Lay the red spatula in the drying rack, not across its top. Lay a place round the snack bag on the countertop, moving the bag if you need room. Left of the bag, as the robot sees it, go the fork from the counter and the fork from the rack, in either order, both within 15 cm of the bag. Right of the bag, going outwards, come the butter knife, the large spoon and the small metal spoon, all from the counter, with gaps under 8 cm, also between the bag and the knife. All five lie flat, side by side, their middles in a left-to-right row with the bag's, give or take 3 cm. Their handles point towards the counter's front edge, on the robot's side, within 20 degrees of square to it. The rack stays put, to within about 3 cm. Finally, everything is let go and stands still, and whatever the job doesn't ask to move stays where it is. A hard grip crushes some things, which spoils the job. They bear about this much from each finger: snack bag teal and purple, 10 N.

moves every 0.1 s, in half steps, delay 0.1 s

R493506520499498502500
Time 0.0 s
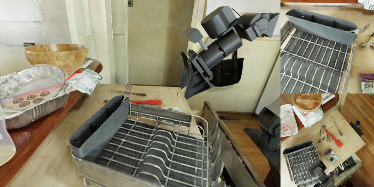C526 R536553367425566501503501600073

R485512542500496503500
R471526580500494500500
R458542604501490493500
R449560617500486487500
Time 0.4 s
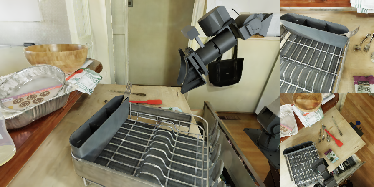C526 R534554379424565503505501600073

R444560618499482489500
R446552617498478493483
R446548617498478496483
R449552620500480497493
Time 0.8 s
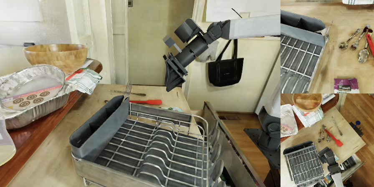C526 R526563401429570501503503600048

R455562617498482496509
R460572616498482496500
R463576616497484497500
R468580607497486497500
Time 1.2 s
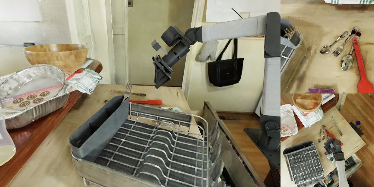C526 R519570420429570498500502600057

R473580598497488497500
R477576578498488499500
R478572565498488499500
R482564548498490499500
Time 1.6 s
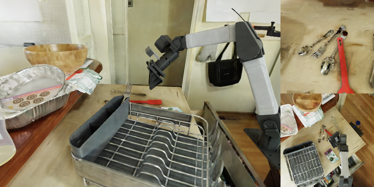C526 R514581439429570497497502600057

R483558538498492499500
R493544520497494497500
R497534510497494497500
R500526503
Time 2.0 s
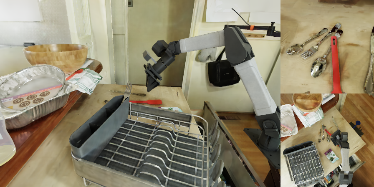C526 R512585444429570496494500600057

R500524500
R504528498494498498500
R504528498494498498500
R504526498495500496500
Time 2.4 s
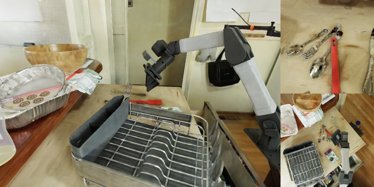C526 R512586444429570495493500600057

R504522498
R503516497
R503506497
R503504497
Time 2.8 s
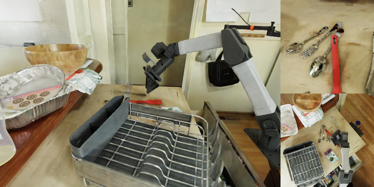C526 R512588444429570494493502600057

R503504497
R503504497
hold
hold
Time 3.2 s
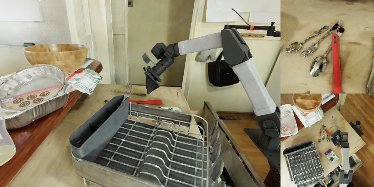C526 R512589443430571493493502600057

hold
R499496502
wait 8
R484520510
R464542517500498500500
R462544520
R459560523
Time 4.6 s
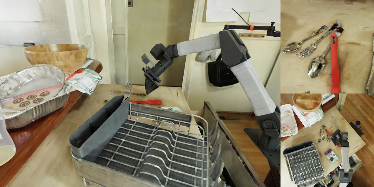C526 R510592446430571494493502600057

R460564519
R460552519
R467544517
R478532510
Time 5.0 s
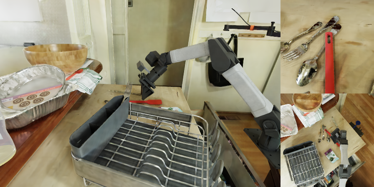C526 R506602448431572493493503600057

R481522510
R482518508
R485518505
R490522502
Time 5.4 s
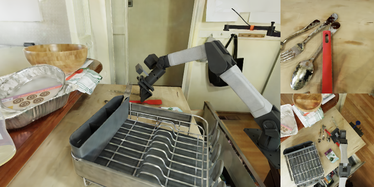C526 R504604450430571493493502600057

R496526499498500499500
R500532494495500496500
R506540490494500492500
R510544488492500491500
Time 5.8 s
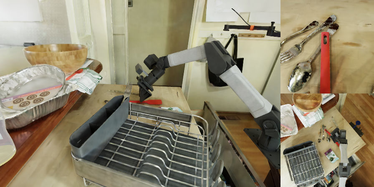C526 R504605450430571494493501600057

R513546488492502491500
R516544485492502488500
R517546483492502488500
R516542485491500489500
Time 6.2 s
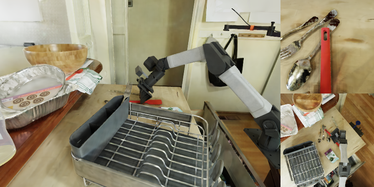C526 R505607450431572494493502600057

R517544480489500488500
R518548479489500488500
R520546480489500488500
R521548479489500485500
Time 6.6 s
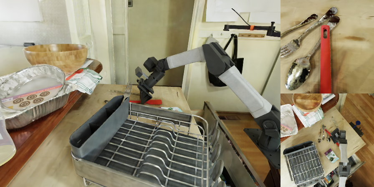C526 R505608450432573494493502600057

R522550477489500485500
R522550477489500485480
R522550477489500485480
R522550474486500485491
R521550473485500487508
R520550477488502487500
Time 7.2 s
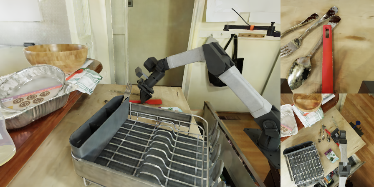C526 R505608450432573493493503600036

R521550479489502485500
R520550480489502485500
R521550479489502485481
R521550479489502485481
R520550477488500487491
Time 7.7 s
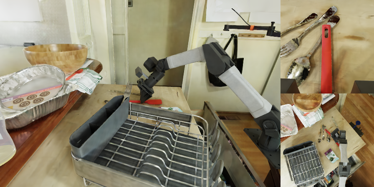C526 R505608451432573495494501600017

R521548473485500487500
R519548474485500487500
R519546474485500487500
R519546474486500488483
R519546474486500488483
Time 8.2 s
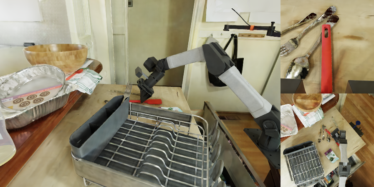C526 R505608451432573495494501600016

R519546474486500488485
R519548474486500488485
R519548474486500488485
R519548474486500488490
R519546474486500488490
R519546474486500488490
R519548474486500488490
R519546474486500488490
R519546474486500488490
R519548474486500488490
R519548474486500488490
R510502488492500493490
R500456500500500500490
R500430500
R499408502
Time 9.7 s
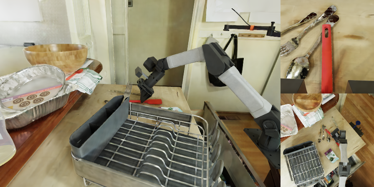C526 R506608450433574494494503600016

R493394508505500504490
R488390511508500509490
R488372508511500512490
R489354504513500516490
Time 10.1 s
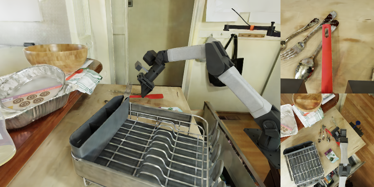C526 R507598450436576493495505600016

R487320491519498521490
R482290482523498528490
R481268457527492533490
R476246439529488540490
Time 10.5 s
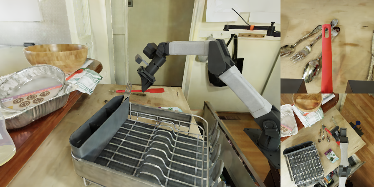C526 R506586446435576493494504600016

R475248418527480542490
R478266400524476542490
R481302378518468537490
R487330362514462533490
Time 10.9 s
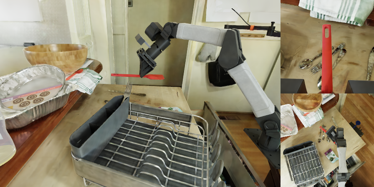C526 R502560432427568492484494599016

R491364347509456526490
R495388340507452522490
R498412337504448520490
R499426336501444517490
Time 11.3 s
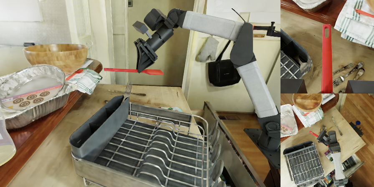C526 R500552408428565476463494593016

R499444338500442516490
R500458341500442513490
R495484350500444513490
R491508360498444509490
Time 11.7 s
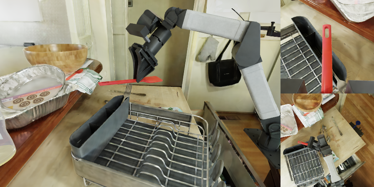C526 R499553386439566457442499581016

R483544382499450504490
R470564403502456504490
R464586432503466503490
R457594452503472505490
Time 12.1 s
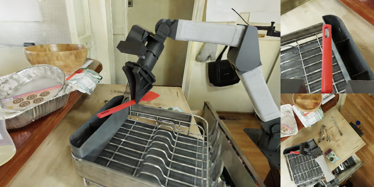C526 R499569364459571442423508564016

R456578475504480514490
R451560489506486521490
R452534498503490527490
R449518504504492530490
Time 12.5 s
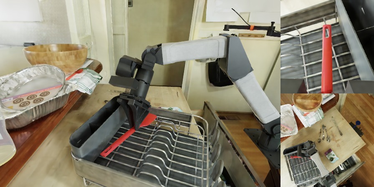C526 R499588360470574440420515558016

R452506506504494530490
R455500506504494530490
R458492506502496528490
R459488504503496527490
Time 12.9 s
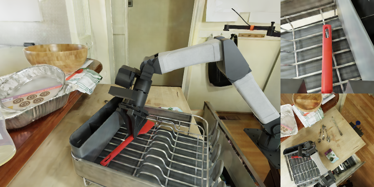C526 R498595360469574440419513557016

R461482506503496527490
R462484504502496525490
R461490506502496525490
R461494506503496524490
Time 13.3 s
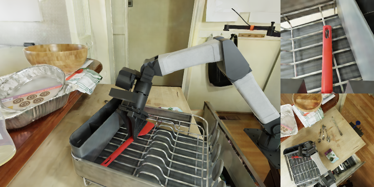C526 R498596360468573439419512557016

R462494504503496524490
R462494504506496524490
R464496506506496524490
R464496506504496522490
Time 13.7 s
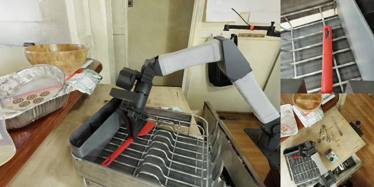C526 R498596360468572439419512557016

R464496506506496521519
R464496506506496521519
R464496506506496521518
R469492505506496518500
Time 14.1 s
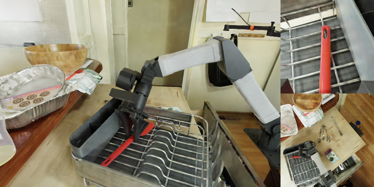C526 R497598360467572439418511557036

R472484505504498517500
R472484505506498518500
R472484505504498517500
R472484505504498517500
R472484505504498517500
R472484505504498517500
R480462504504498517500
R492440503506498518500
R492418503506498518500
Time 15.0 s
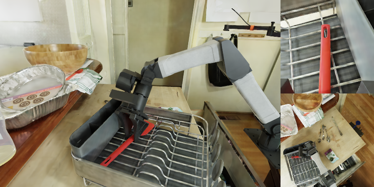C526 R497598360467572439418510557034

R492394503504498517500
R490380502503500515500
R493368502501500514500
R511354502497514503500
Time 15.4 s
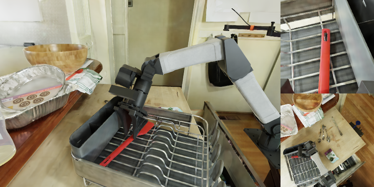C526 R495592360465572440417506556034

R531340501494528489500
R560334520491562468500
R582332539488590453500
R604358563484614442500
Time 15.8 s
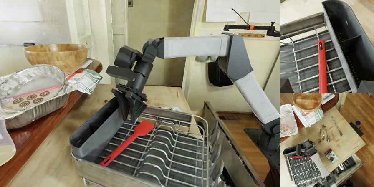C526 R496574362460575447430512571034

R614382582483628437500
R616412598483638440518
R611428604485642444518
R606444594486644449510
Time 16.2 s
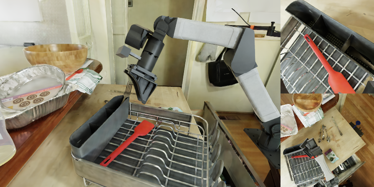C526 R507563376457585470489528595054

R604456584485644453500
R602476575484644454500
R596490569486644459500
R591506557487644460500
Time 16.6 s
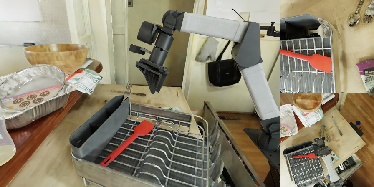C526 R519565390468594493558526578052

R583520545490644462500
R574538524490636465500
R563550509492630469500
R541550498497608479500
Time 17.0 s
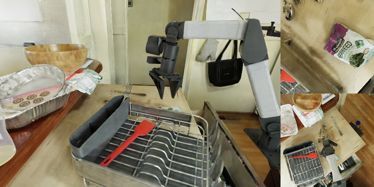C526 R533577395494600501596506526052

R521546494500588487500
R501530498504564498500
R492518501505546507500
R485492505507530514500
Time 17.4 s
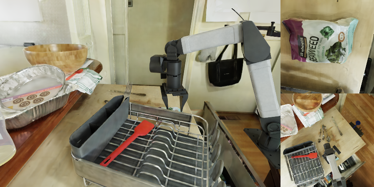C526 R538590393508600500599492493052

R483474507505520515500
R483460507505512515500
R486456507505510515500
R490456505505508512500
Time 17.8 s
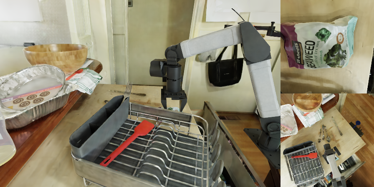C526 R537593394507600501599493488052

R492456503505508512500
R495462503504506511500
R496474502502504507500
R497490500
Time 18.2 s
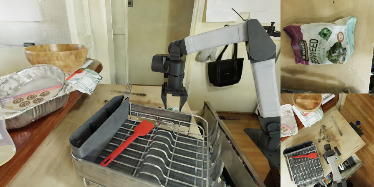C526 R536587394502600504599499485052

hold
hold
hold
R501504498
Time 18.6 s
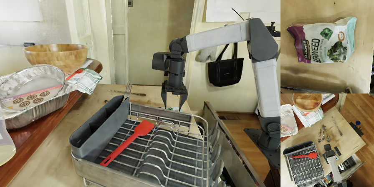C526 R536587394501600504599500484052

R501506498
R503506500
R503506500
R501506498
R501506498
R503506500
R502506501
R500504500
R501504498
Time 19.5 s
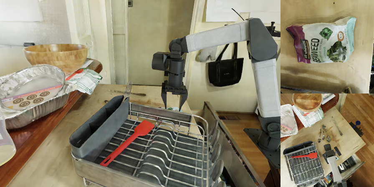C526 R536587394502600504599499484052

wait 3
R496518502
R490536505
R486556507
R485570508
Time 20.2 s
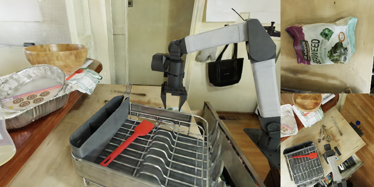C526 R535590395502600503599498484052

R486568507
R486558507
R488542505
R488534505
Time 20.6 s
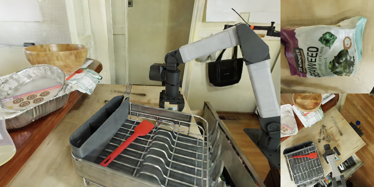C526 R535599395504600503599496484052

R492524509
R494520513
R502514525502496501500
R507512538504492501500
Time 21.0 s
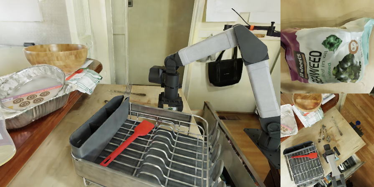C526 R534602396503600503599498485052

R512508553510480501500
R513502561517470502500
R510500574523462501500
R506498585527458502500
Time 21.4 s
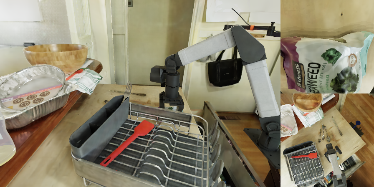C526 R537603402503600507600497494052

R494496593531470503500
R486496593531482503500
R484498571526490504500
R481498562523502504500
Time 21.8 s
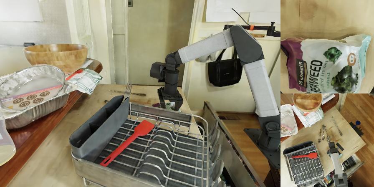C526 R537602412501598517600498505052

R483498557520510501500
R480498557520516501500
R480498554517518502500
R486496546514518502500
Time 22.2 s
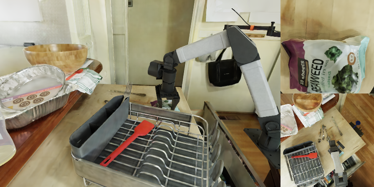C526 R534602420502596526600497502052

R490498539513518503500
R494498534511518502500
R494498532510516501500
R491498529510514501500
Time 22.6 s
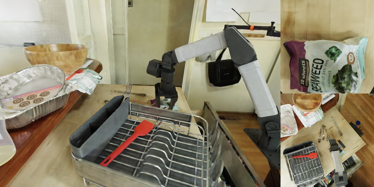C526 R533602423503595530600498496052

R495498527508512499500
R500498524508512499500
R501498520506510500500
R503498515506508500500
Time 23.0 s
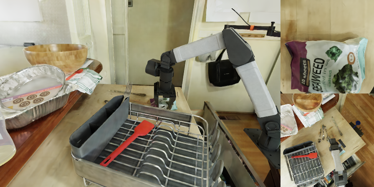C526 R532602426504594533600498492052

R501498514503506500500
R501498511503506500500
R501498511
R502500510
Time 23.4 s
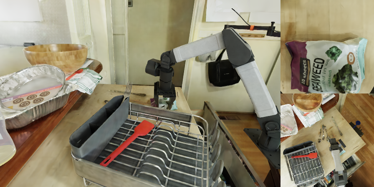C526 R532602427505594534600498491052

R502500510
R502500507
hold
hold
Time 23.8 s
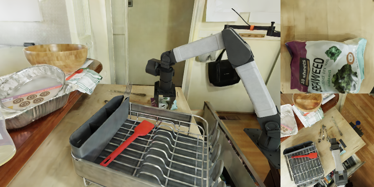C526 R533602428506594534599498489052

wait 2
R498488493
R498476487
R498450487
R499426489
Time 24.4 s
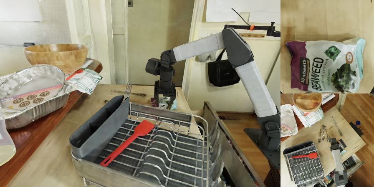C526 R533600428506594534599498488052

R484400510506486508500
R471384528511472515500
R448394563519440524500
R430408590524410531500
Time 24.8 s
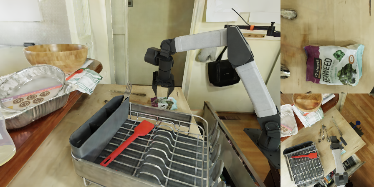C526 R527586432497592539600505497052

R421454617534384534493
R408490632542366537493
R399532627554362536500
R394560614559362535500
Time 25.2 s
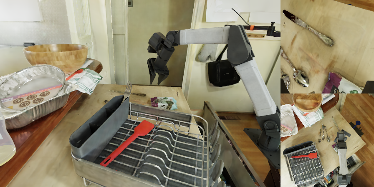C526 R518580453460581542586518547045

R400566591562376535500
R407554578565390538500
R422530560561414539500
R431512549557432538500
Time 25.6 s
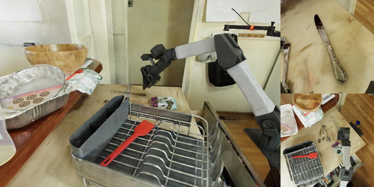C526 R508595465431566530550513586045

R447494528543454529500
R461486514530468520500
R475484502518480513500
R483492496512486508500
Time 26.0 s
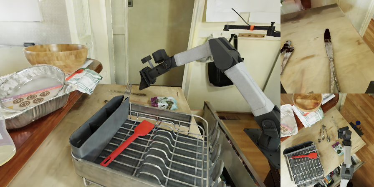C526 R503595470420553527535504594045

R490498494509490505500
R492502493506490502500
R495504490503492503500
R497502492
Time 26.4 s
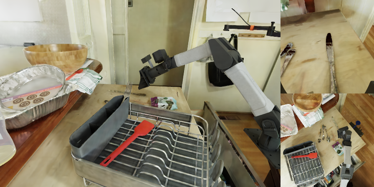C526 R502594470418551526531501595045

R500502494
hold
R500494500
R500494500
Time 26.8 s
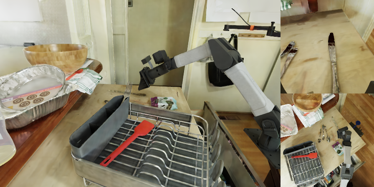C526 R502595469417551525530502595045

R500494500
R500494500
R500496500
R502496501
R502494501
R500496500
R500496500
R500496500
R502496501
R502496501
R500496500
R500496500
R500496500
R484514515
R467534529500498500500
R456548542
R458570540
R475584520491498492500
R487580510491498489500
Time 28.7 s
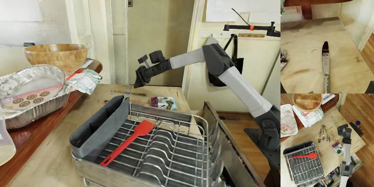C526 R495598477416546527530499595045

R493566505492498491500
R495552503494498495500
R496544502495498496500
R498546499495498496500
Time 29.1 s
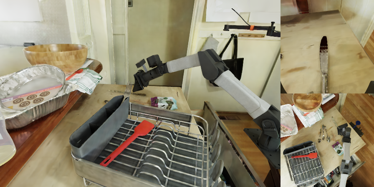C526 R494603478417549526530500595045

R498548499494498495500
R500550497494498495500
R501552496492498493500
R505552491494498492500
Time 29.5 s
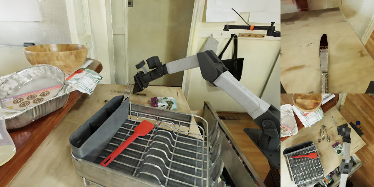C526 R494605478417550525530501595045

R506554490492498491500
R509558489491500489500
R513564488489500488500
R515570486488500487500
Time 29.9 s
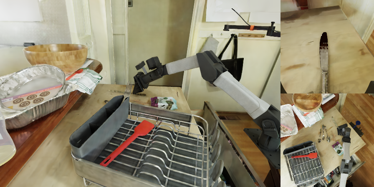C526 R494606478417550525530501595045

R516574485486500485500
R517578483486500485500
R517574483486500485500
R519574484486500485500
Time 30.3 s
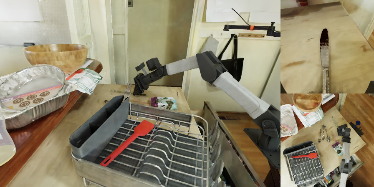C526 R495608477418552524530502595045

R519574484488500487485
R517572483488500487485
R516572482488500487494
R516572482486500485507
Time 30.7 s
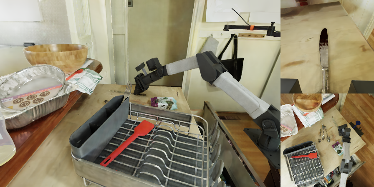C526 R495608477418552525530502595026

R517572483486500485500
R517572483486500485500
R517572483488500487500
R517570483488500487484
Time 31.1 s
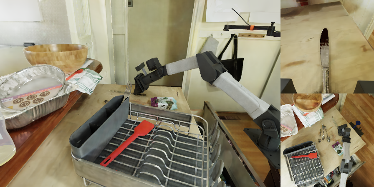C526 R495608477418552524530502596030

R517570483488500487484
R515570479485500487494
R514570475485500487500
R514568475485500487500
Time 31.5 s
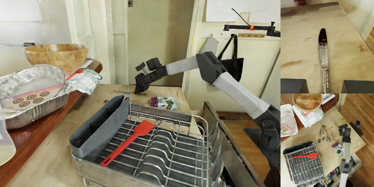C526 R495608478418552526530501595013

R514568475485498487500
R514568475485498487500
R514568475485500487487
R514568475485500487487
R514568475485500487489
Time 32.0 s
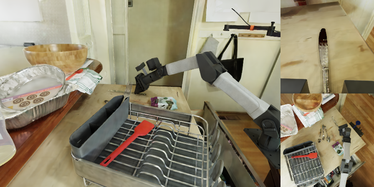C526 R495608478418552525530501595012

R514568475485500487489
R514568475485500487489
R503534484493498496490
R492500493502498504490
R494472492
R494442492
R494420492
R494396492
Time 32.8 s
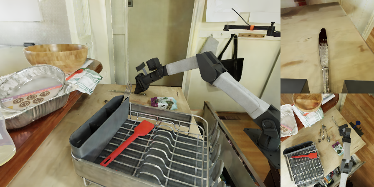C526 R496608478419552525530501595012

R493398496
R487400502506498508490
R483404507511498512490
R482406511512498513490
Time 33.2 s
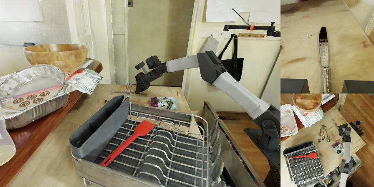C526 R497607476421558522530505595012

R481408513513498516490
R478408513513498516490
R480410514514498517490
R482418511514498515490
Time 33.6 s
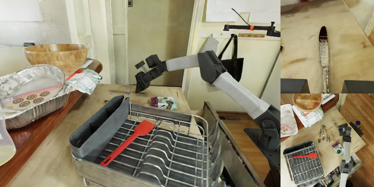C526 R496604476421557522530504595012

R485434508511498512490
R486454507508500509490
R490480505505500507490
R496502502
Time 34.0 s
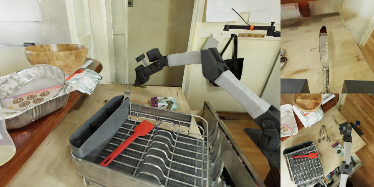C526 R494594478417550525529501596012

R501514498
R504518498
R504518498
R504518498
R504518498
R504516498
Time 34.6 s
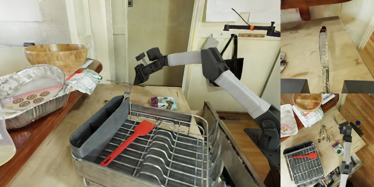C526 R494594478417550525529501596012

R504514498
R503510500
R502506501
hold
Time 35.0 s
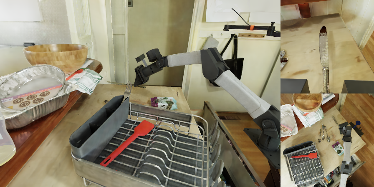C526 R494595477417551524529502596012

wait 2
R527496497500494500490
R555490492498488499490
R602492477497480497490
R639478483503474500490
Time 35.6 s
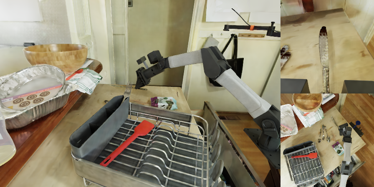C526 R500600473418555518525506597012

R662466484509472505490
R662460484515472510490
R648468472516472512490
R636480459515472513490
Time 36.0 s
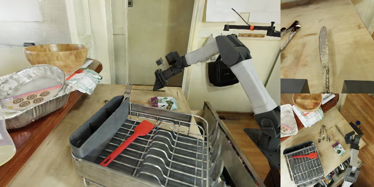C526 R527599470418555511519509598012

R616492455514474512490
R600500454513478509490
R573508465512482508490
R553514472512486508490
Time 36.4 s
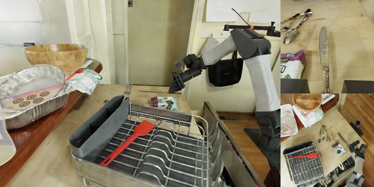C526 R549600462415552506511507599012

R526518485510488506490
R509520492509490505490
R500514500509492505490
R497518503507494504490
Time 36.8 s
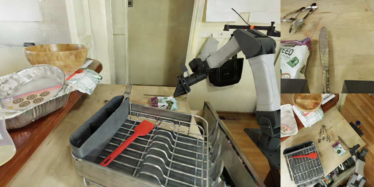C526 R552603461414551505508504600012

R500526497503496503490
R502532494
R504536493
R502538491
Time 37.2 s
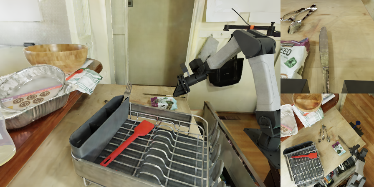C526 R552603461413549506508501600012

R505540491494496498490
R506542487493496496490
R507540485491498495490
R509538484491498495490
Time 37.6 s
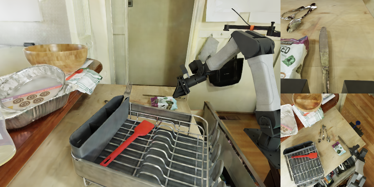C526 R552605461413549506507501600012

R512540484491498495518
R512540484490498494518
R510538485491498495517
R510538485491498495500
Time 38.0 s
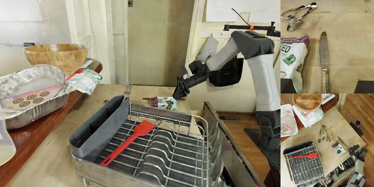C526 R552606461413550506507501600031

R510538485491498495500
R510538485491498495500
R510538485491498495500
R510534485491500495500
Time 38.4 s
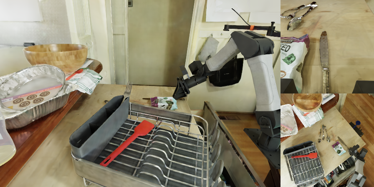C526 R552608461414550505507502600028

R508522488493500496500
R508522488491502495500
R508522488492502493500
R508522488492502493500
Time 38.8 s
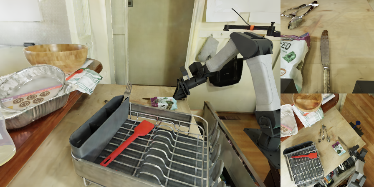C526 R552608461413549504506502600028

R508522488492502493500
R504492493495502496500
R501462496497500500500
R501442496
R503420497
R501406498
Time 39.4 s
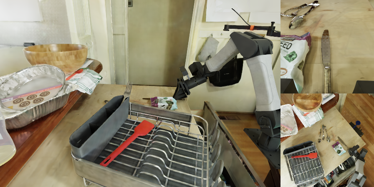C526 R553607459414551502505505600028

R498392509506502502500
R472364529514508493500
R449342543517516483500
R405342537515530476500
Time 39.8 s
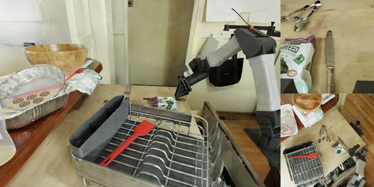C526 R553601459416555501507509599028

R369356511509540474500
R356400477501548480507
R360440461496552486507
R373480457494552495505
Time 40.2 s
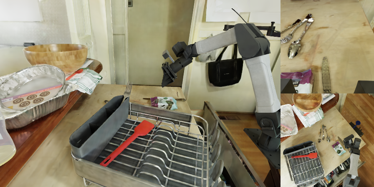C526 R528586456426566513520502598036

R374502460497550500500
R377506465502544507500
R374494468510540513500
R379474475514532520500
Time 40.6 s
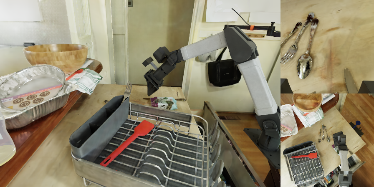C526 R513596445436574520534505594036

R386462479517528523500
R402454492518522526500
R416452499516518524500
R438448510514514523500
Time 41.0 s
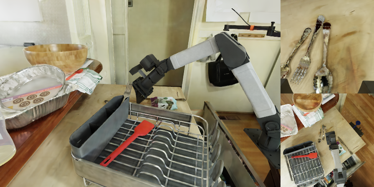C526 R500601436438573527541501591036

R453442520512512523500
R462436523510510522500
R463436521510506522500
R464438517509504521500
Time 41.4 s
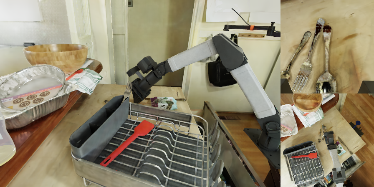C526 R498602436438572531545500589036

R466438515509504521500
R470442514508502518500
R478454510507502514500
R489466506503500508500
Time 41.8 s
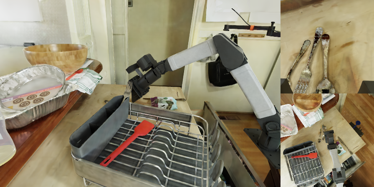C526 R495598438435567534546500589036

R496476502
R501482498
R501484496
R503486497
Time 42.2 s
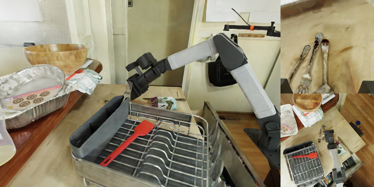C526 R493596438433565535547500588036

R503490497
R503496497
R503504497
R504508498
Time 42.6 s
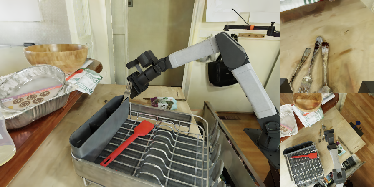C526 R493594439432564536547500588036

R504508498
R504508498
R503508497
R501506498
R501506498
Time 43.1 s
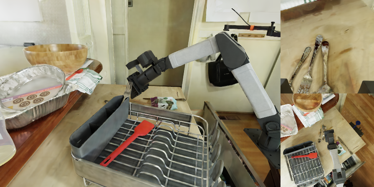C526 R493594438433565536547500588036

R502504501
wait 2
R480522504
R461542509500498500500
R447558515
R447584512498496496500
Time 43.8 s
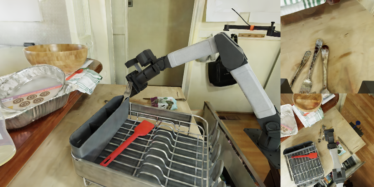C526 R489593441431562536547500589036

R461588506495496493500
R473578503497498495500
R482558503
R486546501
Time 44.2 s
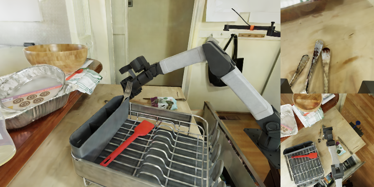C526 R484602442432564535546500589036

R487544502
R491548498
R495554496498498496500
R497554495
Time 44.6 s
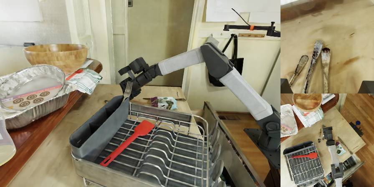C526 R484603443432564535546500589036

R500556494497498495500
R504560493495498493500
R506564490495498490500
R509566489494498489500
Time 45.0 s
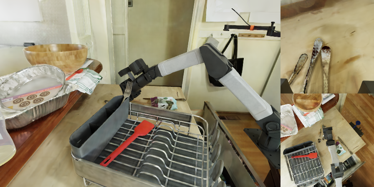C526 R484605442433565535546500589036

R513568488492498488500
R516570485493498486500
R517570483492498485500
R520572483492498485500
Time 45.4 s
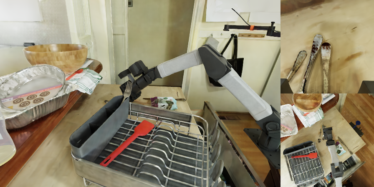C526 R485608442434567534546500589036

R520574483492498485500
R520572483492498485500
R520570483492498485487
R520570483492498485487
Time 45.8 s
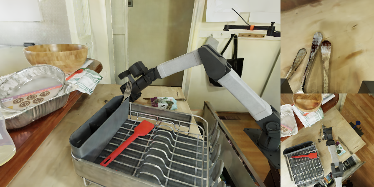C526 R485608442434567534546500589028

R520570483492500485495
R520566480492498485507
R520566483493498486500
R520564483493498486500
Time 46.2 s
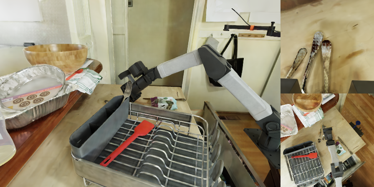C526 R485608442435568533546500589023

R520564483493500486500
R520566483493500486488
R520566483493498486488
R520564483493498486495
R520564486493500486500
R520564486493500486500
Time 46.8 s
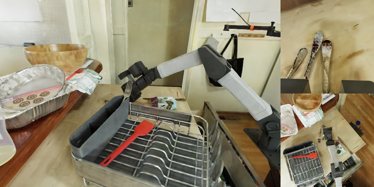C526 R485608441434568533546500589010

R520562486492498488500
R520562486492498488490
R520562486493498486490
R522562487493500486491
R522562487493500486491
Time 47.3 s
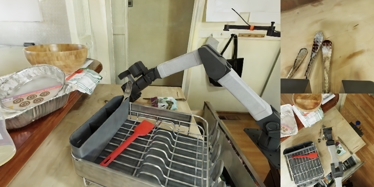C526 R485608441434568533546500589009

R520562486493500486491
R508528497498500496491
R493494508503500508491
R493466508503500505491
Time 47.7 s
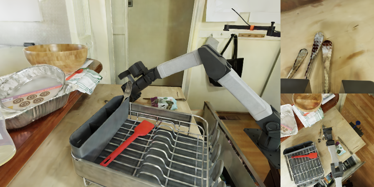C526 R484608442433566534546500589009

R498436506
R499414504
R498390506
R492394509505500510491
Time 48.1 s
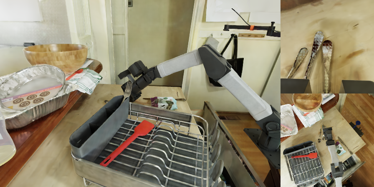C526 R486607441436570532546501589009

R488402511507500514491
R488414511507500514491
R484412513508500515491
R481410516510500516491
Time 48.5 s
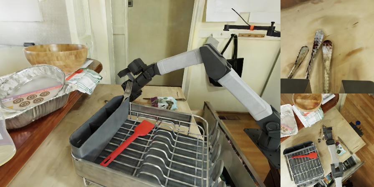C526 R487606440438572531546501589009

R477406517510500519491
R477410517510500519491
R481424513510500516491
R486452507506500511491
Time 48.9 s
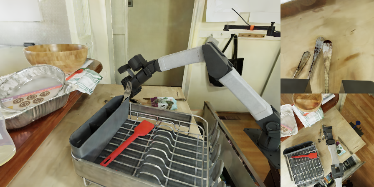C526 R485599441435568533546500589009

R495488503
R499518502
R503528500
R503528500
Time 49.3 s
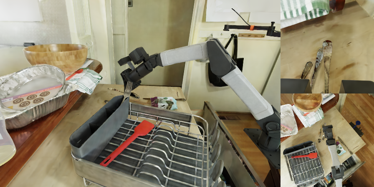C526 R483591442431564535546500589009

R503528500
R501528498
R501526498
R504526498
R504526498
R504520498
R503512497
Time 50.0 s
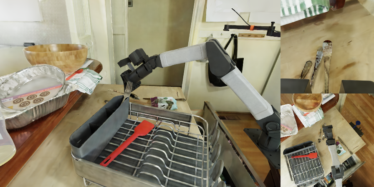C526 R483593442432564535546500589009

R501506498
hold
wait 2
R516482490495488496491
R531466479491476492491
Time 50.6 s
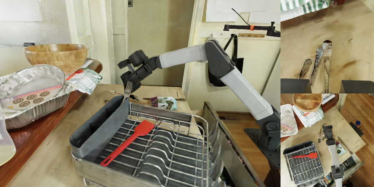C526 R484595442432565534545500589009

R572452459486452485491
R609432446483434480491
R640414439482420482491
R652402433484410488491
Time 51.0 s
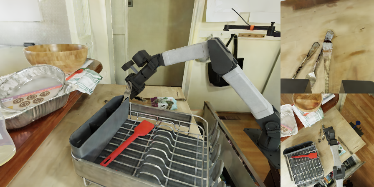C526 R496594437435575511522505597009

R657420422485404495491
R663446408484398500491
R663478400485396505491
R661494399487394515491
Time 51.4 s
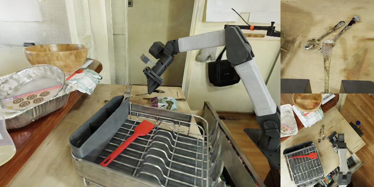C526 R521587430439576477478512597009

R646510401491400526491
R628516407496408536491
R593518419500422540491
R566520433503434539491
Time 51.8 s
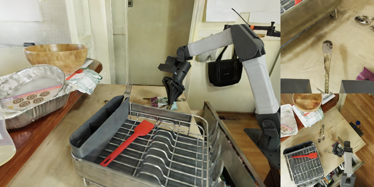C526 R545596417451569447439516577009

R536516455507450535491
R519514469508464531491
R505508485507478522491
R497508495506490518491
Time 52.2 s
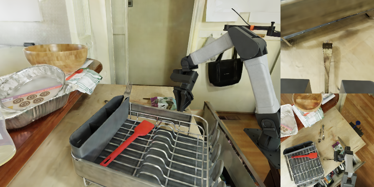C526 R551603410456564437422508562009

R492506503504496514492
R492508503502500510491
R495506503499500507492
R494508500
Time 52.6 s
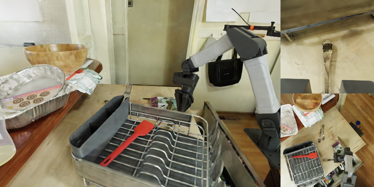C526 R551606411455564438420503560009

R496508499
R498508499
R500504497
R503502497
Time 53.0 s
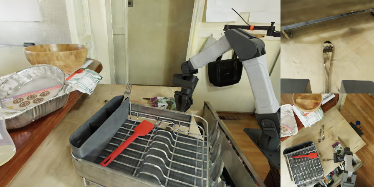C526 R550608411455564438420502560009

R503502497497502500492
R504502498
R504504498497502497519
R505506497497502497519
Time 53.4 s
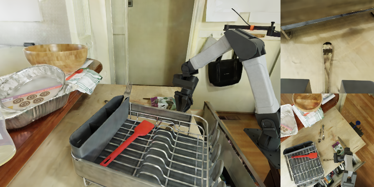C526 R550608411455564438420502560009

R504504498497502497518
R502504501
R500504503
R502504501
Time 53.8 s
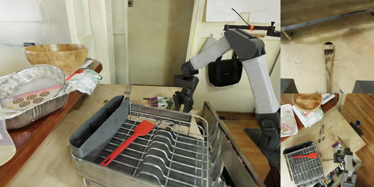C526 R551608410455563437420503560028

R502504501
R502504501
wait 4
R501478498
R503452497500500503500
R503426497
R500402500
R493380502496516480500
R487368500490530457500
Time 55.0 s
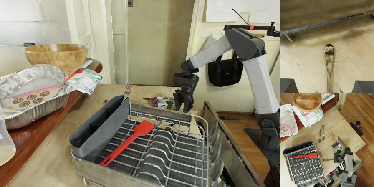C526 R550602411455563437421505562027

R491388495486552424500
R500416482483570401500
R517450475486590385500
R531476476492604377500
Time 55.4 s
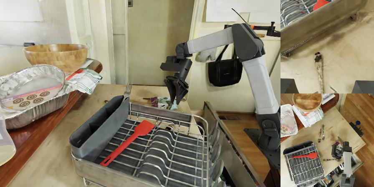C526 R544589413463576447446529579027

R536482483504616382513
R535476490519622389513
R531472495532628401507
R527470497543630410500
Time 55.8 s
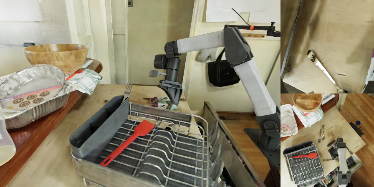C526 R545590413486593466511535593040

R523474498552634424500
R518476500560636433500
R519480503567636447500
R516482506575636456500
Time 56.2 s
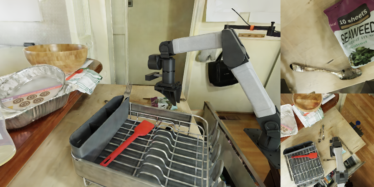C526 R545590413509599495570498571039

R515484507580636469500
R519486506585636478500
R524486502584630491500
R523480504587622501500
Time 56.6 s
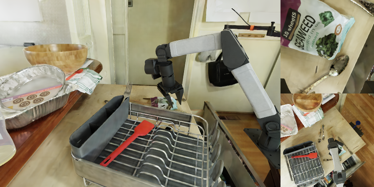C526 R546595414531593520594466510039

R519470506582608512500
R513466509578596520500
R515474505562576519500
R514482502551562517500
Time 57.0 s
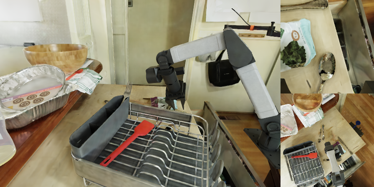C526 R549597415543584534587471462039

R506478502534540516500
R500470503522524514500
R496462505515512513500
R496460502511506512500
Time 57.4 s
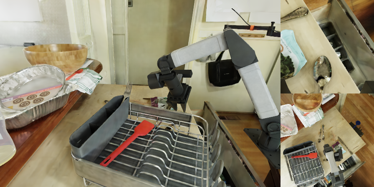C526 R551599415548579538578481441039

R498458499508504509500
R500458497506502508500
R503462497505500507500
R504474495
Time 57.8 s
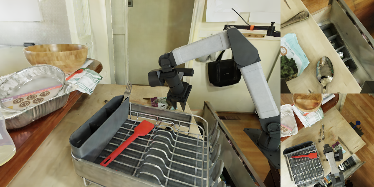C526 R550595416544580540578487439039

R507490495
R507502495
R504506498
R501506498
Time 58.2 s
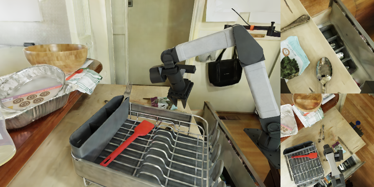C526 R550593415544580540578488439039

R501506498
R501506498
R500506500
R500506500
R500506500
R501506498
R501506498
R500506500
R500504500
R500504500
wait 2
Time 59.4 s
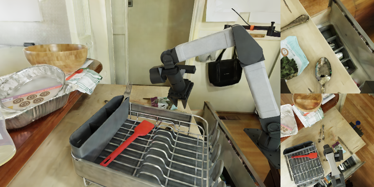C526 R551594415545580540578487439039

hold
R493520505
R489540509
R487552512500498500500
R488554514
R487540512
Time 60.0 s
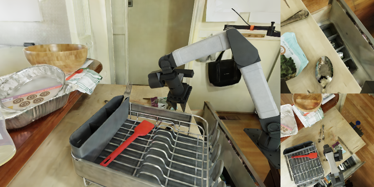C526 R550601415547579539578484440039

R488530511503498505500
R489522509503498505500
R492520509
R492518509
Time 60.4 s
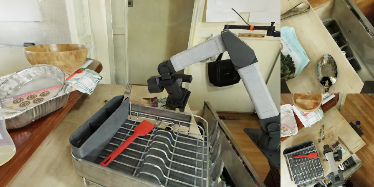C526 R550605416545580540579485440039

R493518508
R495518506
R495518503500500503500
R493518502
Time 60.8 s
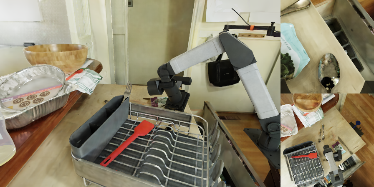C526 R549608416545580540579485440039

R493520502497502503500
R493524499
R493528496495502503500
R493530496495502503500
R491534495493502505500
R492534493492502503500
R491536492492502503500
R491538492492502503500
R491538492492502503500
R491538492492502503487
R491538492492502503487
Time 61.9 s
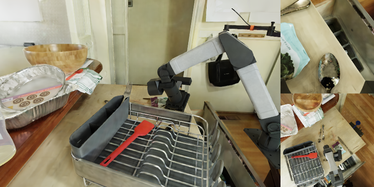C526 R549608416544580541579487440032

R495536490492502501495
R504534483489504498507
R500534487489504501500
R500536487489504501500
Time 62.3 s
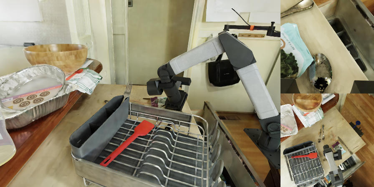C526 R548608417544580542579488441026

R500536487490504499500
R500534487490504499486
R500534487490504499486
R504534483487504500495
R511534478485504495500
R511534478485504495500
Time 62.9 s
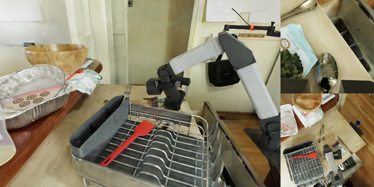C526 R546608418542580543580491440010

R511534478485504495500
R511534478485504495490
R510534479485504495490
R511534478485504495491
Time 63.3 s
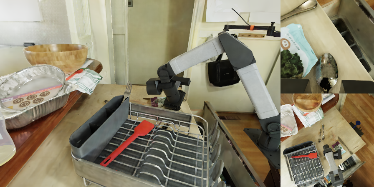C526 R546608418541580544580491440009

R511534478485504495491
R511534478484504494491
R518514482490502494491
R527496484494500492491
R527466484494500492491
R527438484492500493491
R524414484492500493491
R509394492
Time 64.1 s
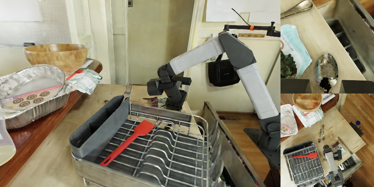C526 R551607416547578541579484441009

R496404499499500507491
R496428499501500508491
R504454495
R504468495
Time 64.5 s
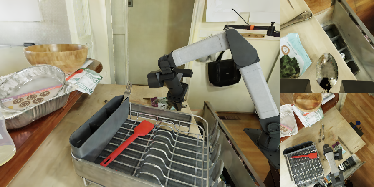C526 R550598416546579541579485441009

R498470499
R498470499499502507491
R496472499499500507491
R494478500500500506491
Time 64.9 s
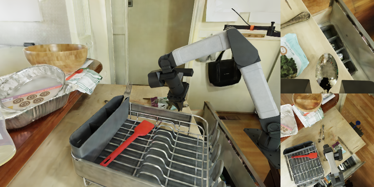C526 R551596415546579541579484441009

R493486502
R496498502
hold
R500504500
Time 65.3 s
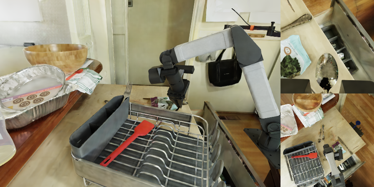C526 R550594416544580541579486441009

R500504500
R500504500
R500504500
R500504500
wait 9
R497482516500486497491
R495460530497472495491
R486438565492446491491
R486426593488426487491
R487434616485408484491
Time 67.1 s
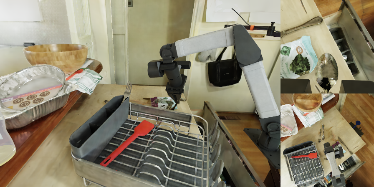C526 R546586422535582545589485457009

R486450623480398483491
R481476623481392486491
R471494623479388490491
R465510617481386497491
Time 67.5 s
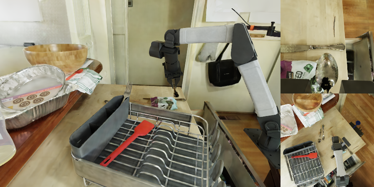C526 R545579439520585549598479495009

R459516618485384503491
R456524612491382508491
R453530610495382512491
R451536600500382516491
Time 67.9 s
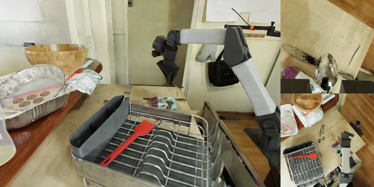C526 R542583457492590542584484551009

R447540595504382520491
R448546582509386521491
R450548570512390523491
R451548553513402525491
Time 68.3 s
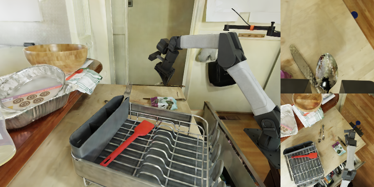C526 R538591469466590528549491587009

R452546540515410526491
R458544527513428525491
R464548517511440520491
R475554508507460514491
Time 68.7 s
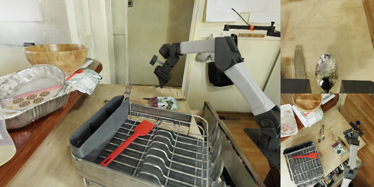C526 R534597474448584516516491598009

R485556505503476508491
R492550503503488505491
R495542506502494504491
R496534507503496503491
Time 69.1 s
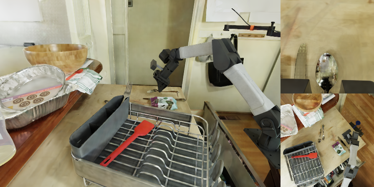C526 R533603473445583511507492599009

R497528510505498504491
R498528509
R500532506
R503528503500498500491
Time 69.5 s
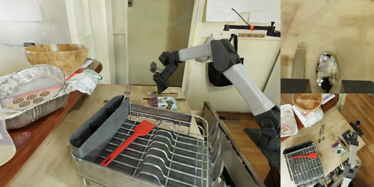C526 R532606473444582511506491599009

R504530501498498499491
R508534497497500497491
R511536494495500496491
R511536494495500496518
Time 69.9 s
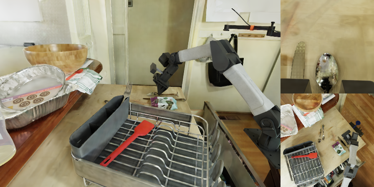C526 R532608473444582511506491599009

R512536492494500495518
R512536492494500495518
R512534492494500495500
R512534492494500495500
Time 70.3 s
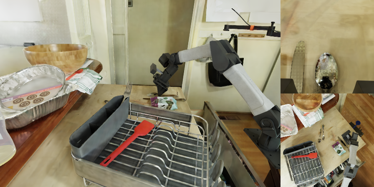C526 R532608473445583511506491599028

R512534492494500495500
R512534492494500495500
R512534492494500495500
R512534492494500495500
R512532492494500495500
R512532492494500495500
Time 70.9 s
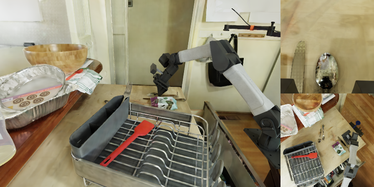C526 R532608473444582510506492599028

R511532494495500493500
R512532492495502493500
R512530492495502493500
R511532494495502493500
R512532492495502493500
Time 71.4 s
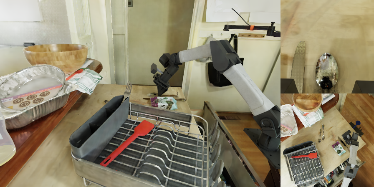C526 R532608473443582510505492600028

R512532492497502492500
R505494497500500497500
R500458500504500501500
R500434500
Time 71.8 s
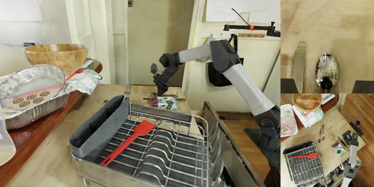C526 R532608473443582509505492600028

R502410501
R499394504507500501500
R494384510510500503500
R461390493506512505500
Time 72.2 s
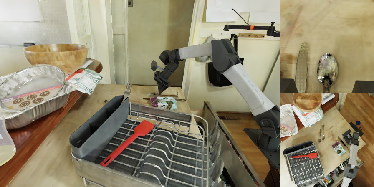C526 R533601473444582509505493600028

R432394475502524507500
R391418449497548513500
R362444418488564516500
R353472397483576523500
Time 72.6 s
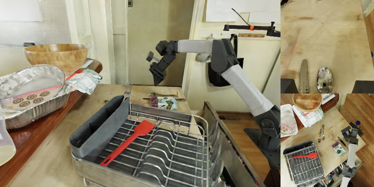C526 R523592470444581516517492598028

R354474403485584529500
R367480412490584536500
R372468419496580541500
R378456424502568547500
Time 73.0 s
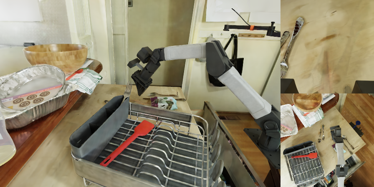C526 R501599449448582524545502589028

R378434427507558551500
R389420436510546553500
R396410440510538553500
R413406454509530548500
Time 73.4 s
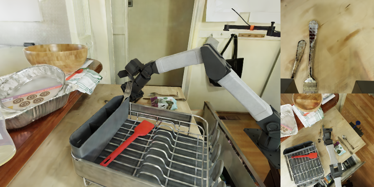C526 R486607431447577537565508576028

R425404467509524545500
R445404487508518536500
R463408500506512529500
R472406508506510526500
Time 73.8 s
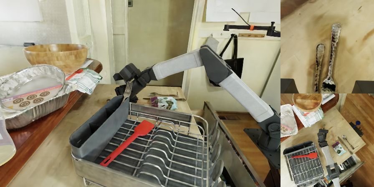C526 R480607426444571541569513572028

R475408510506508524500
R477410509506506524500
R478410507507506522500
R481414507506504521500
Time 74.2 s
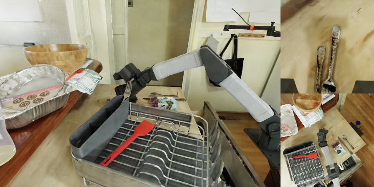C526 R479605426442570543570514570028

R482426506506502518500
R489452504504502511500
R496488499
R503516497
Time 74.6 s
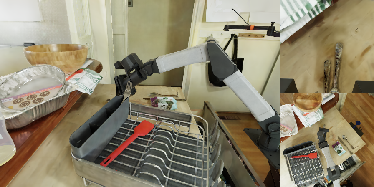C526 R476592428436562547570519569028

R505524497498498493500
R505522497498498493500
R505522497498498493500
R505522497498498493500
R504520498498498493500
R504518498
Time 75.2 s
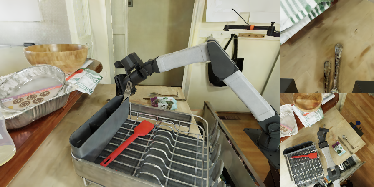C526 R476593428437562547570519569028

R501516498
R498510499
R498504499
R497496500
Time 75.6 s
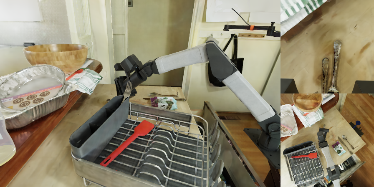C526 R477596428439564546570518569028

R497494500
R497494500
R496494499
R497494500
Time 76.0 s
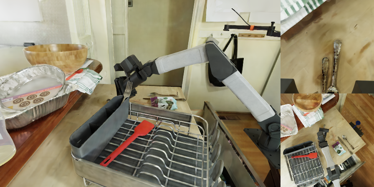C526 R477596428439564546570517569028

R476504506
R455516512
R451530511
R469550505
R495560496497500492500
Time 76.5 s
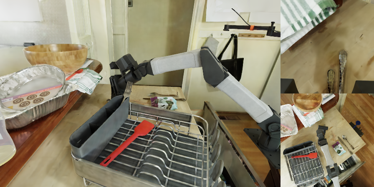C526 R468596431436561547569519570028

R504556493497500492500
R505542491497500495500
R505538491
R503542490
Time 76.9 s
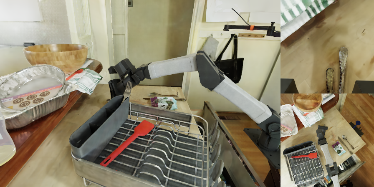C526 R468600431437562546570518569028

R502546491
R501544493
R501542493
R502544491
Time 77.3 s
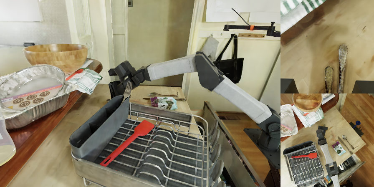C526 R469603431438563546570518569028

R505544491498500496500
R508546491497500495500
R510546488495500493500
R513548488497500492500
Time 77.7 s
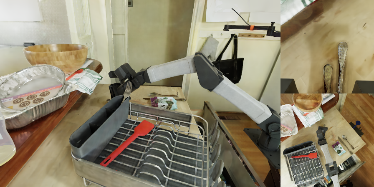C526 R469606430438564546570518569028

R515550486495500490500
R516552487495500490500
R517554486495500488500
R522558484493500486500
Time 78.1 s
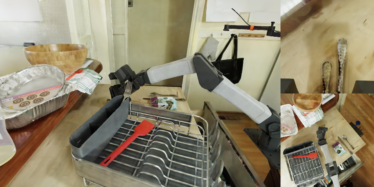C526 R470607430439565546570517569028

R526564482493500483500
R528570482492500482500
R530574481492500482500
R530574481492500482488
R530574481493500481488
R530572481492500482500
R527570478490498484505
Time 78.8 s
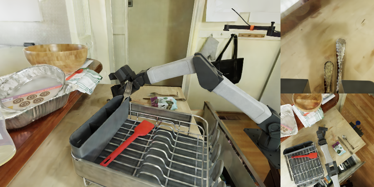C526 R470608430440565546570516569013

R530572481492500482500
R530572481492500482500
R531570482492500482500
R531570482492500482493
R531570482492500482493
R528570479490500484500
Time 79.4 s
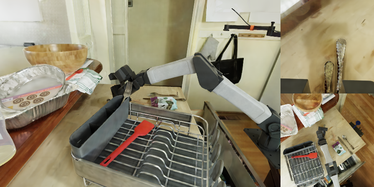C526 R470608431440565547571515569008

R527568478490498484500
R527570478490498484500
R527570478490498484500
R527570478490498484492
R527570478490498484492
R527570478490498484493
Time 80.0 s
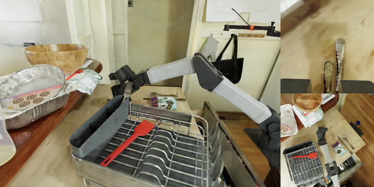C526 R470608431440565547571515569008

R527570478490498484493
R527570478490498484493
R512534486494500495493
R495498496499500507493
R497470495499500507493
R497440495498500506493
R497418495
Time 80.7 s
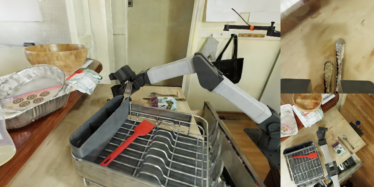C526 R471608431440565547571515569007

R497394495
R493400499501502508493
R493418499502502510493
R498442499501502508493
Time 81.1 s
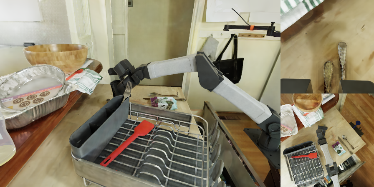C526 R470601430440566545570516570007

R498450499499502507493
R496446499501502508493
R494444500502502510493
R490442502502502513493
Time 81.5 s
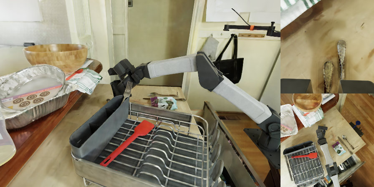C526 R471602429442568545570515570007

R489442504502502513493
R489452504504502511493
R492470503502502507493
R496494502
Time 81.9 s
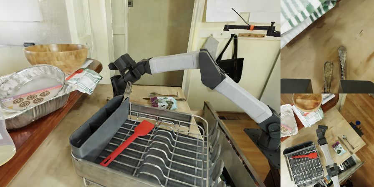C526 R470593430438564546570518569007

R500510500
R503518500
R503518500
R503518500
R503518500
R503516500
R503516500
R503516500
R503516500
R503516500
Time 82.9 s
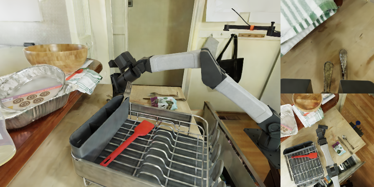C526 R470593430438563546570518569007

R500512500
R500510500
R499508502
R499508502
R508496497497486495493
R518484494494472492493
R549476486489448482493
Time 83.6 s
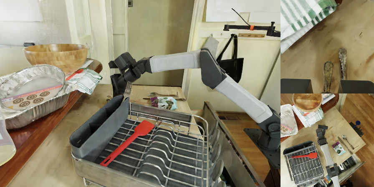C526 R470594429438565544568518571007

R578462480484428476493
R612446480481416476493
R636426474481408479493
R649412459479400487493
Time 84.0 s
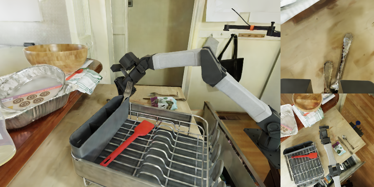C526 R483596428438577516545518587007

R656416442478394492493
R663436427477390499493
R671456418476388503493
R674474415475390513493
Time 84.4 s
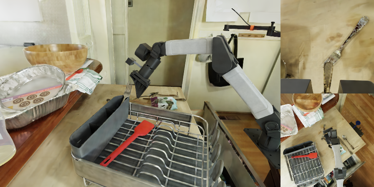C526 R507588422444580479502527596007

R667480417478392526493
R649494419484398537493
R628504422491404547493
R594514433498416551493
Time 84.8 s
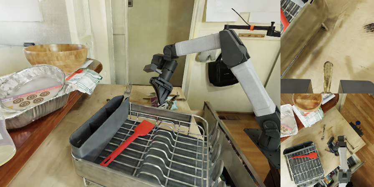C526 R534593412457571444457538582007

R571522445502428552493
R540520466506446548493
R521518481509460542493
R503508497508476533493
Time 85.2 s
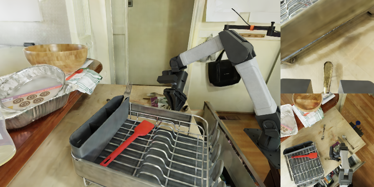C526 R546602403467563430430532563007

R490506505508486528493
R487502510504494522493
R488502508503498518493
R491502508501500514493
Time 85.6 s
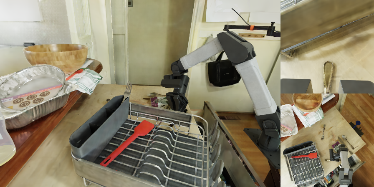C526 R546606403466563430423524559007

R493504505499500510493
R493506505498502509493
R495508503496502507493
R499508502496502505493
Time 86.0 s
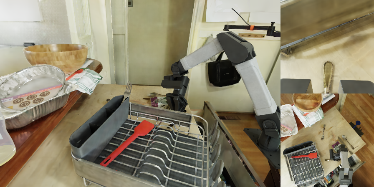C526 R545607404465563431423522559007

R499504502
R500506503
R502506504499500504493
R502508504497500503516
R503508503499500502516
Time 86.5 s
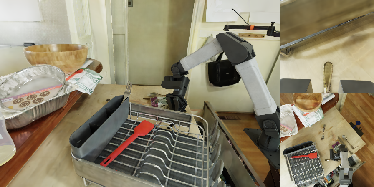C526 R545607404464563431423522560007

R503508503499500502516
R494512510503500505500
R494512510503500505500
R494512510503500505500
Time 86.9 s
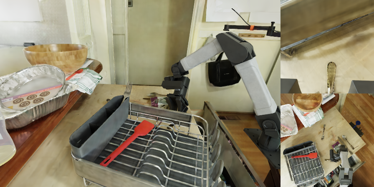C526 R546607403465562429423525559024

R494512510503500505500
R494512510503500505500
R494512510503500505500
R494512510503500505500
R495486506502500507500
R497460503501500508500
R497434503501500508500
R496410505502500510500
R487390510502516486500
R478382513503530463500
R483406514505554430500
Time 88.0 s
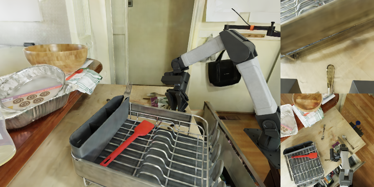C526 R544597405465564432428527563024

R495436503503572405500
R513468498506590389500
R524490500511604383500
R530498505520616388517
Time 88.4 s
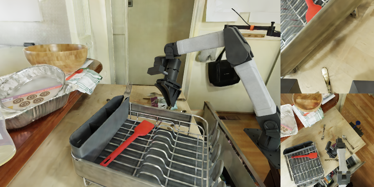C526 R538589406475581447468544584024

R529494506532622396517
R523488510543628407509
R519488511552630418500
R518492513560632430500
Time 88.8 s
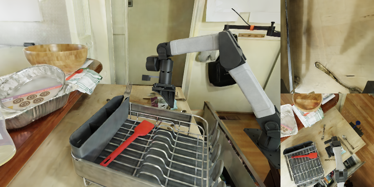C526 R539590407495596473537527589040

R517496514566632438500
R516498519571634451500
R514500520578634462500
R517502520584632472500
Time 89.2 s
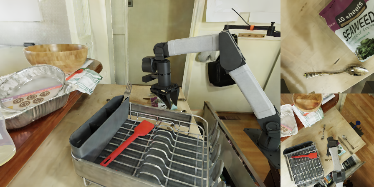C526 R539592409515599503584486552040

R523502520591630480500
R524496518593622493500
R521484518597614504500
R523480517589600513500
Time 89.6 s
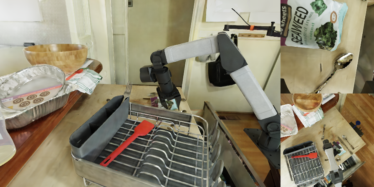C526 R543598410537588529593464489040

R521480515582586518500
R526488509564568515500
R527494505551554512500
R519488506533534510500
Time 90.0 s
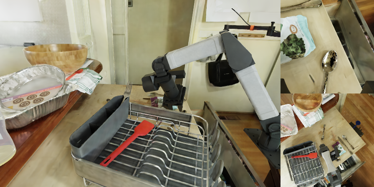C526 R547600410548577543583478448040

R512478508522522508500
R502470510513512509500
R502468507509506508500
R502468504506504505500
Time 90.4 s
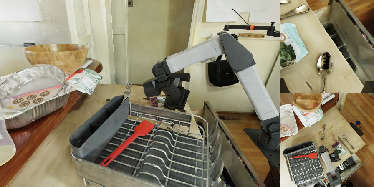C526 R548601411550574545578483440040

R503470503505502504500
R504474501
R503482500
R502490501
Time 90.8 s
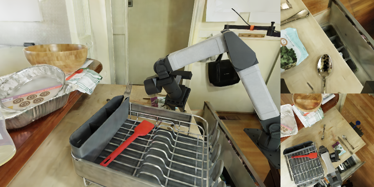C526 R548598411549574546578486439040

hold
hold
R496500502
R496502502
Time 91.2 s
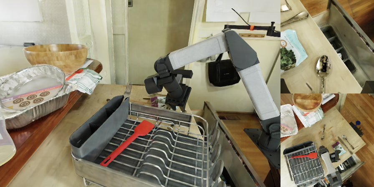C526 R548597411549574546578486439040

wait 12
R500512513500504500500
R502520525500508500500
R501532527500508500500
R502540528498508499500
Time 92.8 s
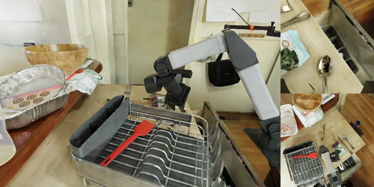C526 R548598413549574545577487437040

R503538518
R502534507
R503530503
R507528498
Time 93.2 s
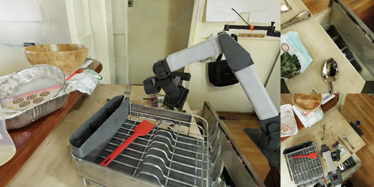C526 R547602416549575545576489436040

R511532496497500495500
R514536496495500493500
R514536496495500493500
R514536496497500495500
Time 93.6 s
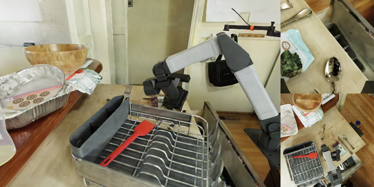C526 R546604416549575545576489436040

R515536495497502495500
R514536493495502493500
R509534492494502495500
R508534491493504496500
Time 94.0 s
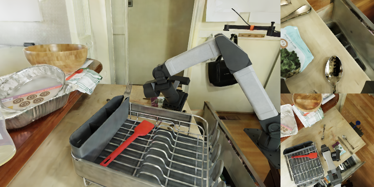C526 R547607416549575545576489436040

R506532490493504499500
R508530488493504499500
R507534485491504498500
R507536485490504499500
R507538485490506499500
R506540484490506499500
R507540482490506499500
R507540482490506499500
R507540482490504499486
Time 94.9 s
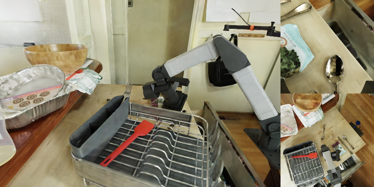C526 R546608416549575545576489436040

R506540484490504499486
R510540482489504498494
R521538473482506493507
R518538476487504494500
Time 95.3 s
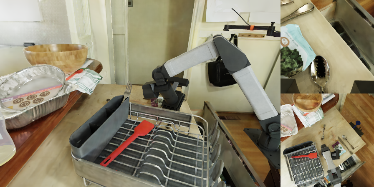C526 R545608417547575546576492436026

R517538477485504495500
R514538478485506495500
R515538476485504495486
R515538476485504495486
R521538473484506494495
R529536467481506489500
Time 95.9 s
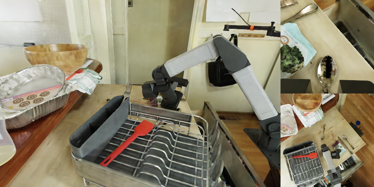C526 R544608418545575548576495436010

R525536468482504490500
R525538468482504490500
R525536468482506490500
R525536468482506490489
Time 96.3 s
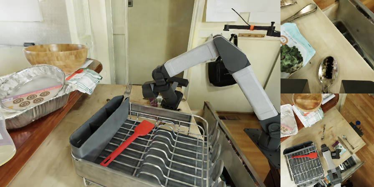C526 R544608418546575548576495436011

R525536468482504490489
R529536467481504489494
R527536468481504489494
R527536468481504489494
R536518468485502487494
R546498468490498484494
R546470468490498484494
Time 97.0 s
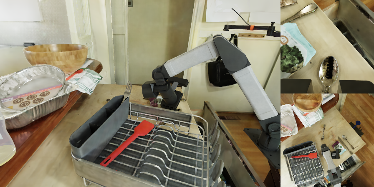C526 R544608418545575548576495435007

R545440473490500484494
R539416476489500485494
R523398486495500493494
R508410494
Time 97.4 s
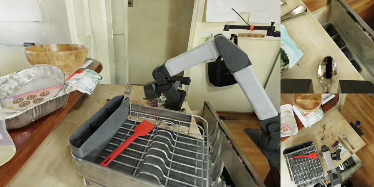C526 R549604415552574543575485435006

R507432495
R510456495
R507470495
R503472497
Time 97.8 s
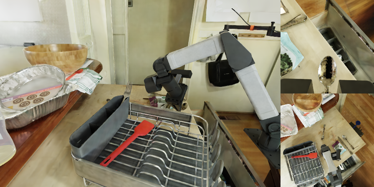C526 R550598414553573543575484435006

R500474497
R497478500
R497488500
hold
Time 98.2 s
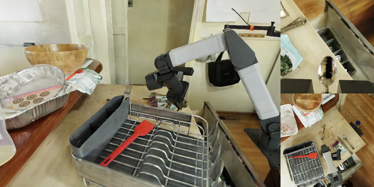C526 R550595414551574543575486435006

hold
R499504502
R499504502
R499504502
R499504502
R499504502
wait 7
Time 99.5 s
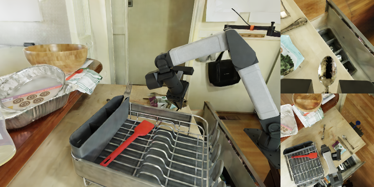C526 R550595414551574544575487435006

hold
R495484509500486503494
R490466518500472506494
R483442541496448507494
R483418562496430507494
R480416591492416503494
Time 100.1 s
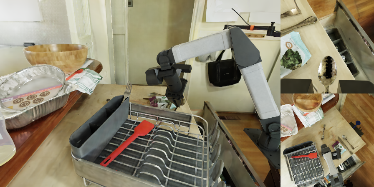C526 R546589417538578550587488452006

R480426609489410498494
R474450625484404494494
R461464628483400496494
R457482627480394499494
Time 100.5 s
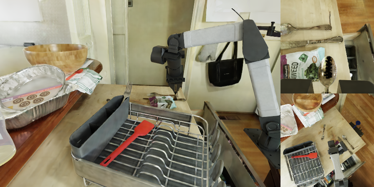C526 R544579434516582554599487491006

R455504625480392496494
R458532622480390496494
R462546621481390497494
R467552614486390501494
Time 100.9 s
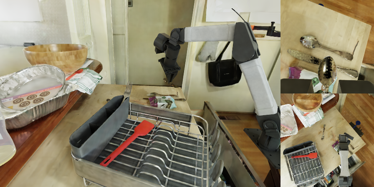C526 R540580454491587548592489538006

R468552610492390506494
R472554603498390511494
R475558597503390515494
R475562587507396519494
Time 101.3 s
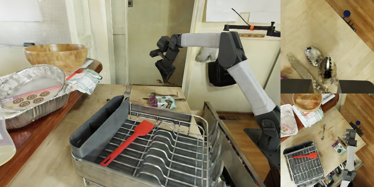C526 R538588472467588534564494577006

R476562577510402522494
R476558561512412523494
R474550552514422523494
R475542539514436523494
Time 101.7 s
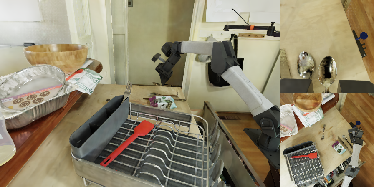C526 R537597483448583519528495596006

R475536532516448522494
R480536520511464515494
R485540514506478511494
R491544508502488507494
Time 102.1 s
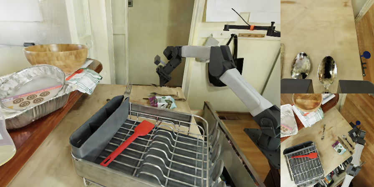C526 R535600487438577513508490599006

R496552502499494504494
R501552498
R503544500
R500528506
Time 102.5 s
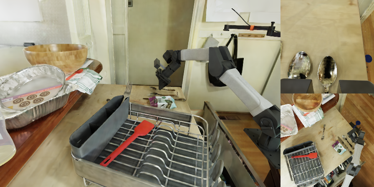C526 R535607486438577511506491599006

R498520509
R502524504499500502494
R508532497493500499494
R512538492490500497494
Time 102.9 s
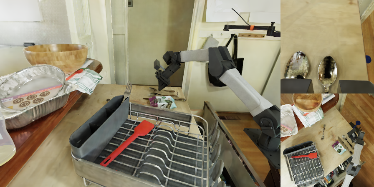C526 R534607487437576512506489599006

R515542489488500495494
R515546486488502495521
R517546486487502494521
R516542487488502495520
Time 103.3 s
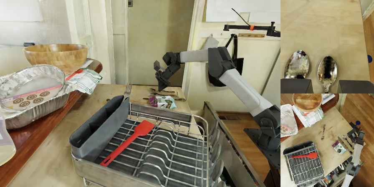C526 R534608488437576513505488599027

R514542481487502494500
R513542479485502493500
R513542479485502493500
R514542481487502494500
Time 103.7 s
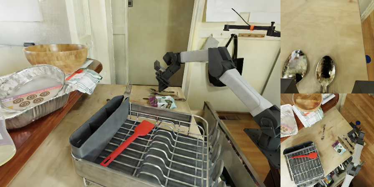C526 R535608488437576512505488599027

R516542482487502494500
R514542481487502494500
R514540481487502494500
R514540481487502494500
R513538482488502492500
R513538482488502492500
R513538482488502492500
R508500488493500496500
R502460494497500500500
R504436493
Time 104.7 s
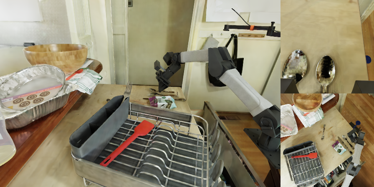C526 R535608487437577511505490599027

R502410494
R503396497505500504500
R504396495506500505500
R472410471502510504500
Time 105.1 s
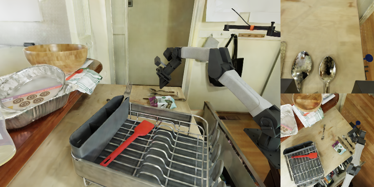C526 R536600486438578509505493600027

R439406455503520503500
R390404444508538507500
R350400432511548509500
R337404426517560517500
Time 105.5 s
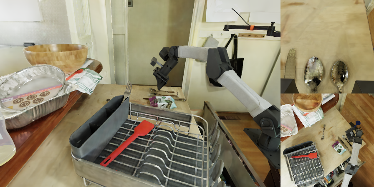C526 R526600474445583510516499599027

R342412435523570525500
R362420439528578538500
R366418448533580547500
R372412456537576558500
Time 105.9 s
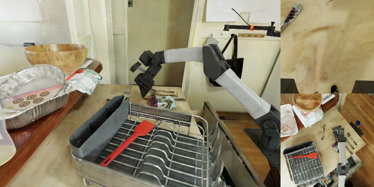C526 R505605452451584525540496591027

R366400459542572568500
R381392463541562569500
R391386464536552568500
R404392473530540563500
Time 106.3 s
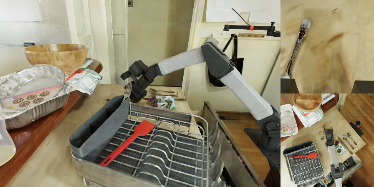C526 R491608440450571550563491577027

R424396484527532555500
R444396504520524547500
R462396520517518538500
R472400526514514533500
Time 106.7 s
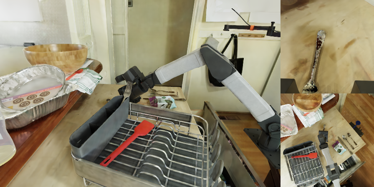C526 R484607435447561559571493570027

R476406524512510529500
R477410520512506526500
R479410519510506525500
R481416516509504523500
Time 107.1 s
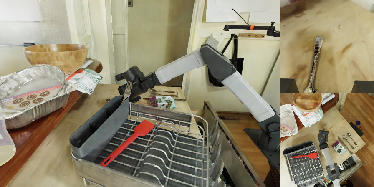C526 R483604436447557562573495568027

R484428513507502519500
R491456508504502511500
R499492504
R504518498
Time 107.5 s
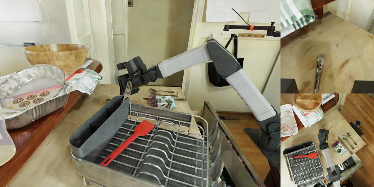C526 R480592438442548565575500567027

R505524497498498493500
R505524497498498493500
R505524497498498493500
R505524497498498493500
R505522497498498493500
R504522498498498493500
R503520497497498495500
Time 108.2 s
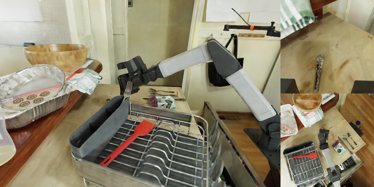C526 R480592438442549565575500566027

R501518498
R500512497
R498502499
R496496499
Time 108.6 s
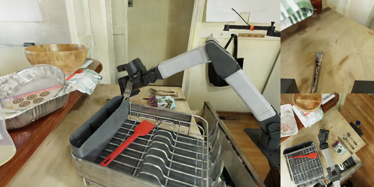C526 R481595438443552564574499567027

R494492500
R496492502
R496492502
R486504498495504509505
R474514496490508518505
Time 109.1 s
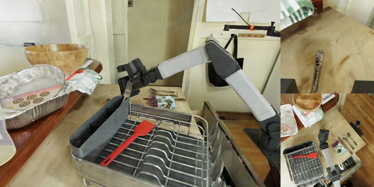C526 R481595438443552564574499567028

R463526500489508519500
R456534502487508521500
R449530507491506516500
R448520511495504515500
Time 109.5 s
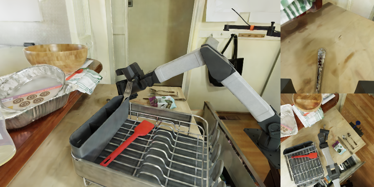C526 R477603438443553563576506565031

R455508512497504513500
R468504507498504509500
R479508503498502506500
R486514501
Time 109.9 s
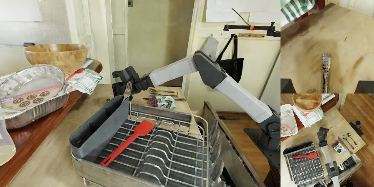C526 R471604440441550563576509564031

R493520499
R494522498
R497518497
R497516497
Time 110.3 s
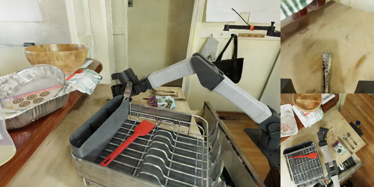C526 R471607440442551563576508564031

R498518496497502500500
R502526494
R505530494495502496500
R509538492494502495500
R511544491494502492500
R515552489492502491500
R517558486492502488500
R520564486490502487500
R523568486489500485500
R527574484490500484500
R526574482490502484489
R527574484490502484489
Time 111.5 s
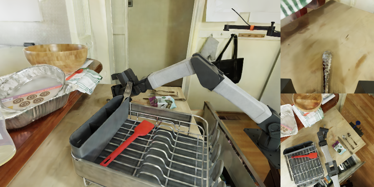C526 R471608440442551564577508563025

R524572484490500484495
R521570479489498485506
R523572480489500485500
R524572481489500485500
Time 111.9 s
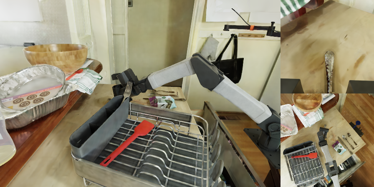C526 R471608440442551564577508563020

R524570481489500485500
R524570481490500484490
R524570481490500484490
R523570480489498485495
R518570479488498487500
R518570476488496487500
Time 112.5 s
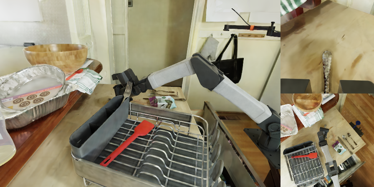C526 R472608441444551565578507562009

R517570475488496487500
R518570476488496487492
R518570476488496487492
R517570475488496487493
R518570476488496487493
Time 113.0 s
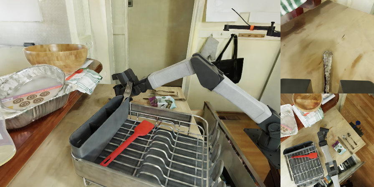C526 R472608441444551565578507562007

R518570476488496487493
R504534483493498496493
R491498489498498509493
R491470489498498509493
R492442491496498507493
R494418489498498506493
R494394489498498506493
R491396492499500510493
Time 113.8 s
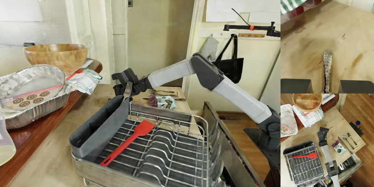C526 R472607440444554563577507563007

R488400495502500513493
R486404498504500517493
R484402500506500518493
R483402501506500518493
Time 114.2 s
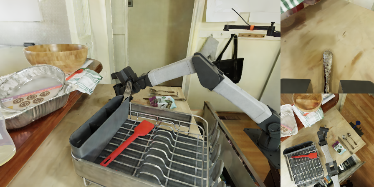C526 R473607440445556562577506563007

R482402500506500518493
R482406503506502518493
R483422504504502517493
R488448505504502511493
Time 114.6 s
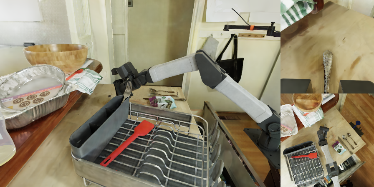C526 R471597440442552563577509563007

R495484503
R500512500
R506526500
R506528500
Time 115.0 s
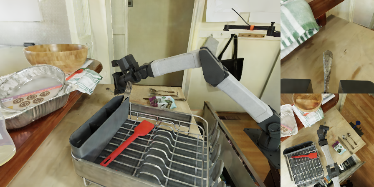C526 R470591441441549564577511563007

R506526500
R506526500
R506526500
R506526500
R504526498
R503524500
R501520498
R501516498
R501510498
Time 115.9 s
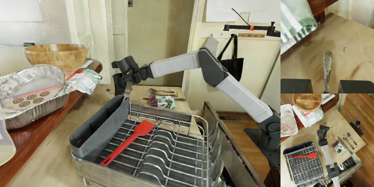C526 R471594441442550564577510562007

hold
hold
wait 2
R511482491495488496493
R523466483492476491493
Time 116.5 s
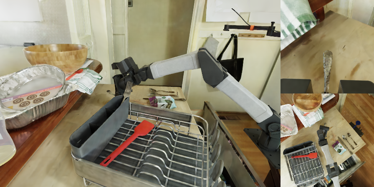C526 R471595440442551563577510563007

R556452469486454480493
R585424460481436473493
R615398459480422475493
R629390458479414479493
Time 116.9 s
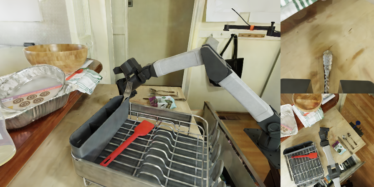C526 R482597434439568542562507578007

R640412444480406483493
R646444428477400483493
R652474412478394489493
R653486405477394496493
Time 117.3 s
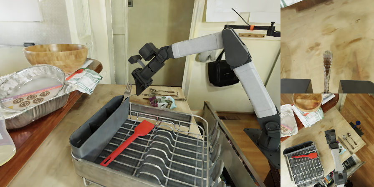C526 R505589429436577509529513595007

R651490401478394513493
R643484404479396527493
R622484407485402545493
R604490413489408559493
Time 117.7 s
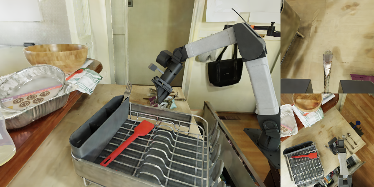C526 R529593418441576473490527596007

R578500422494422566493
R556506432499434568493
R528506453505452562493
R508504470508466555493
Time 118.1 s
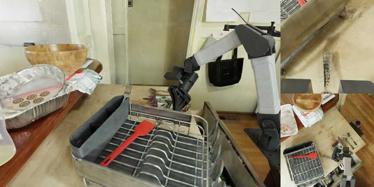C526 R547601404441557444450529582007

R491500489510480543493
R485504503508488533493
R481504510508494525493
R482506511506496521493
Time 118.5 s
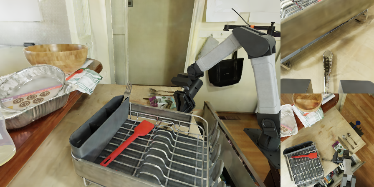C526 R547605402439551440440520578007

R487504510503498515493
R488504508502500513493
R488502508502500513493
R489502506501500511493
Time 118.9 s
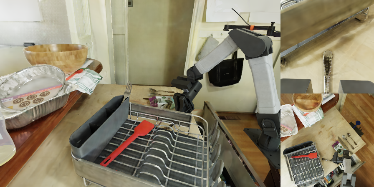C526 R547607402438551440439518577007

R492502506502500510493
R495504506502500507493
R498504509503500505493
R501506508
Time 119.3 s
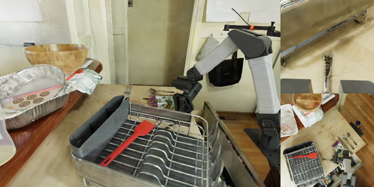C526 R546607402437549440439517577007

R501506508503500503520
R501508508503500503520
R501508508503500503519
R494510519512500505500
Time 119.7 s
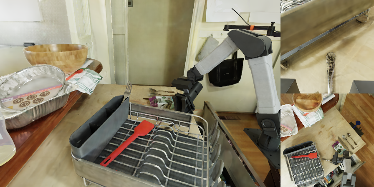C526 R547607401437548438440521577027

R493510520512498505500
R493510520512498505500
R493510520512498505500
R493510520512498505500
R493510520513498506500
R493510520512498505500
R494486513512498508500
R496460507511500509500
R496434507511500509500
R495410509511500509500
R492396512508512491500
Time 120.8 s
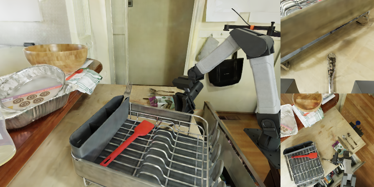C526 R547603400437548439439519577027

R490392515502524473500
R491414519495550445500
R496438517487570423500
R504464517479592411500
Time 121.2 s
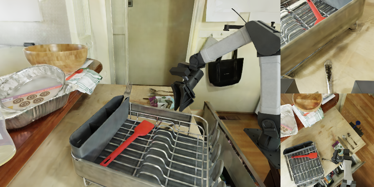C526 R545591403439560449457529585027

R509476521479606408500
R513480522480618409514
R511480520484622412514
R511484518487628417507
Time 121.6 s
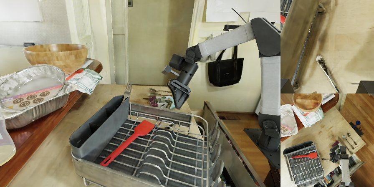C526 R544589405451582470518543589043

R514492515488632419500
R518498510493634423500
R518498510499636425500
R518496510508638430500
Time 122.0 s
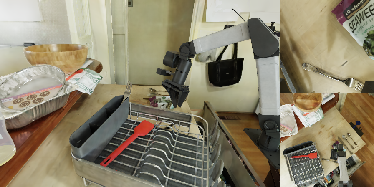C526 R544590407476596490578526557039

R518496510512638434500
R521496510521640439500
R522498511527640441500
R521502510532634448500
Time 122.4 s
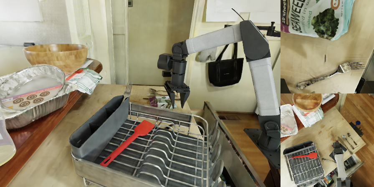C526 R545592409507600504600493498039

R519502509534628455500
R517506504534614463500
R514506502532604472500
R513510498527584478500
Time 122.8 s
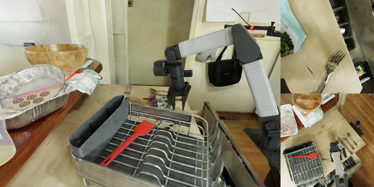C526 R547595410530595508583479449039

R510514495522568484500
R505508497513544490500
R505502497510526495500
R507498498504514498500
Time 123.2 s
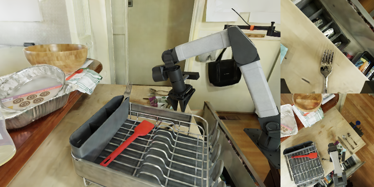C526 R548598409539592507561480424039

R507496498501508498500
R504492498
R501490498
R501492498
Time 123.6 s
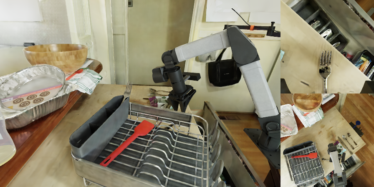C526 R549599409541591507559480422039

R500492500
R500492500
R497492500
R497492500
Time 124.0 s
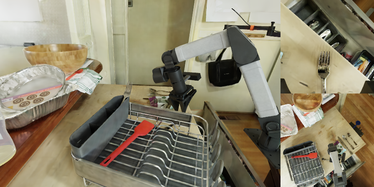C526 R550598409542591506558479421039

R496494502
R496494502
R496494502
R494494500
R494494500
R494494500
R496494502
R497496500
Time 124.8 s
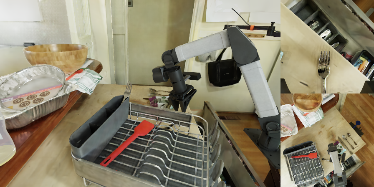C526 R549598409541591507558479421039

hold
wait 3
R500516503
R499532507
R498542509
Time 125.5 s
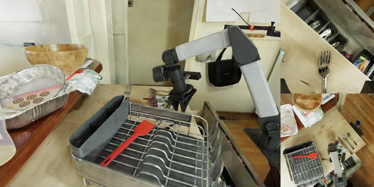C526 R549598409540591507558480421039

R500550506
R505552504
R507552501497500495500
R509550502498500493500
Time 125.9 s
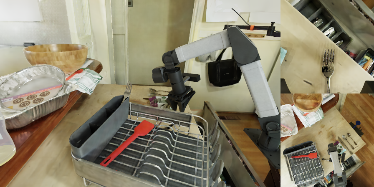C526 R547600410538592508559483421039

R510552501497500492500
R511554499497500492500
R514556499495500490500
R513556498495500490500
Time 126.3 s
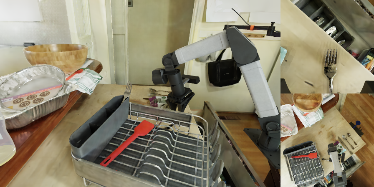C526 R547603410537592508559484421039

R511556499497500492500
R510554501497500492500
R511554499497500492500
R510552501497500492500
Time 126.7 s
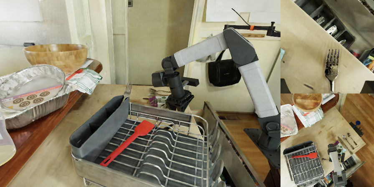C526 R547606411537593508559484421039

R511552499495500490500
R513550498495500490500
R513550498495500490500
R513546498497502492500
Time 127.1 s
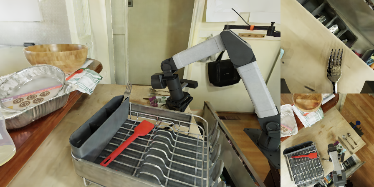C526 R546608411537592508559484421039

R514544496497502492500
R515544497497500492500
R515544497497500492500
R515544497495500490487
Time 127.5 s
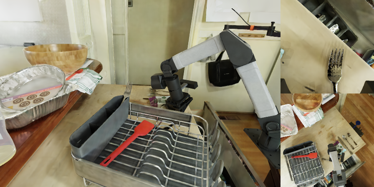C526 R546608411537593508559484421039

R517544496495500490487
R517544496495502490494
R517540496495502490508
R516542500497500492500
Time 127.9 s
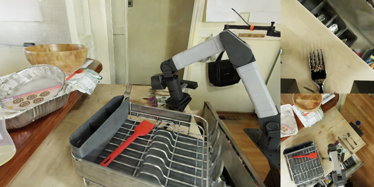C526 R546609410537592507559483421026

R516540500497500492500
R516540500497500492500
R514540499498500490487
R516540500498500490487
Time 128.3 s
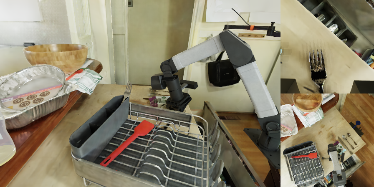C526 R546609411537593508559484421019

R515540497497502492493
R522538490494502489500
R522538490494502489500
R522538490494502489500
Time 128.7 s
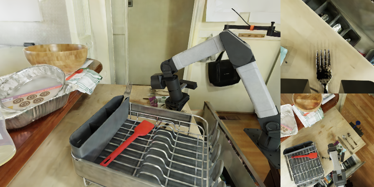C526 R545609412536593509559485421010

R522538490494502489500
R522538490494502489490
R522538490494502489490
R523538488492502488492
R523538488492502488492
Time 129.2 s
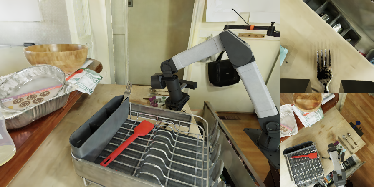C526 R545609412535593510559486421008

R523538488492502488492
R531518482492500488492
R538498477493498486492
R538468477493498486492
R535440480493498486493
R529416485495498490493
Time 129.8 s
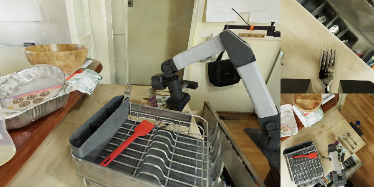C526 R548608410540591507558481421007

R514400493
R507420495
R511450494
R515478492497498495493
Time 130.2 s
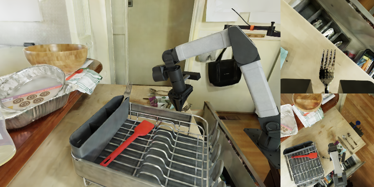C526 R548596410539592508559482421007

R514490493497498495493
R510490495
R505492497
R504492498
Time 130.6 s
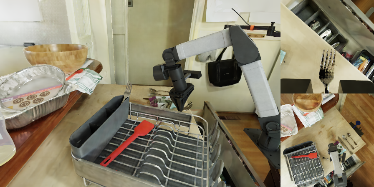C526 R549596409541591507558480421007

R501494498
R499494502
R497496500
R497496503
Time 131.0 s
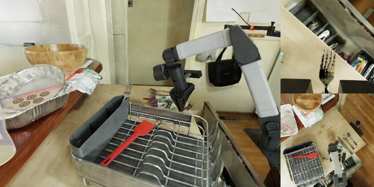C526 R550596409541591506559479422007

hold
hold
R500480516503488505493
R502462531502476510493
R506440548503452515493
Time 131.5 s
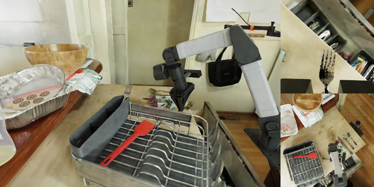C526 R550594410539592508562479425007

R513428559501432517493
R512432550501416514493
R506442542500406513493
R496458529498400509493
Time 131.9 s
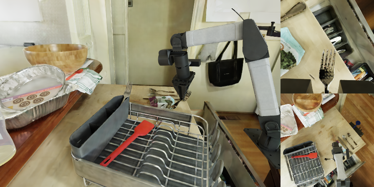C526 R551581416526595518585486450007

R488468524499398507493
R479476521501398508493
R473480516502398510493
R463486513504398511493
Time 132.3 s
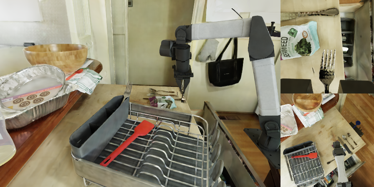C526 R550577418511596525599489496007

R455492509504398511493
R449504507505398510493
R444512504506396508493
R441524504509396505493
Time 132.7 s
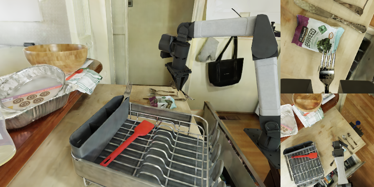C526 R545575419496596528593493537007

R441534504510398503493
R442550506511398502493
R442560509514398502493
R444576513516402500493
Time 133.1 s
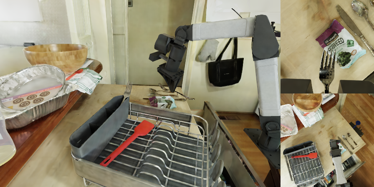C526 R538578419480594526564493576007

R443584517516406500493
R449596519514418499493
R455608522515426497493
R467614517510446495493
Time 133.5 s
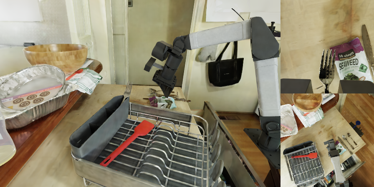C526 R533588421469592522523485596007

R477610512507462495493
R481590507504476498493
R483576504503486500493
R486566501500492500493
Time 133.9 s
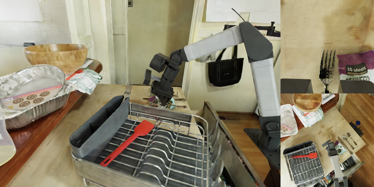C526 R532598422468592520508482598007

R489562498
R494562495
R498562493
R502562491495498496493
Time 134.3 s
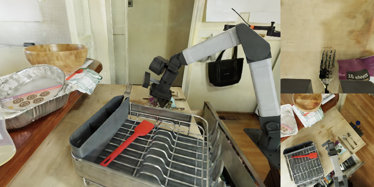C526 R530601423466592521507481598007

R503562490495498496493
R505558488495498493493
R505554488494498492493
R506552487494498492493
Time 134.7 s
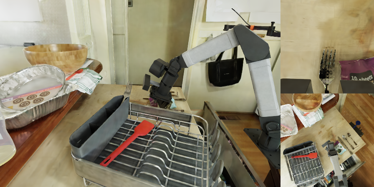C526 R531604423466592520507481598007

R509552487492498491493
R510550485492498491516
R512552484492498491516
R510550485492498491516
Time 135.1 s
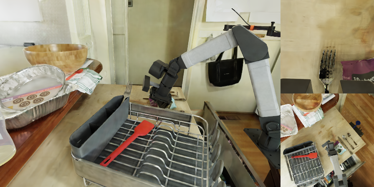C526 R531605423467592520507481598025

R510548485494498492500
R510548485494498492500
R510548485494498492500
R510546485494498492500
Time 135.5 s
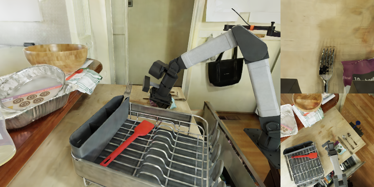C526 R531606422467592519506482598024

R510540488494500492500
R507524492495500496500
R504516495
R504516495
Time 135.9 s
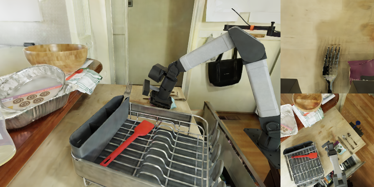C526 R532609421469593518506483598023

R501490498499500502500
R497464500502500504500
R497444500
R499424502
R496410502
R492402503503500508500
R489382498510510522500
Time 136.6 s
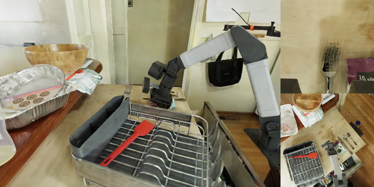C526 R532603422469594518505483598023

R487368494515520534500
R482356482518532555500
R474354475519542569500
R462368470515548581519
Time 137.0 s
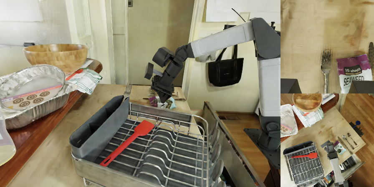C526 R530586418454585527517479596023

R448376468511550589519
R436388464506550595510
R430390461500548598500
R421396453496544602500
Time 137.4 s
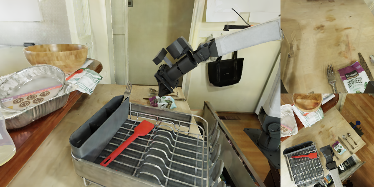C526 R523574409433562541541486590042

R417396449494544605500
R418408445491542606500
R421416445488540603500
R435432452488540593500
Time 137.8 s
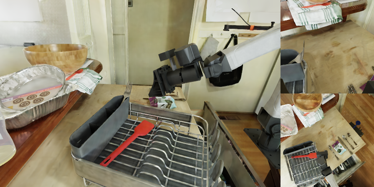C526 R512569398420536549554504584042

R447450460488538585500
R468468473489536567500
R482476484490534557500
R493464502491528545500
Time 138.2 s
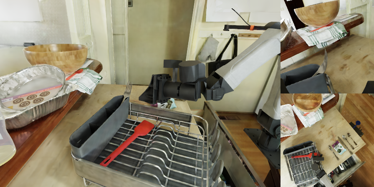C526 R503569387420510559559525577042

R500460513493520533500
R504460517495514524500
R504470514496510517500
R505480512495508512500
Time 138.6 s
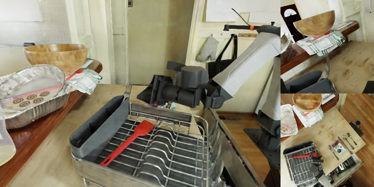C526 R502565387422502563560532573042

R504486511495508509500
R503488508496506507500
R503490505498504506500
R502492504
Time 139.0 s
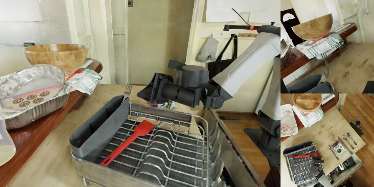C526 R502564388424501565561535571042

R502494501
hold
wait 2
R484498518500498500500
R469498536500496503500
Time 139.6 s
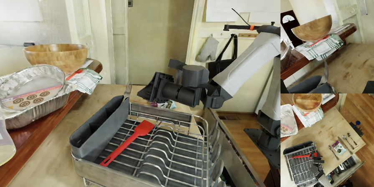C526 R502564389425500566562536570042

R448498551
R430498551499494504500
R427498535499490502500
R434500525499490502500
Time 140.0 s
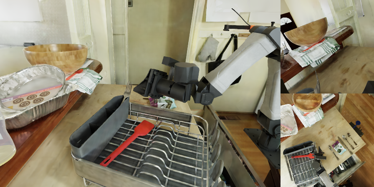C526 R496563399426499568562538568042

R449504514498490499500
R458512509498492496500
R469518502500492494500
R476520500501494493500
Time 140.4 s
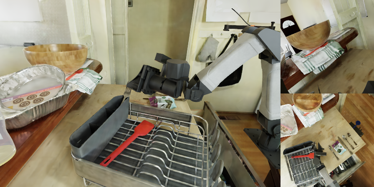C526 R491561402425497566560540569042

R480520499501494493487
R483516498501496493487
R483512498500496494494
R484512500500496494506
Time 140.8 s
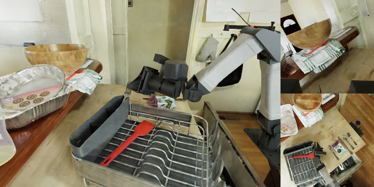C526 R490562402425498566560540570030

R486514498501496493500
R489516498501496493500
R494514498500498494500
R497508497
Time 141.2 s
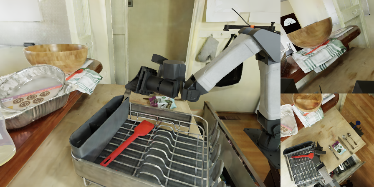C526 R489564402424499565559539570028

R498502499501500498486
R498498499500500500486
R500498500500500500495
R502500501500502500507
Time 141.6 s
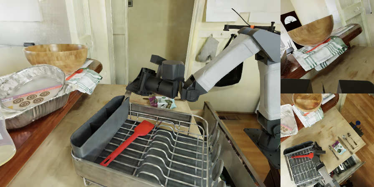C526 R488564401423500564559538571015

hold
hold
hold
R502500501500502500485
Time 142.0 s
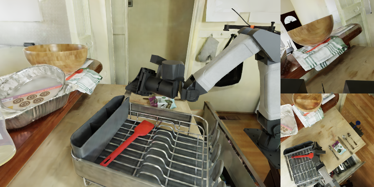C526 R488564401423500564559538571015

R502500501500500500485
hold
hold
hold
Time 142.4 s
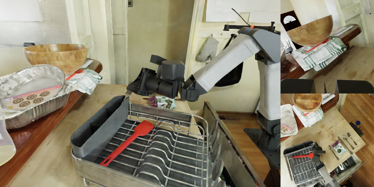C526 R488564402423500564560537571004

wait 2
R502492504
R503482508
R509462523
R512442535
R521410550
R524378558
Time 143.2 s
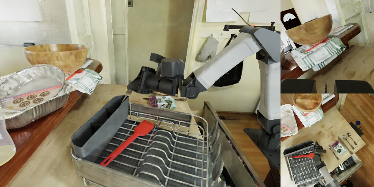C526 R489562405423503564560537571002

R529362562502502507500
R527362555502498507500
R521386537502496504498
R518410526500494500498
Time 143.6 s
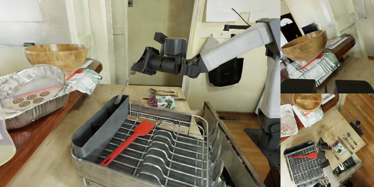C526 R493543417425500567561539569002

R512444510501494498498
R510466498501494498498
R509476492
R508472491
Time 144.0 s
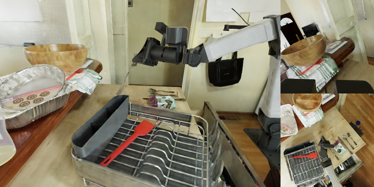C526 R493541419425502566562538569002

R507466492502496504498
R508464494503498505498
R507464495502498507498
R505466497502498507498
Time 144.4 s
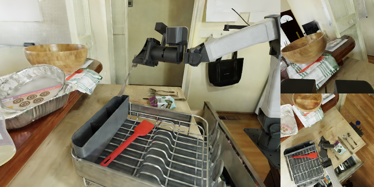C526 R494540419424503565561537570002

R501476498
R499490502
hold
R500508503
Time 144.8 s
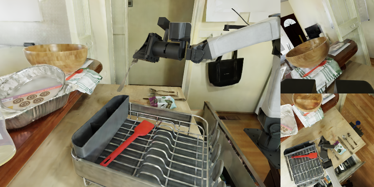C526 R494535418423500564559539571002

R500508503
R500508503
R499506502
R500506500
R500506500
R500506500
R500506500
R500504500
R500504500
R500504500
R500504500
R500504500
R500504500
R496492505499496492498
R495478509497490482498
R499476523494476461498
R504484532493462444498
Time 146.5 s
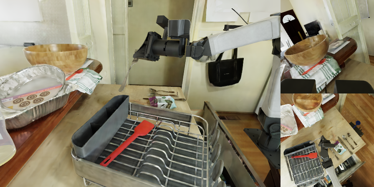C526 R494531420421505562559536572002

R515536534490448426498
R527598526485438410498
R533668507480428401498
R541702493476420400498
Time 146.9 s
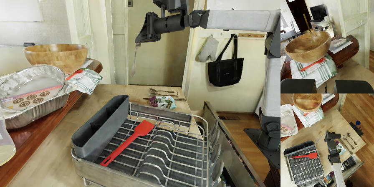C526 R496527432415528545551522583002

R546722474473412408498
R551718459471408420498
R552706439471408433498
R550690427470408443498
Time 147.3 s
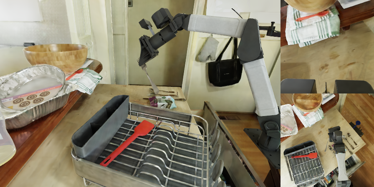C526 R503558432425566507525517595002

R550670411471412454498
R551654407470418461498
R551630404471428470498
R543610410473438474498
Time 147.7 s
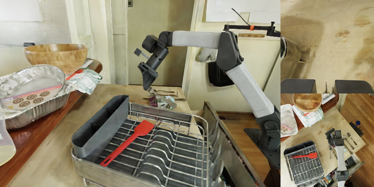C526 R511583422446579471494530595002

R532586420477450483498
R525572432482458487498
R516558453488472492498
R512560471491482495498
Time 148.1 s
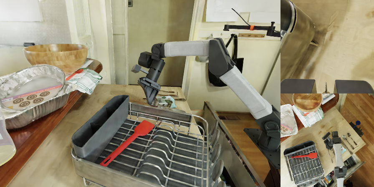C526 R515592413459580455477539589002

R509560481491490495498
R503560487494494498498
R495554490497496500498
R494554492
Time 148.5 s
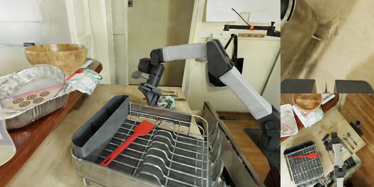C526 R517598411463579452476542588002

R491544495
R491538495
R492532493
R495528493
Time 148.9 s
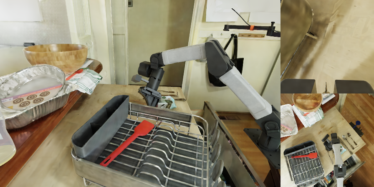C526 R517602411462579452476541588002

R497524492
R497522492
R498522490
R498522490
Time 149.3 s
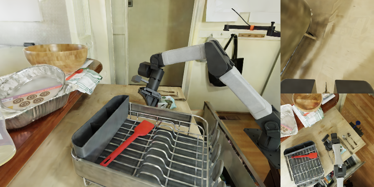C526 R517602411462579453476541588002

R498522490496496499498
R499518492
R501512493
hold
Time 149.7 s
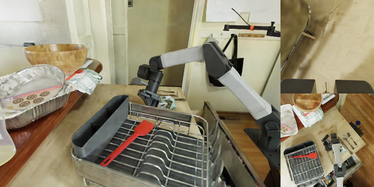C526 R517605410463579451475543587002

hold
R499496502
R499496502
R499496502
R499496502
R499496502
R499496502
R499496502
R499496502
R499496502
R499496502
R499496502
R499496502
R499496502
R499496502
R499496502502500501514
R497496503502500501514
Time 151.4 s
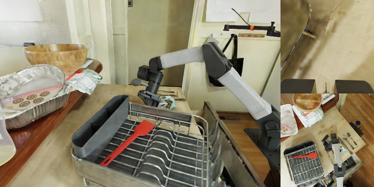C526 R517605410463578450475543587002

R503484508500500500514
R508472512
R514454520
R520446523
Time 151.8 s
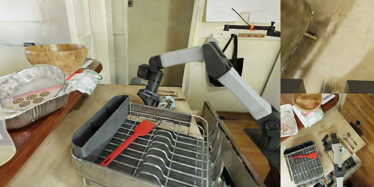C526 R516602411462578451473541587017

R526426522
R530414518495502493500
R534406500501508493500
R544412480502512489500
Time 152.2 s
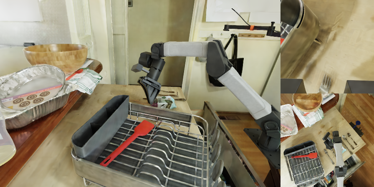C526 R515586416457578455470535589017

R566412451506520484500
R574388442516528487500
R574376424528534498540
R561376420539538510540
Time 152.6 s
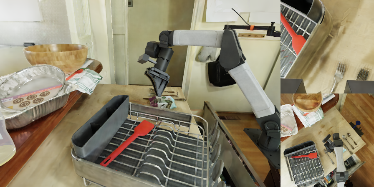C526 R527572406459583461480533592029

R549400416540544518540
R536422418539550523524
R523446427531552522510
R512456437526550519500
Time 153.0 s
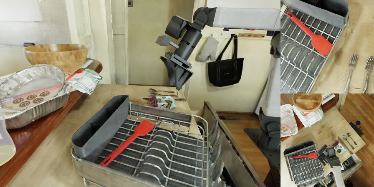C526 R537557387447583484490512599073

R506466453518546513500
R507474461513542506500
R512486476510536498500
R517494483507530492500
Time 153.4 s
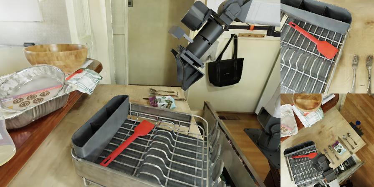C526 R538551377441580497500504600073

R517500499504524493500
R516500506502520494500
R513498509501514496500
R512498508501512496500
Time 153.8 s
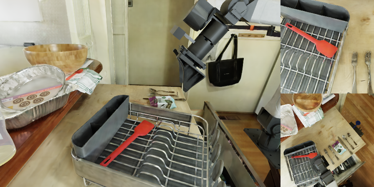C526 R538551375442581504508501600073

R512498505500508497500
R510498503500508497500
R509496502500506497500
R507496501
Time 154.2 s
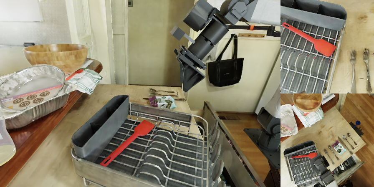C526 R539552376443582506511500599073

R503494500
R500496500
hold
hold
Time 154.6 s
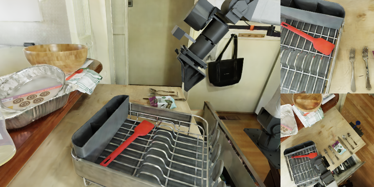C526 R540551376444582507512500599073

hold
hold
hold
hold
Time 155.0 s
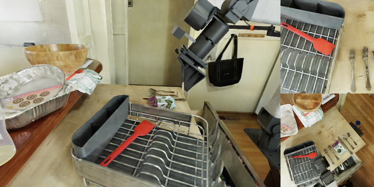C526 R540551376444582507512500599073

hold
hold
hold
hold
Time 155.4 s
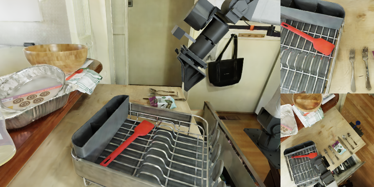C526 R540551376444582507512500599073

hold
hold
hold
hold
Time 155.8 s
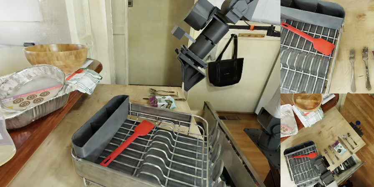C526 R540551376444582507512500599073

done
